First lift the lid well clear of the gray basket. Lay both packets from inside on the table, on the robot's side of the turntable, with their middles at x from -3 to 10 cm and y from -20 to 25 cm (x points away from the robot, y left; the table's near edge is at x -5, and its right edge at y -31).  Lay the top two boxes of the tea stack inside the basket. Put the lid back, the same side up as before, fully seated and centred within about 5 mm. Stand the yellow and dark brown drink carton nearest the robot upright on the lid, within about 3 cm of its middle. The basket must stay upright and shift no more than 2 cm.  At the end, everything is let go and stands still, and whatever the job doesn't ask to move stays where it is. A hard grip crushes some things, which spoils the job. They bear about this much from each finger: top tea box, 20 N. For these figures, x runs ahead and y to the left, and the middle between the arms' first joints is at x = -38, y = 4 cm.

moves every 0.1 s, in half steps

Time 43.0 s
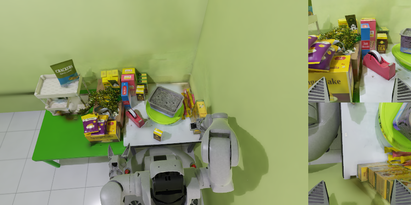C558 R568773371501596527494473596119e555628290 L435784350492537593600503508119e450711196

L505498510500502500500
L510498523500504500500
L526494550502510500493
L537490573504514500493e449612518
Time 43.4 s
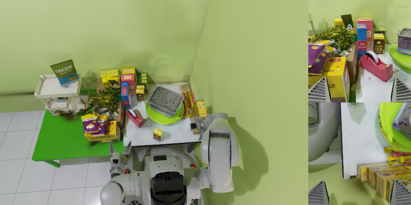C558 R568773371501596527494473596119e555628290 L438784356495537593600502504114e446721198

L551484600504518498488e433662543
L560480617506522498491
L563474625508524499487
L561472625508524499492
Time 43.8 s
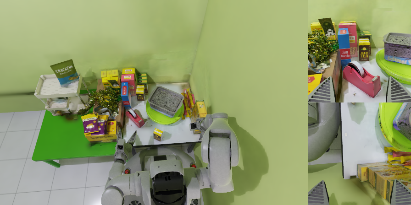C558 R568773371501596527494473596119e555628290 L450783377510536593599501490095e434755214

L559474625508522501488
L559474627508522501492
L561474625506524498487
L557474624506524498492
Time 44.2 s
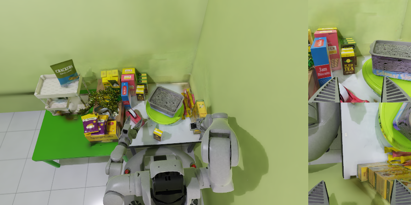C558 R568773371501596527494473596119e555628290 L460781398523533592597500476080e425778243

L557474624506522500488
L557478622506522500492
L555476620506522498487
L553476620506522498492
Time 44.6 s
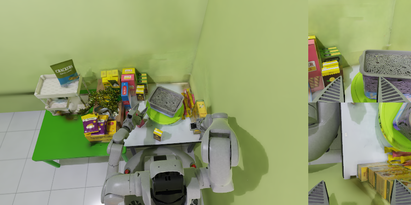C558 R568773371501596527494473596119e555628290 L474778424539530587591500459060e418783276

L548476608506518498490
L539478595506516500495
L527482564504510500495e485478571
L515486541502506500500
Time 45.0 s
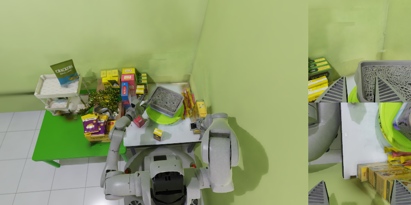C558 R568773371501596527494473596119e555628290 L481776439547528584587500451051e416780294

L507492519
L504496506
L504498500
hold
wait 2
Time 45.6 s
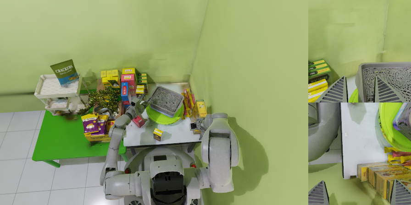C558 R568773371501596527494473596119e555628290 L482775441548528583587501450050e415779297

hold
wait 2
L507504511
L513508521496500502500
L523516546492500505495
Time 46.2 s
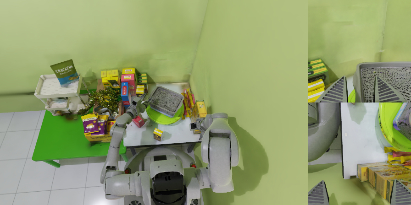C558 R568773371501596527494473596119e555628290 L485777444549530582586500449049e416778301

L531522568487500509495
L525520568489498509495
L520514560491498507500
L513520541
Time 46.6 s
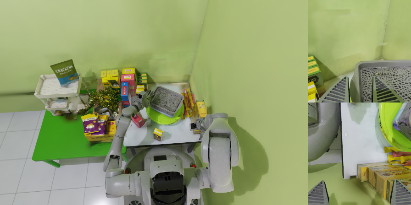C558 R568773371501596527494473596119e555628290 L491782455548539579585500448042e419774315

L506524529
L503526518
L501524514
L499514510500498500490
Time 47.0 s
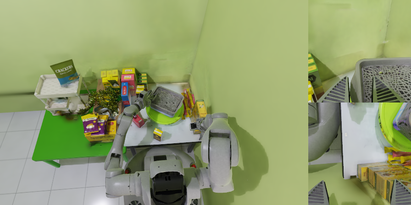C558 R568773371501596527494473596119e555628290 L493786458547539579586500448039e421773317

L498506504500498500490
L496502502500498502481
L496502502500498502481
L496502502500498500484
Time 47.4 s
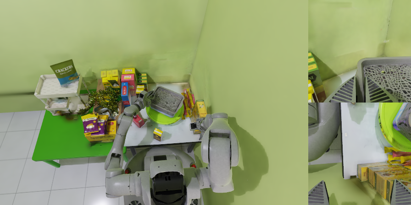C558 R568773371501596527494473596119e555628290 L492787458547539579586500449014e421774317

L498500500500500500489
L498500500500500500489
L498500502500500500494
L498500502500500500494
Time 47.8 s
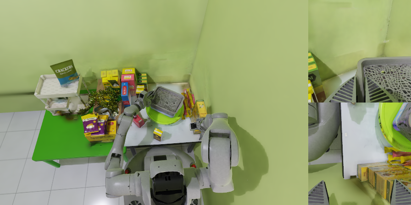C558 R568773371501596527494473596119e555628290 L493787458547539579586500449013e421774317

L498500502500500500494
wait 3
L498488500
L498474500
Re542496495 L496454498502498500490
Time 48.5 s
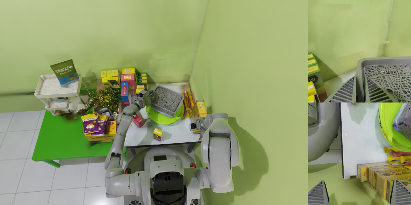C558 R568773371501596526494474596119e556628289 L491784459546540579586501449013e421774317

Re553496494 L494442494504496498490
L475426480513488493490
L458418469521480487490
Re534500496 L436440445519476489490
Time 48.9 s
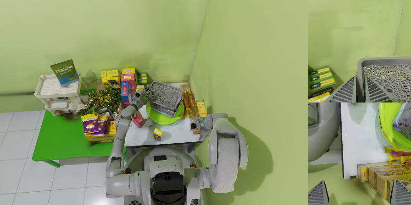C558 R568773371501596526494474596119e561627289 L483769455538529588591502460013e422777311

Re540500495 L417456434515474493490
L403478427508476497490
L399496424502478498490
R495502510500502500500 L397504424500478498490
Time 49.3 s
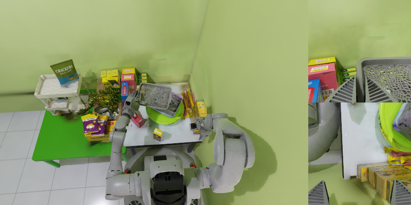C558 R568773371501596527494473596119e564627288 L464763444524522594597502475013e423784295

R488502521500504502500 L399502422500478498490
R473506546497508508493e516504551 L399502422502478498490
R461510565497512510493e513508573 L399502424502478498490
R448514586497516514489 L397500424502478498490
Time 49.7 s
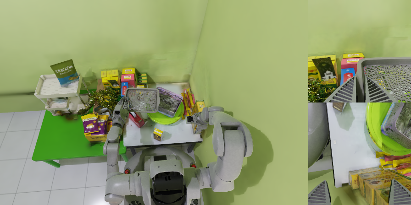C558 R561773383497596527502473596110e565629299 L438762427506520598600502493013e425786274

R443518598495518516492 L399498424502478498490
R438520604495520516488 L401496425502480498490e510490413
R438520604493520516492e474536602 L403496427502480498490e514488417
R440522604493520516489e465540596 L412498435502482498490
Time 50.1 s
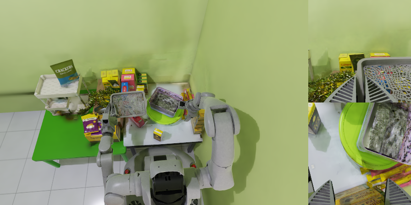C558 R550774403490596526516476596096e563633316 L418760414492518598600502508013e427785259

R442522606495520516493 L426498444500484498490
R444522604495520514488 L453498462500490498490
R442522602495520516492e476556584 L476500476500496498490
R438524604495520516488 L495500490
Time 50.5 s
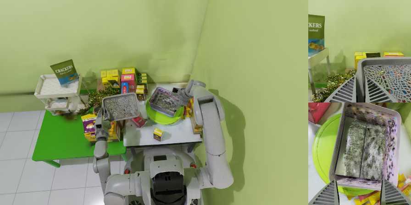C558 R535776428481595526533481593078e557644334 L405760406483518597599501517013e430783251

R446524604493520514493 L504498496
R453524589493518512491 L508498499
R458524575495518512495e480566559 L508498501
R472520548495512510495e477548538 L508498501
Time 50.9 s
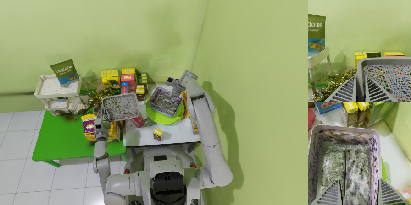C558 R525778445476593527544485589068e554655346 L405760405483518597599501517013e430783251

R488518529496508504500 L508498501e493494491
R499514510496506502500 L506498500e493494491
R506510500
R510506497
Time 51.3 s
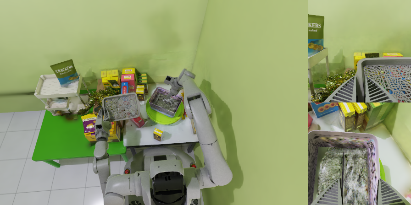C558 R522780449475593526545487588066e552659349 L406760406484518597599501516013e429783250

R510504497
R510504497
R510506497
R508504499
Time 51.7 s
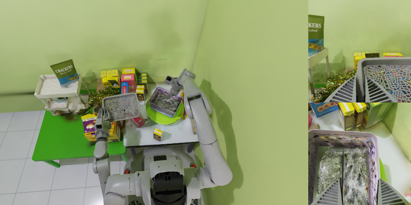C558 R523780449475593526546488588066e552659350 L406760406484518597599501516013e429783250

R506502498
hold
hold
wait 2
R496514506
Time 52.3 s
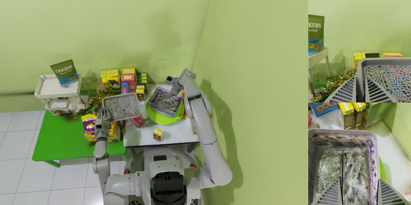C558 R524780449475593526547488588066e552660350 L406760406484518597599501516013e429783250

R491528509
R487558515502498500500
R485580517
R485576509e482546527
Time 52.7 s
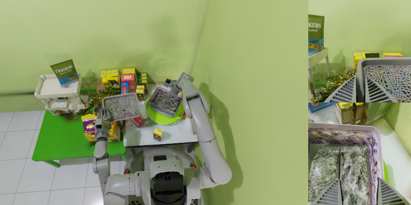C558 R522791452475593526547488587066e552666354 L406760406484518597599501516013e429783250

R492560501e481536517
R494546498
R494538498
R496530500
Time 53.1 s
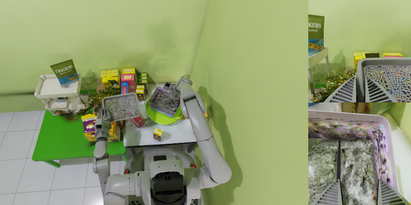C558 R522800452475593526546488588066e550671357 L406760406484518597599501516013e429783250

R496528502
R498518500500498500495
R498510498498498500495
R498504498498498500492
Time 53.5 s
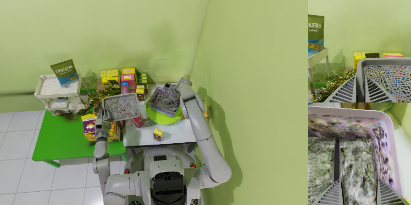C558 R521802452475593526546488588063e550673358 L406760406484518597599501516013e429783250

R498504498500500498492
R500504498500500498492
R500504498500500500495
R498502498500500500495
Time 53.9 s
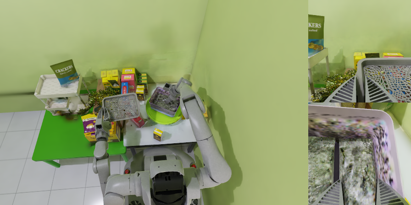C558 R521803452475593526546488588061e550673358 L406760406484518597599501516013e429783250

R498502498500498500506
hold
hold
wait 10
R498488498
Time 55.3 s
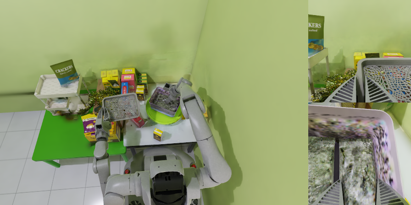C558 R521803452475593526546488588061e550672358 L406760406484518597599501516013e429783250

R498474496
R496446498
R494422502
R492394501
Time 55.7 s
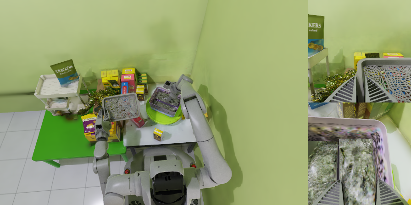C558 R522793450475594525546489588061e550667354 L406760406484518597599501516013e429783250

R492376499
R506388468502504498500
R521410437502510498500
R535446406500514498500
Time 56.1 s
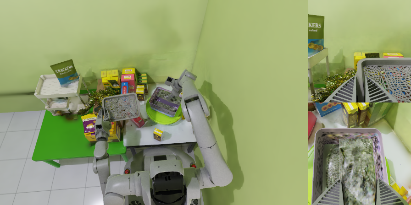C558 R524777443476594525549490587061e548655345 L406760406484518597599501516013e429783250

R544470391500516498500
R545482383500518498500
R547482383500518498500e511434405
R547484383500516500500e513442407
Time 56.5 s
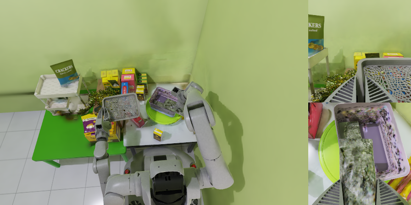C558 R536775415482595525561491579061e547640325 L406760406484518597599501516013e429783250

R549484381498516504500
R545486383500516504500
R544486385500516504500
R548512397500516502500
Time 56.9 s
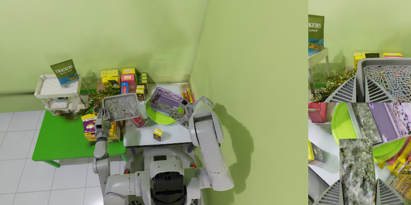C558 R545775392482596524569495572061e549632309 L406760406484518597599501516013e429783250

R549536407502518500500e547480455
R536580452502516496500e556500534
R515612493502512496500
R507634511498508496500e542554645
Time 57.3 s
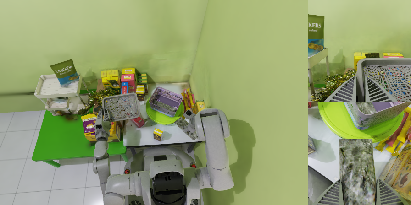C558 R554792382489595528578491562060e555635317 L406760406484518597599501516013e429783250

R509640509496506498500e551574652
R505624512e545580632
R507608513
R503574512
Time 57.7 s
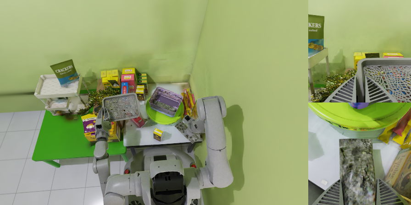C558 R556814385490596526579492561060e562648340 L406760406484518597599501516013e429783250

R499550508
R497532510
R495526510
R495514508502500500515
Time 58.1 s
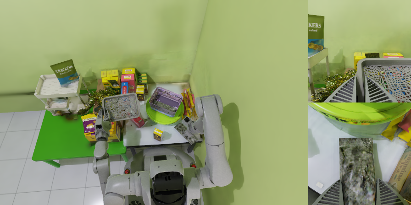C558 R556821386490596526579492561063e562654346 L406760406484518597599501516013e429783250

R498504506502500500515e512506505
R496500506502500500510e510500501
R494500502
R496500502
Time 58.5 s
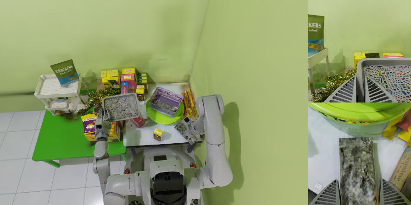C558 R556821386490596527579492560074e563655347 L406760406484518597599501516013e429783250

R496500504
R496500504
hold
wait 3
R500486498
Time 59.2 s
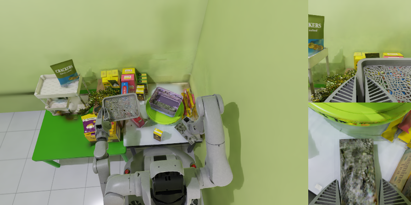C558 R556821386490596527579491560074e563653346 L406760406484518597599501516013e429783250

R498470498
R494432500
R494402504
R485374515502500502500
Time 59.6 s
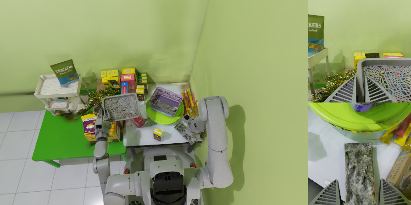C558 R555811385490596525579492561074e563646338 L406760406484518597599501516013e429783250

R474360520502500504500
R472354532504498506500
R473356536504494506500e466456389
R451390567500488506500
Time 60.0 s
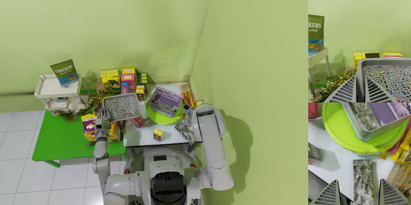C558 R546782390483596523577498564074e551634316 L406760406484518597599501516013e429783250

R439424596496480502500
R432474609492474499500
R430508611492472499500
R430524611490470505500
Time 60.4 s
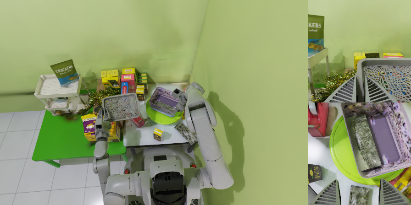C558 R531776412478596516563502577074e549642329 L406760406484518597599501516013e429783250

R430526609485468509500e522594632
R437526598485472509500e521602620
R443524590487476509500
R463522562492484505500
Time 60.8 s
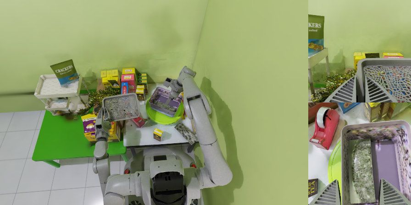C558 R518778432470595503546512588074e552660350 L406760406484518597599501516013e429783250

R479520537494490504500
R493510514
R502506504
R506502500
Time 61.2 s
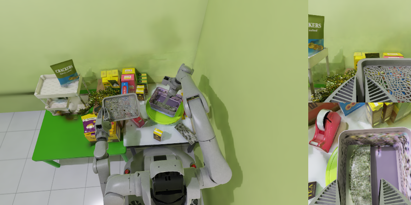C558 R516780435469595500543514589074e553667355 L406760406484518597599501516013e429783250

R506500500
R506498500
R506498498
hold
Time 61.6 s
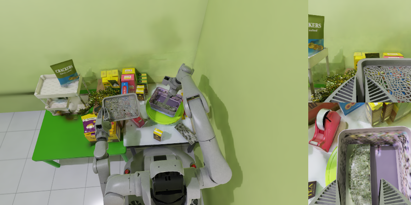C558 R516781435469595499543515589074e553668355 L406760406484518597599501516013e429783250

hold
hold
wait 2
R486514505
R469530510
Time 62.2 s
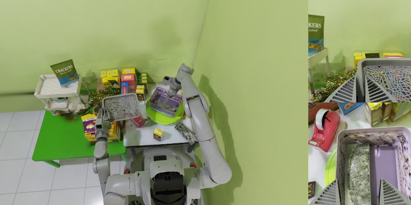C558 R516782436470595500544514589074e552669356 L406760406484518597599501516013e429783250

R473556506
R484572499
R488572493e487528511
R489568491e485524509
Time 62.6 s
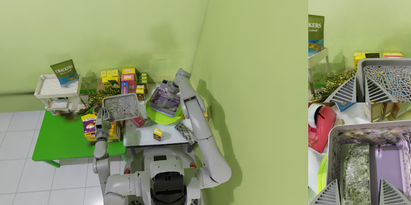C558 R514793437469595500544514589074e551675359 L406760406484518597599501516013e429783250

R492556493
R494544496
R498526504
R501514510
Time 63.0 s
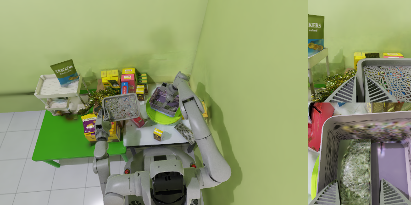C558 R513799437470595500543514589075e550678360 L406760406484518597599501516013e429783250

R505510512
R507508513
R506498506
R504488498
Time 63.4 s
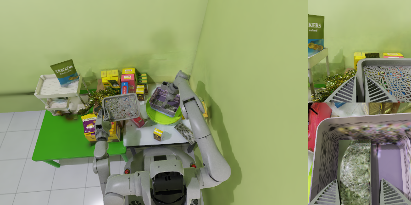C558 R514799439469595500543514589075e551680361 L406760406484518597599501516013e429783250

R497490488
R489494479
R485496487
R486494497
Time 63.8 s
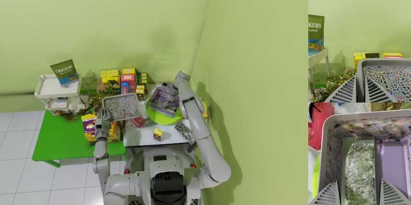C558 R514798436470595499544514589075e550677360 L406760406484518597599501516013e429783250

R490498501
R490498499
R490500501
R490498501
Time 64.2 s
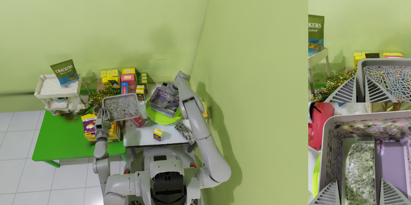C558 R514798436470595499544514589075e550677360 L406760406484518597599501516013e429783250

R492500499
R494502500
hold
hold
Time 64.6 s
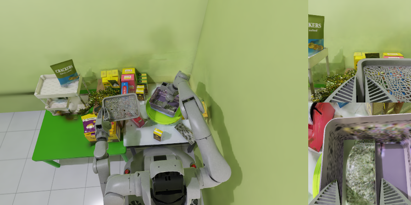C558 R513798436469595500543514589075e550677360 L406760406484518597599501516013e429783250

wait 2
R498512500500502500500
R494522502
R498532498
R500534496
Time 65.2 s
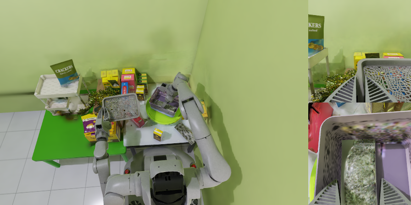C558 R512802437469595500544514589075e550679361 L406760406484518597599501516013e429783250

R500530498
R500524498
R502514500500502500495e492504499
R502506498500502500495
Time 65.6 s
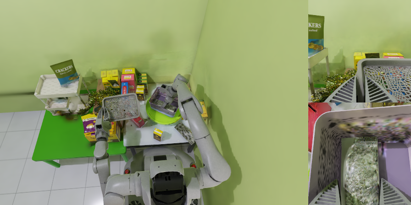C558 R512805437469595501545514588072e549681361 L406760406484518597599501516013e429783250

R504504496500500498492
R504504496500500498492
R506500500500500500492
R506500500500500500492
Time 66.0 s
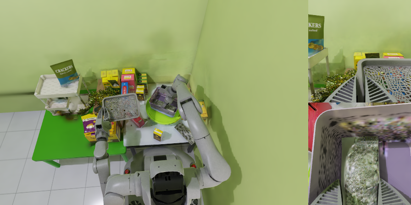C558 R512805436469595501545514588067e548681361 L406760406484518597599501516013e429783250

R506500500500500500495
R504500500500500500495
R504500500500500500506
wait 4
R502486500
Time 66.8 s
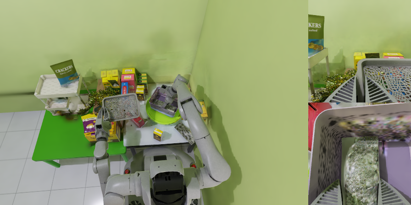C558 R512805436469595500545514588067e549680361 L406760406484518597599501516013e429783250

R502474502
R500448504
R500430506
R499404508
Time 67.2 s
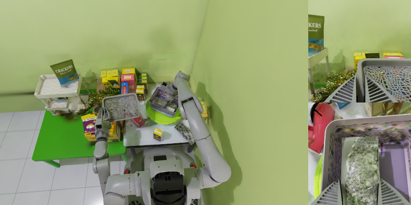C558 R513797436469595500545515588067e549677359 L406760406484518597599501516013e429783250

R499388510
R507384490502504500500
R516392469502506500500
R529432426502512502500e510394424
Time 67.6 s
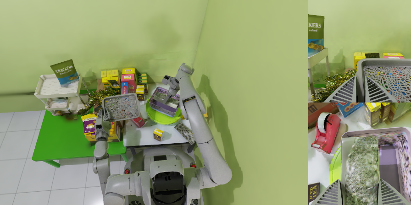C558 R516776431469595501548515586067e549662350 L406760406484518597599501516013e429783250

R538470394502516502500e515388409
R549482381502520504500
R547482383502520504500
R543486381502520504500
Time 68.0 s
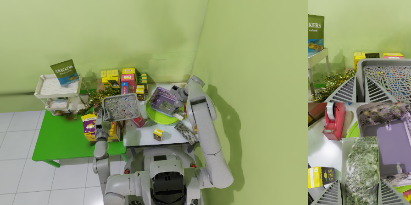C558 R526775410469595504558516580067e551645334 L406760406484518597599501516013e429783250

R541488383502520506500
R541494383502518506500e543444403
R541500385504520504500e551452405
R521546409502516504500
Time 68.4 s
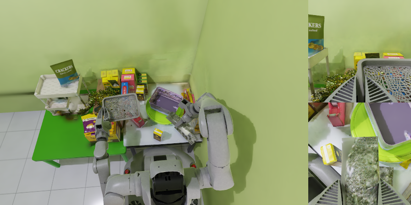C558 R537777383468594509569517570067e558634317 L406760406484518597599501516013e429783250

R503586436502512504500
R489618461500510502500
R482632471498508502500e526552604
R480636476498506502500e525570618
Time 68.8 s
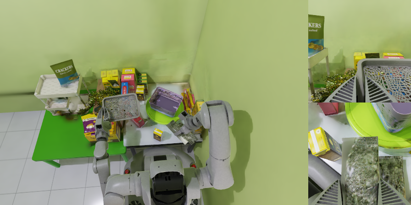C558 R537799377468594514574516565067e562639328 L406760406484518597599501516013e429783250

R480632476496506504500
R483608483
R487586489
R488556503
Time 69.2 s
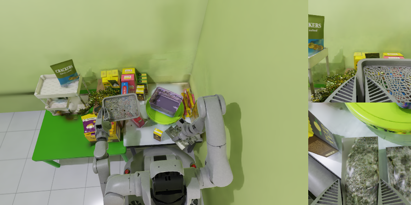C558 R535818375467594513575517564067e564653345 L406760406484518597599501516013e429783250

R487538509
R487526513
R487522513
R489512509502500500514
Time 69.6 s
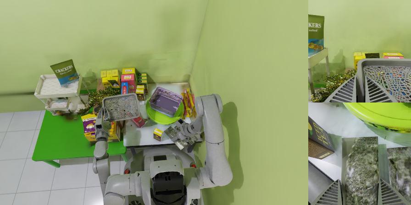C558 R534823377468594513575517564069e563657349 L406760406484518597599501516013e429783250

R492506503500498500514e484506503
R494502498500500500509
R496502498
R496502500
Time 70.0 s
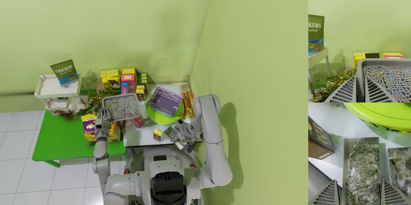C558 R533823377468594513575517564079e561658349 L406760406484518597599501516013e429783250

R494502502
R496502502
hold
hold
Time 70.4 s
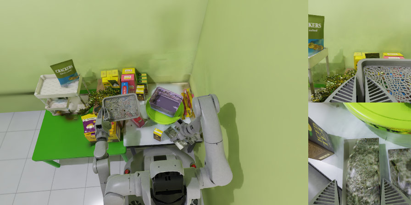C558 R533824377468594513575517564079e560657349 L406760406484518597599501516013e429783250

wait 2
R500484500
R500470500
R504432504
R506400506
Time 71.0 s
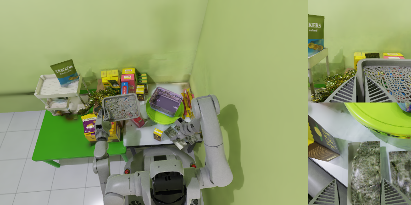C558 R532815376467594512575519563079e557651342 L406760406484518597599501516013e429783250

R528372530505502490495
R549356550505502482495e461414371
R561348565508504478492
R561346567510506479492e494446389
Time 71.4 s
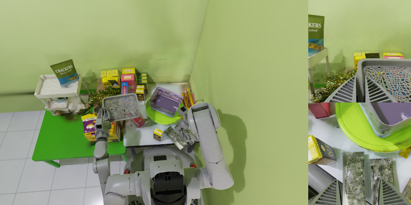C558 R539792383475596513577511562072e550638323 L406760406484518597599501516013e429783250

R569354573508508475492e492466417
R572360581508510471492
R583398604504518466492
R595432623503524462492e493530568
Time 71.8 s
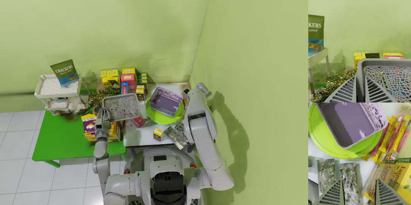C558 R553765400495598519583493556058e545635313 L406760406484518597599501516013e429783250

R593478627497528462492e505556619
R593502627495530464492
R582514608494526468492
R566520591494522471492
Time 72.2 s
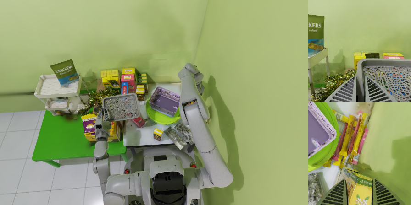C558 R572761428525595516587470538044e545651339 L406760406484518597599501516013e429783250

R548516560495516480492e518586588
R530518534497510488492e520562560
R521506514498506494492
R516502503498502496492
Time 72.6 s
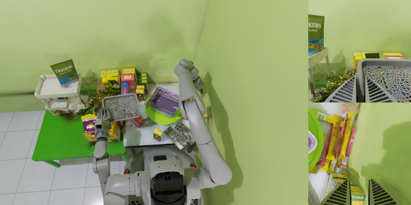C558 R576763435533594513587465534033e547662351 L406760406484518597599501516013e429783250

R514498499500502498492
R512496497500502498492
R512494499500502498492
R510492501500502498492
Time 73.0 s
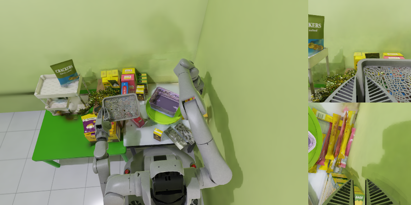C558 R577763435533593513587464534019e548662351 L406760406484518597599501516013e429783250

R508496499500500500492
R504500498500500500492
R502496502500500500494
R500496502
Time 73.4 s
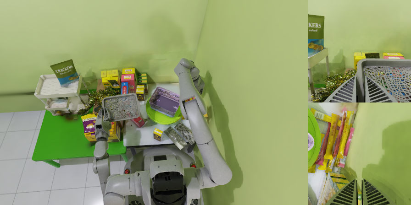C558 R577763435533593513587464534008e548662351 L406760406484518597599501516013e429783250

hold
R500504498
hold
hold
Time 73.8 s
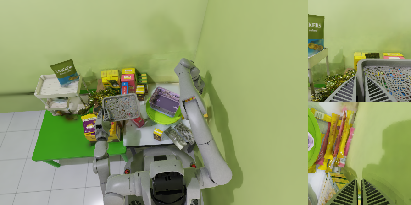C558 R577763435533593513587464534007e548662351 L406760406484518597599501516013e429783250

hold
hold
R504510500
R508522503
R508544503
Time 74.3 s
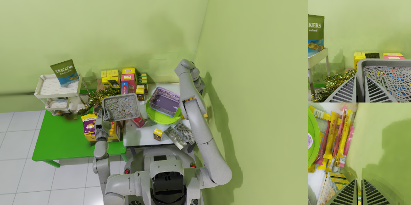C558 R578766435533593512587465534007e548663351 L406760406484518597599501516013e429783250

R508558501
R499542490
R487522481
R479504480
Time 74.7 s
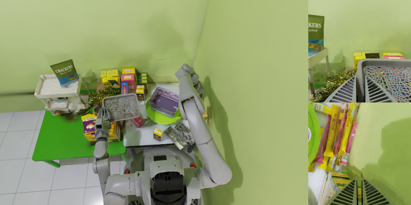C558 R579774432534594511587465533007e547663351 L406760406484518597599501516013e429783250

R475496482e495476480
R475494480e499474480
R480492478
R479492480
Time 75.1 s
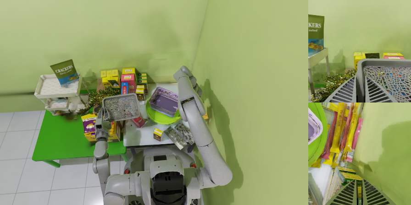C558 R574774427533594511587465534007e545659348 L406760406484518597599501516013e429783250

R475494480
R475494480
R477494480e499478480
R479494484e505480482
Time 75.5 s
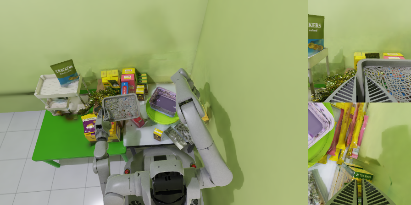C558 R570774422534593512587464534007e543656344 L406760406484518597599501516013e429783250

R483492487
R488484501
R491474515
R498452502500500498523
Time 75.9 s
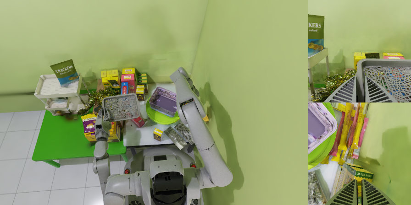C558 R569770422534593512587464534012e544654343 L406760406484518597599501516013e429783250

R503440482496502498523
R509458457490506495533
R515484435484508493523
R516500425481508491532
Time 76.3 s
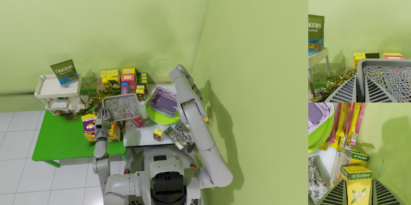C558 R572764412538592502587463533052e544653342 L406760406484518597599501516013e429783250

R518504423481508491522
R512506441484506495520e482506499
R509504457488504497511e484506499
R507502480494502498506
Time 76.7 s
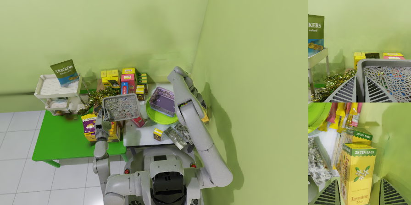C558 R574765401541591492587464533076e542654342 L406760406484518597599501516013e429783250

R503500492
hold
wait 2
R503506508500502498500
R505514514500506498500
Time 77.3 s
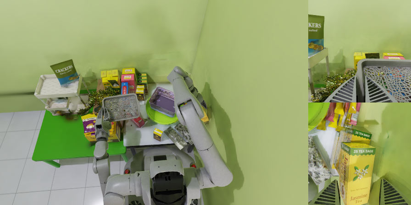C558 R575765401541591491587463533076e542655343 L406760406484518597599501516013e429783250

R503528520500508498500
R504538524500510500500
R503542514
R500542504
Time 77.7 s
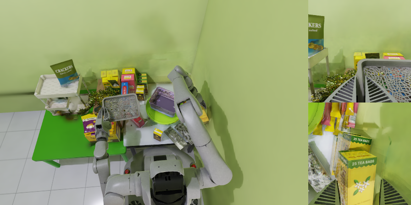C558 R575771405541591489589463527076e542662349 L406760406484518597599501516013e429783250

R498532502
R500526502
R504514502502500498495
R508506505502500498495
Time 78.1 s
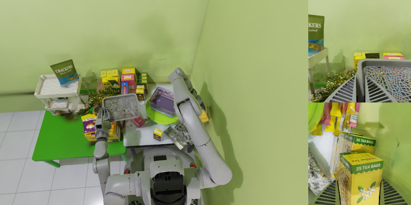C558 R576775405542590489589462527075e542664350 L406760406484518597599501516013e429783250

R508500507500498500494
R506500506500498502494
R506500504500500500494e494500498
R502500504502500500494e490500497
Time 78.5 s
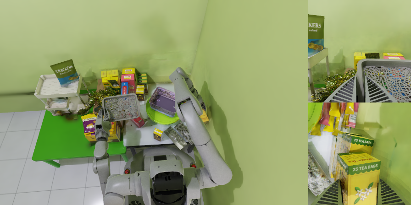C558 R577775405541590489589463527064e543664350 L406760406484518597599501516013e429783250

R500502504502498500494
R500500502500500500494
R498500502500500500494
R498502502500500500495
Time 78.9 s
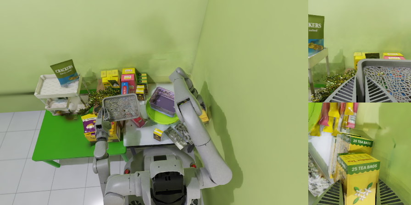C558 R577775406542590489589462527061e543664350 L406760406484518597599501516013e429783250

R500502500500500500495
R500500500500500500507
hold
R498498500
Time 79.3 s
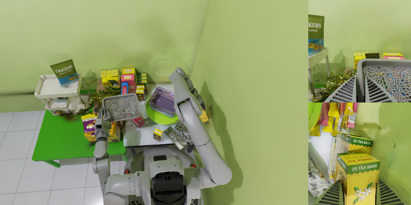C558 R577775406542590489589462527060e543664350 L406760406484518597599501516013e429783250

R498494500
R498492500
R498490500
R498488502
R498484502
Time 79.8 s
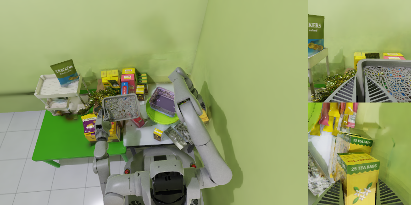C558 R577774405542590489589463528060e543663350 L406760406484518597599501516013e429783250

R496476502
R494468502
R494478502e493494491
R496490502e488496493
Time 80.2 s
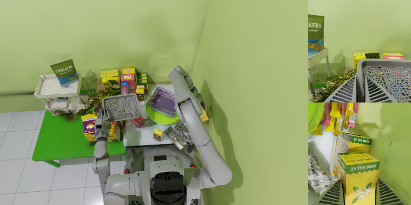C558 R576771405541590489589463527059e543662349 L406760406484518597599501516013e429783250

R502494504
R504496504
R504496504
R504496502
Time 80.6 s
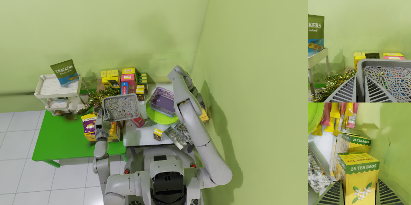C558 R576770405541590489589463528059e542662349 L406760406484518597599501516013e429783250

hold
hold
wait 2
R486494499502498504500
R472488498502498506500
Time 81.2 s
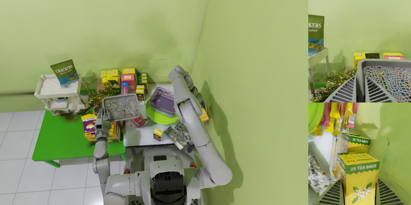C558 R575770405540591490589464528059e542661348 L406760406484518597599501516013e429783250

R446478504501490510500
R427472507499482512500
R428478521498460526500
R439490534499440540500
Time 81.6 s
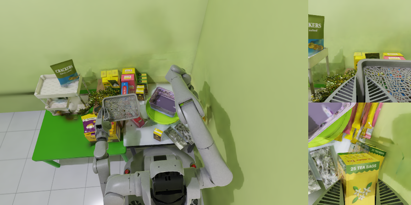C558 R563767409529596496585476546059e543655343 L406760406484518597599501516013e429783250

R439496536505424538500
R439494536514418531500
R435492539520412522500
R429492541527408516500
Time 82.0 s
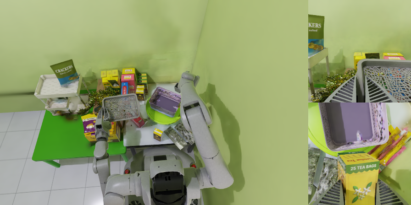C558 R552767417509598515551483584059e545643329 L406760406484518597599501516013e429783250

R429494541527412510500
R425496537524418506507
R419500538518420503500
R417504542514420499500
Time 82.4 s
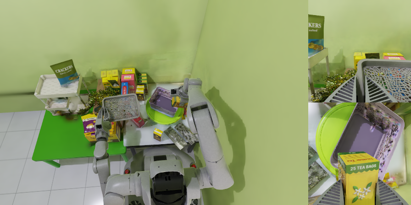C558 R538766426493595531495469595059e549639325 L406760406484518597599501516013e429783250

R417510544513422493500
R415514542515422487500
R415516544515422485500
R415516542515422485500
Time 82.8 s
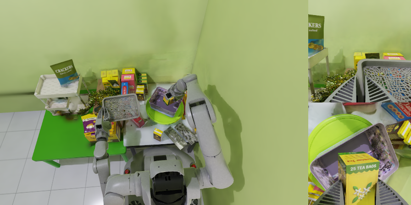C558 R522767435485592535442463573059e549644332 L406760406484518597599501516013e429783250

R419516540515426485500
R421518534513430485500
R444546522507454490500
R465576511502476496500
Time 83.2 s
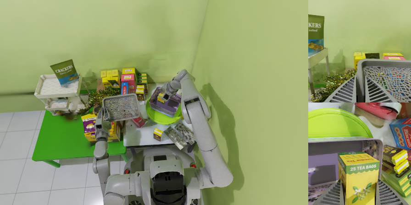C558 R510772441479591535416465540059e547652341 L406760406484518597599501516013e429783250

R486598501500490498500
R494606500
R498600496
R496590496
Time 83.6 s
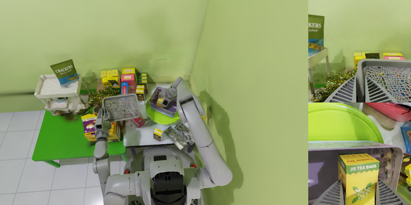C558 R508790442478591535414465538059e544660348 L406760406484518597599501516013e429783250

R486564503
R473546510
R467532512
R467530508
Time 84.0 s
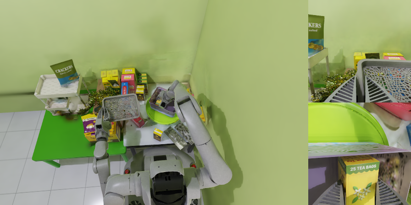C558 R505798444479591535414466538059e543666352 L406760406484518597599501516013e429783250

R471526506
R474522504
R482516499500500502517
R488508497500500502517
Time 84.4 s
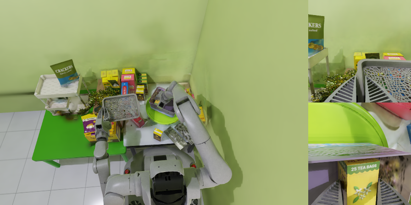C558 R503801446479591535414466538068e542669353 L406760406484518597599501516013e429783250

R488506495498500502511
R488504495
R490504493
R490504493
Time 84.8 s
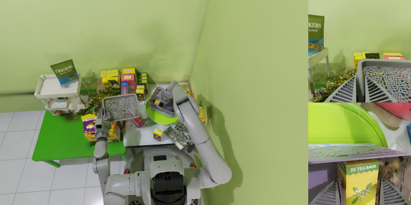C558 R502801446479591535414466538074e542669354 L406760406484518597599501516013e429783250

R492504495
R494502498
hold
hold
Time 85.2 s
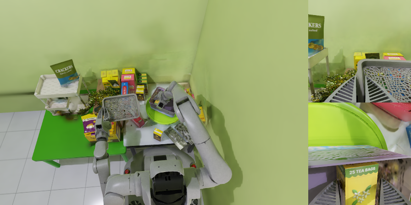C558 R501802445478591534414465538074e542669353 L406760406484518597599501516013e429783250

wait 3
R502488498
R506476496502500500500
R508438499508500501500
R506408502512500501500
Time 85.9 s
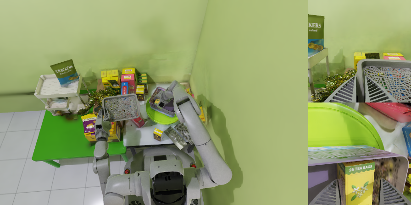C558 R502795444478590536415464538074e542664350 L406760406484518597599501516013e429783250

R508378505516500499500
R510362503520500499500
R540396497508524507495
R569440489491548513495
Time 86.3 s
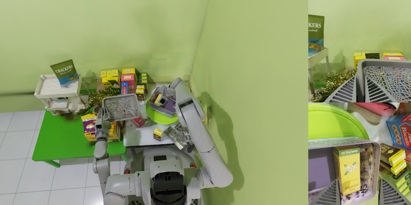C558 R506776442479588543421459546071e542651339 L406760406484518597599501516012e429783250

R584474480483566517494
R588488478483574515494
R592494477483576513494
R592496475483576511494
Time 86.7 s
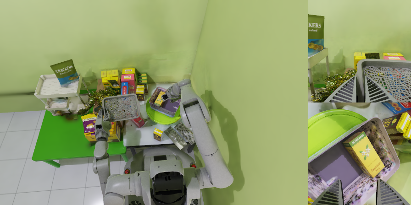C558 R521775438488591539455460580063e545647335 L406760406484518597599501516012e429783250

R592496475483576509494
R592496473483578509494
R592498475485576509494
R590498476487574509494
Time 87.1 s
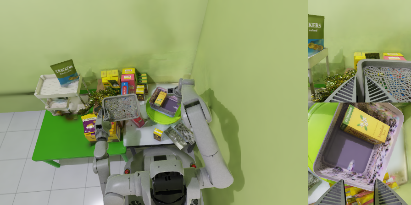C558 R540775432500595530514471594053e545646334 L406760406484518597599501516012e429783250

R591500489494572502494
R592506499498570496494
R588508502501568492494
R588510506501570488494
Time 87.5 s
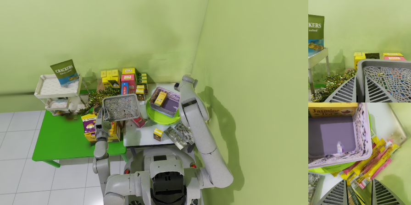C558 R557776432514596525559471576044e544650338 L406760406484518597599501516012e429783250

R586510506501568488494e498548552
R582512504501566488494e512556559
R574512501501558490494
R560512498499546492494
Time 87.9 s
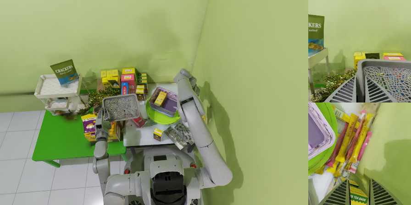C558 R571777434529594517583466544035e545659348 L406760406484518597599501516012e429783250

R542510497498532494494
R528506498500520496494
R518502497500510498494e519510511
R512498497500504498494e518502507
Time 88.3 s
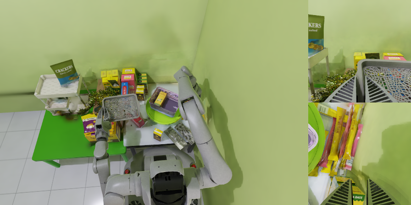C558 R575779433532594513587465534026e547664352 L406760406484518597599501516012e429783250

R510496497498500498494
R508492499500500498494
R506494500500500498494
R504496500500500498494
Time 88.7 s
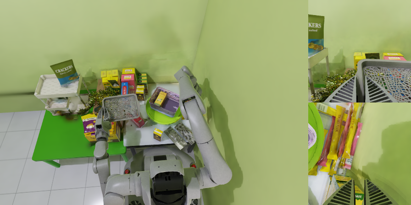C558 R576779433533594513587465534016e548664352 L406760406484518597599501516012e429783250

R504496502500500498494
R504498498500500498494
R504498498
hold
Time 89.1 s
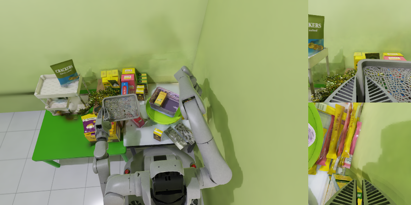C558 R576779433534593512587464534010e548664352 L406760406484518597599501516012e429783250

R500498504
R500498504
hold
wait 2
R504514502
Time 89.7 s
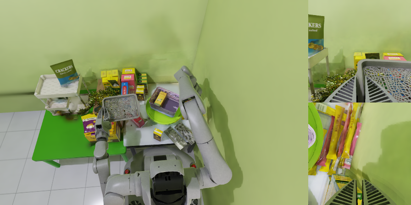C558 R576778433533593513587464534010e548664352 L406760406484518597599501516012e429783250

R510526503
R508552495
R507566488
R496548478e510506505
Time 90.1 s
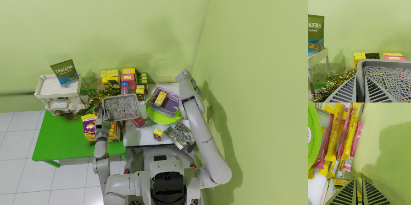C558 R578787433534593514587463534010e548666353 L406760406484518597599501516012e429783250

R486524469e506490494
R478506468
R480500470
R476500470
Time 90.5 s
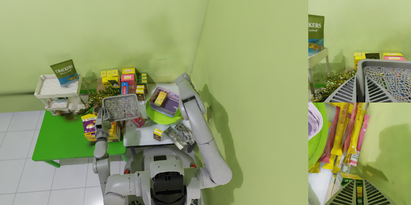C558 R574789427534593513587464534010e547663351 L406760406484518597599501516012e429783250

R476500470
R476500470e499480484
R476500468e505480484
R480498472
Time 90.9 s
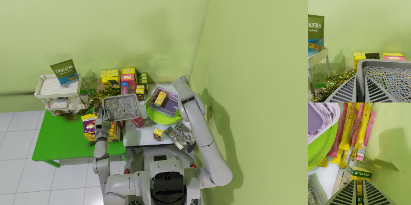C558 R570789421534593513587463534010e546660348 L406760406484518597599501516012e429783250

R482498475
R486490493
R491480509
R498456496496502502520
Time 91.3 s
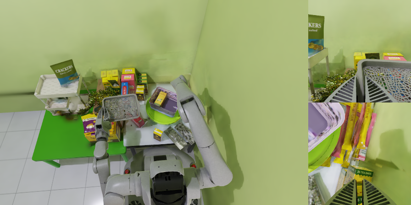C558 R568785421534593513587464534013e545658346 L406760406484518597599501516012e429783250

R506440476494504502520
R510456451488506503532
R511484429482506505523
R514498415478508504532
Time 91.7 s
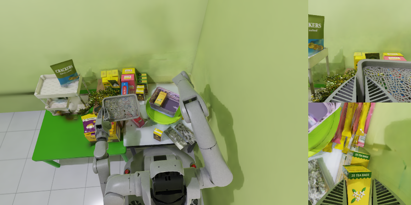C558 R571778411533594503588468534052e547654344 L406760406484518597599501516012e429783250

R514500415478508502523
R511500435482506503520
R505500452488504503510
R500502474494502502505
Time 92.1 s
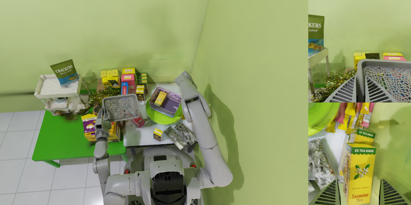C558 R574778400532595493590473534075e548653344 L406760406484518597599501516012e429783250

R499502488
R498502494
R498502494
R496500494
R496500494
R498502494
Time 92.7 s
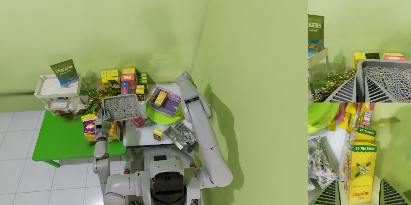C558 R573778399532595492590473534075e548653343 L406760406484518597599501516012e429783250

R498500498
R498500500
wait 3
R502508506500502500500
R505516512500504500500
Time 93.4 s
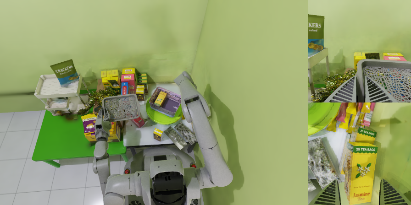C558 R573779400531595492590473534075e548654344 L406760406484518597599501516012e429783250

R511532519498508500500
R512542523498510500500
R509546515498506500500e488538527
R506544502e483526517
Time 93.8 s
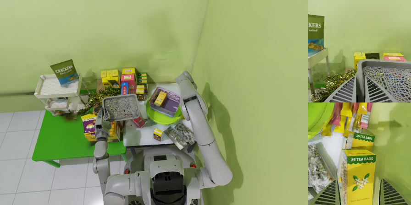C558 R575785403531595490592473530075e548660349 L406760406484518597599501516012e429783250

R498538502
R504532500
R508518501500502500495
R512508501500502500495
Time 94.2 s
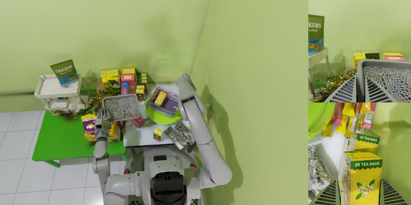C558 R575790404531595490592473530073e547663351 L406760406484518597599501516012e429783250

R512504503500502500494
R514504503500500500494
R510504503500500500494
R506504502500500500494
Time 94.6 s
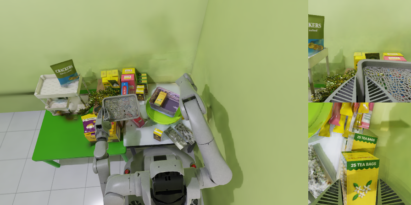C558 R576790404531595490592473530064e548663351 L406760406484518597599501516012e429783250

R504504502500500500494
R504504500500502500494
R502504500500502500494
R502504500500500500495
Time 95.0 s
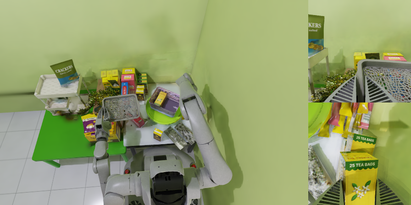C558 R576790404531595490592473530059e548663351 L406760406484518597599501516012e429783250

R502504500500500500495
R502502500500500500507
R502500498
R502498498
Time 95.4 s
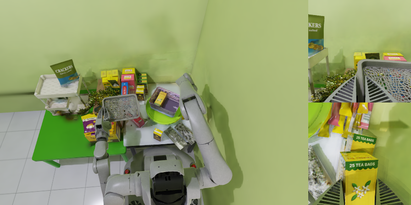C558 R577790404531595490592473530059e548663351 L406760406484518597599501516012e429783250

R502496500
R500490500
R498482500
R496474500
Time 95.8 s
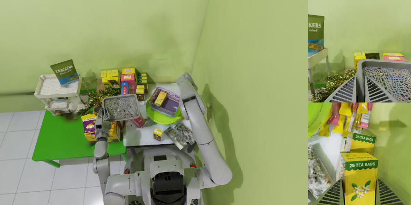C558 R576788404531595490592473530059e548662351 L406760406484518597599501516012e429783250

R494470502
R496478502
R498488502
R498494500
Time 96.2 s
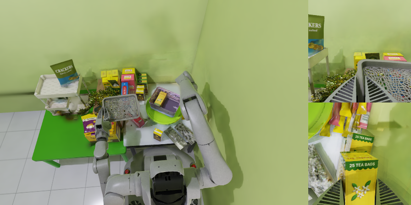C558 R576785404531595490592473530059e548661350 L406760406484518597599501516012e429783250

R498496500
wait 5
R494488500
R488478499500500502500
R470450500500502506500
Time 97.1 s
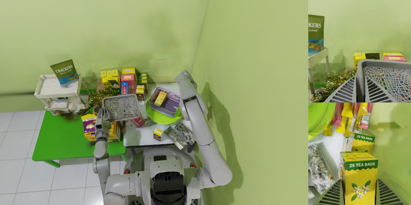C558 R574783404531595490592474530059e548660349 L406760406484518597599501516012e429783250

R456428499499502508500
R449434512503480510500e489462463
R448450522507456511500e466446439
R450474532511438519500
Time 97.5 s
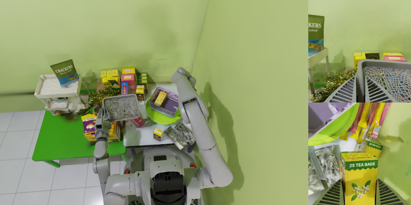C558 R564771406524597496586481547059e546652341 L406760406484518597599501516012e429783250

R455488539512428525500
R455494537515422521500
R449494534519418515500
R449494534521420510500
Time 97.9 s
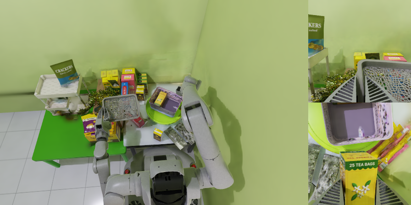C558 R555770414509598516550482585059e546641328 L406760406484518597599501516012e429783250

R449494536524424506500
R447496534520426507500
R444498532515426509500
R443498536510426503500
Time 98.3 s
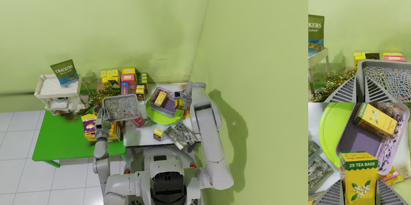C558 R545769421494595529500471596059e552638324 L406760406484518597599501516012e429783250

R437504536506426494500
R439506540507426488500
R441506538507426484500
R441506536507424484500
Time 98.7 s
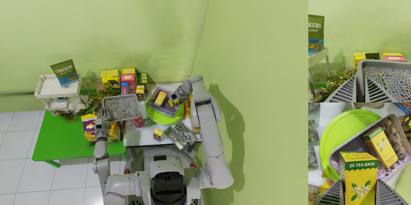C558 R532769429488595530447469579059e554642331 L406760406484518597599501516012e429783250

R441508536507424484500
R448508532507432486500
R452508529505440486500
R469544518503462492500e477540540
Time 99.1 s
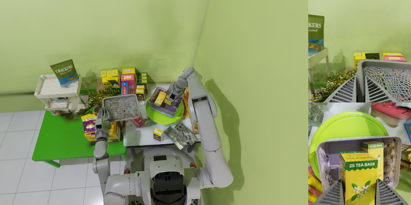C558 R522769436485594529415472545059e553649340 L406760406484518597599501516012e429783250

R479578507500482498500e471542538
R498602494496494498500
R504606494
R506600494
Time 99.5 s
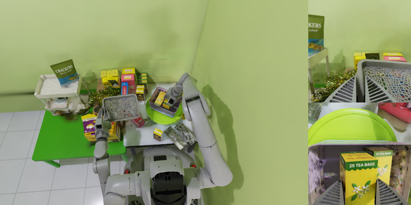C558 R520787436483594528413473540059e549656346 L406760406484518597599501516012e429783250

R506592494
R504570494
R507550492
R506536496
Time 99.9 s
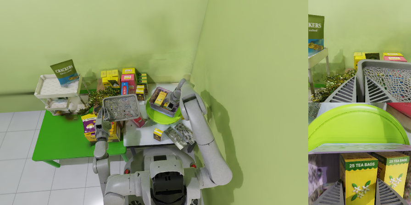C558 R520798436484595528413473540059e548661350 L406760406484518597599501516012e429783250

R504532496
R504522496500500498517
R504512498500500498517
R504506496498500500511
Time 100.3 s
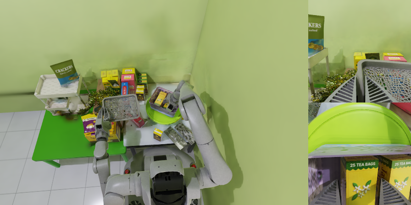C558 R520801436484595528412473540073e547663351 L406760406484518597599501516012e429783250

R504504498
R504506496
R506508494
R504504496
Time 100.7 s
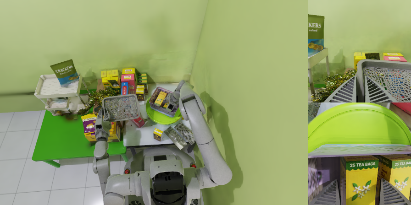C558 R520801436484595528412473540074e547663351 L406760406484518597599501516012e429783250

R504502498
hold
hold
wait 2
R502486498
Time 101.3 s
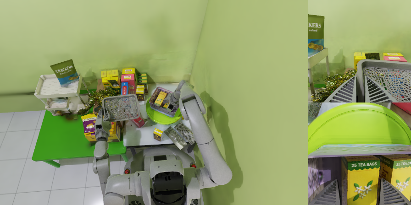C558 R521801435484595527412474540074e547662351 L406760406484518597599501516012e429783250

R506472496502500500500
R508432501510500501500
R504398502514500501500
R506368504518504501500 L509500509500502500490
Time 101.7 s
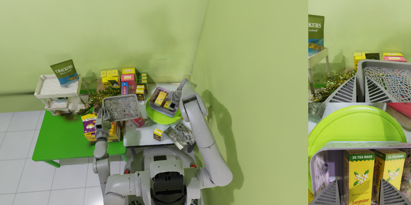C558 R523788434485593532413472540074e547654344 L406760406484518597599501516012e429783251

R506354502518508503500 L521502516498506500490
R524380496501532510500e535436436 L547504538496514498490
R543412489487556517500e553458462 L574506556494520496490
R551430488480568523500 L593504573492526495490
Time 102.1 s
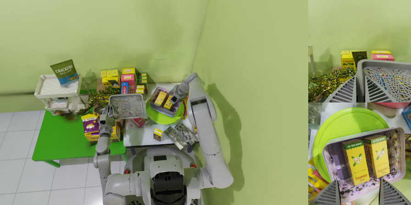C558 R530768432487594533430468564074e552643333 L418762414495522598600499505012e424784261

R559434490478568520500 L602502582490530497490e444496608
R561436490479568518500 L604500586492530497490e444486614
R561436492481568519500 L598500585492528497490
R553444494485558517500 L600502586492530497490
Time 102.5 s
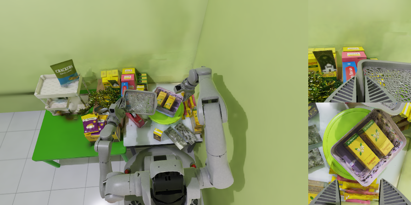C558 R542757430488597523472474592074e560640330 L440764431517528594599495484012e416782282

R544452495487550513500 L604502586492530497490
R530466498491534509500e496496494 L600510586492526497490
R520476501496520506500e490498495 L598520585492526495490e475458596
R504490500498508502500 L596524585494524496490e477454589
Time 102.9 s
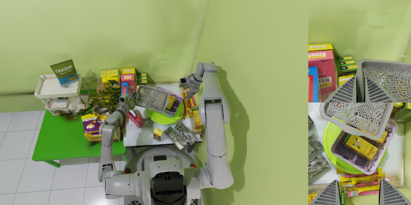C558 R548751429487597520493479597074e561639329 L460769445535533588594491466012e412776300

L588528585494522498490
L583524574494520498490
L567518569496516498490
L542508551500510498490
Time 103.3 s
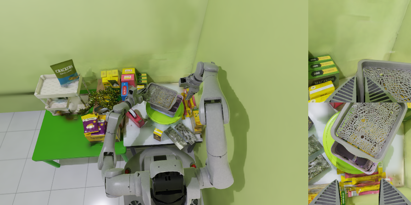C558 R549751429487597520494479598074e561639329 L479777460548537579587487453012e412768317

L526500534500506498490
L513498517
L505496508
L502496502
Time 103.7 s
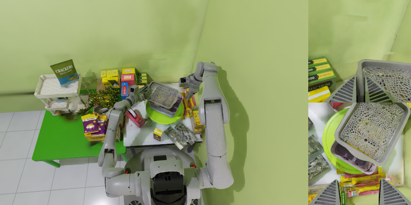C558 R548751429487597520494479598074e561639329 L481777463550537578586487451012e413766321

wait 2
L512502497
L523506492
L533512486
L539518483498502500490
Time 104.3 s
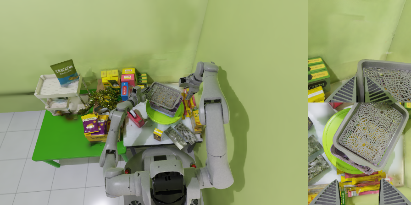C558 R548751429487597520494479598074e561639329 L485777462550536579586487451012e414768320

L540520481
L533522484
L521524489
L508524495
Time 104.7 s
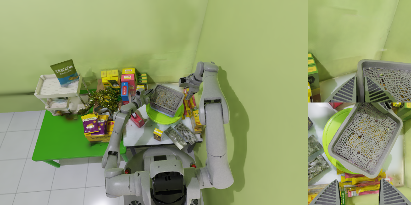C558 R548751429487597520494479598074e561639329 L492781459551537578586486450012e417770319

L500524498
L498528498
L498526500
L496526500
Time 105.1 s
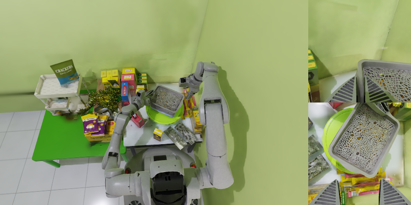C558 R548751429487597520494479598074e561639329 L492785459551537578586486450012e417771318

L496518498498500500521
L496510498498500500521
L498506500498500500517
L496506500
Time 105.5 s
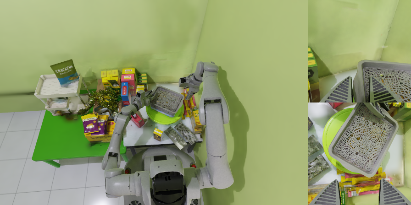C558 R548751429487597520494479598074e561639329 L492787459551537578586486450031e417771317

L498504498
hold
hold
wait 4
L498488498
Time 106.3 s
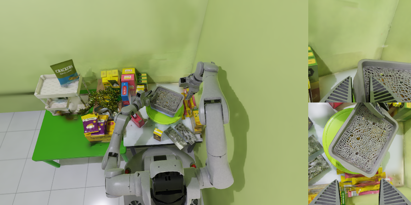C558 R548751429487597520494479598074e561639329 L492787459551537577586486450031e417771317

L496474496
L495454488
L493438481502500502500
L500456446508500503510
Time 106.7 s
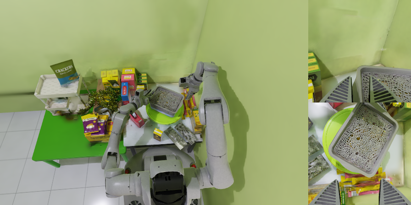C558 R548751429487597520494479598074e561639329 L490778455551537578586487451033e416772315

L506478416512500503510
L511510382512500503516
L512518368512498505512
L512522363514498505517
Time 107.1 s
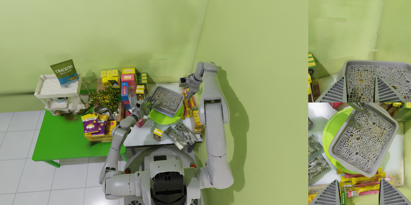C558 R548751429487597520494479598074e561639329 L492776433549530582587494450052e414778295

L510520364514498505512
L508528364510498505517
L508532362508498505512
L508542364504496502517
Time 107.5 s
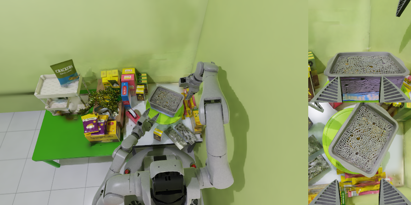C558 R548751429487597520494479598074e561639329 L493779407546524585588501452073e410777265

L508552364498496502512
L510558366494496502516
L510556366494496500511
L509550378496498500513
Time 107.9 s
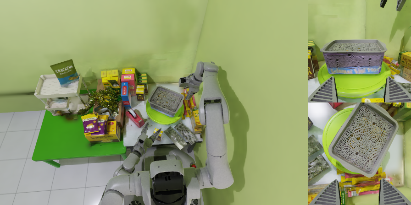C558 R548751429487597520494479598074e561639329 L494788382543526586589501455092e408765239

L508546392496498500508
L508536424496500500507
L506526450
L502512476
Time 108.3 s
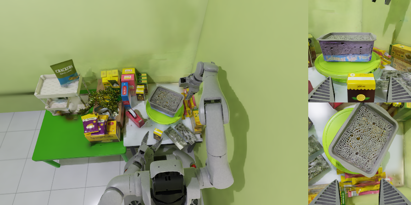C558 R548751429487597520494479598074e561639329 L495794369543527586589500455100e406755229

L499504492
hold
L500500500e508504495
Le508504495
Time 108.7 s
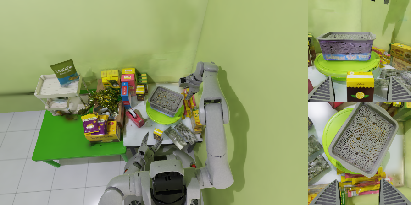C558 R548751429487597520494479598074e561639329 L495794369543527586589500455100e406754228

hold
hold
hold
L506506506
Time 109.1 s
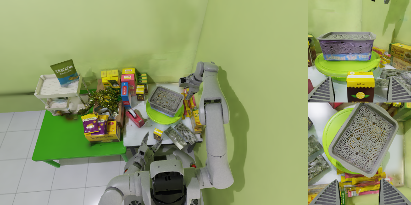C558 R548751429487597520494479598074e561639329 L495794369543527586589500455100e407755229

L509510515
L514518533
L517522545
L516522553
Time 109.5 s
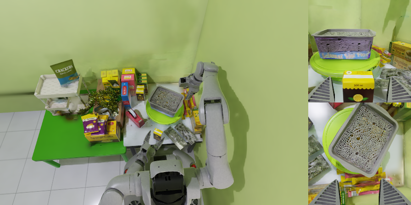C558 R548751429487597520494479598074e561639329 L498798373544528586589500455100e409761232

L518522553
L513516543
L508510533
L503504518500498502491
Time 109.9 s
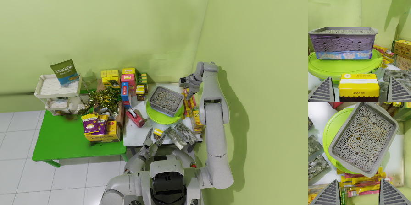C558 R548751429487597520494479598074e561639329 L502802381543528586589500455098e412769240

L497500508500498502491
L498496504500498500483
L500496504500500500483
L500496502500500500483
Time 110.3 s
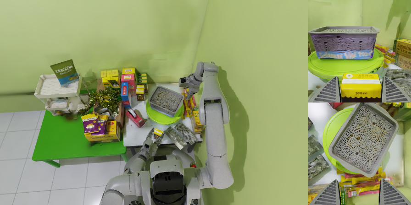C558 R548751429487597520494479598074e561639329 L502803381543528586590501456077e413770240

L500496502502500500483
L500498502502500500483
L500498500500500500491
L500498500500500500491
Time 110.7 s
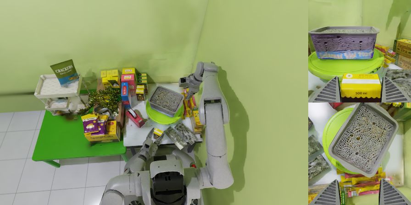C558 R548751429487597520494479598074e561639329 L502803382543528586590501456077e413770240

L500498500500500500491
hold
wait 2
L500484500
L500472500
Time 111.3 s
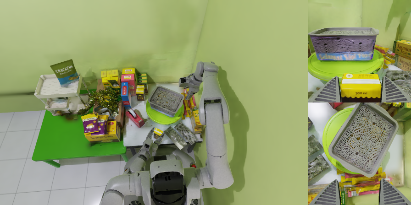C558 R548751429487597520494479598074e561639329 L502800382543528586589501455077e413770241

L503444512504504498490
L507424521506510494490
L511394535511514493490
L515380545510516495490
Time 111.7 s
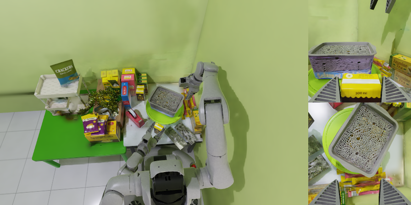C558 R548751429487597520494479598074e561639329 L503787385548523584587500450077e411771244

L516370553508516497490
L516368557506514498490
L519372570504512500490
L520376580504510500490
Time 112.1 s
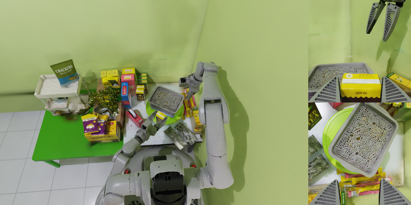C558 R548751429487597520494479598074e561639329 L507762398558521579581500441076e415780271

L524406606502506502490
L531438625
L534466633498502504490
L534480635496500504490e516454644
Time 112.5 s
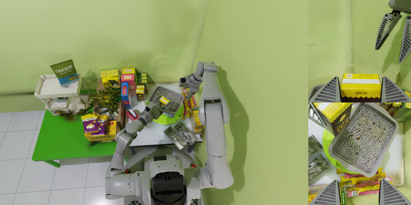C558 R548751429487597520494479598074e561639329 L514753421559524577579500439076e422780305

L532486637496498504490
L532484633498500504490
L521504600
L513526567
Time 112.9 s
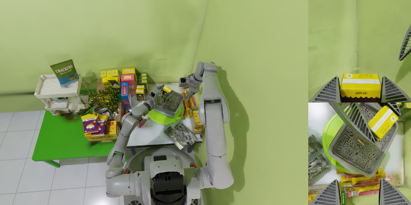C558 R548751429487597520494479598074e561639329 L520754443559527576579500439076e424771323

L506538531
L497532512
L498528502e486496495
L498528500e486496495
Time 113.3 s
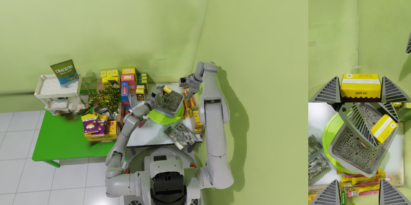C558 R548751429487597520494479598074e561639329 L520760446559527576579501439076e423771323

L496516502
L498508502
hold
hold
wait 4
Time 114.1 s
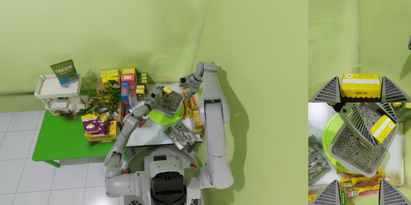C558 R548751429487597520494479598074e561639329 L520761446559527577579501439076e422771322

L500500498498500502522
L500500498498500502522
L500498500500500500515
hold
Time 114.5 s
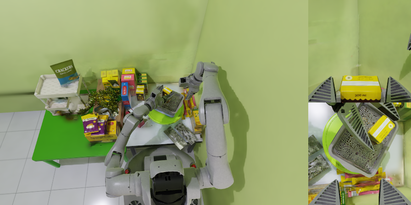C558 R548751429487597520494479598074e561639329 L520761446559527576579501439096e422770323

hold
hold
hold
L493498491
L487494483
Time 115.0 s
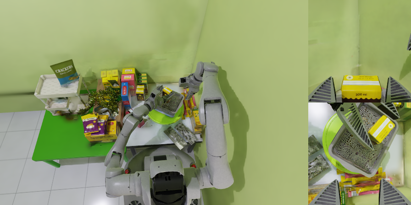C558 R548751429487597520494479598074e561639329 L519760445558527576579501439096e421771321

L471490460
L456484443
L453486434
L455488433
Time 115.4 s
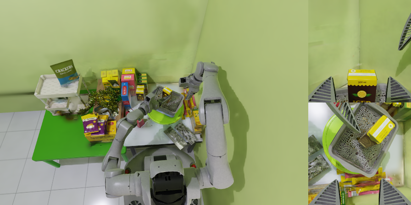C558 R548751429487597520494479598074e561639329 L510756435558527577580501439096e417773315

L470494450e466498467
L482498467e469490480
L485498489
L494500496
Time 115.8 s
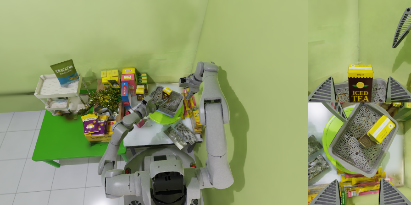C558 R548751429487597520494479598074e561639329 L507755429559527576579501439096e412772310

hold
hold
hold
hold
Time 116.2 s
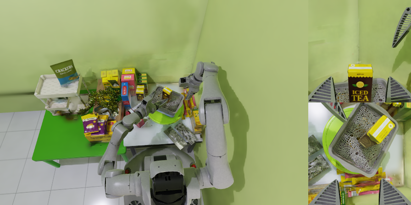C558 R548751429487597520494479598074e561639329 L507755429559527576579501439096e412772310

hold
hold
hold
hold
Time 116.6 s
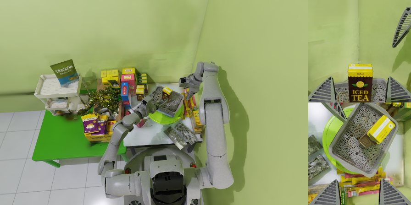C558 R548751429487597520494479598074e561639329 L506755429559527576579501439096e412772310

hold
hold
hold
hold
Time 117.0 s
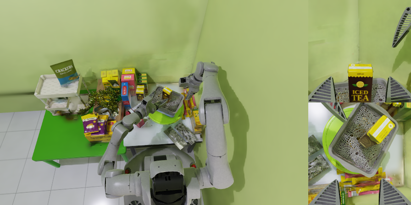C558 R548751429487597520494479598074e561639329 L506755429559527576579501439096e412772310

done
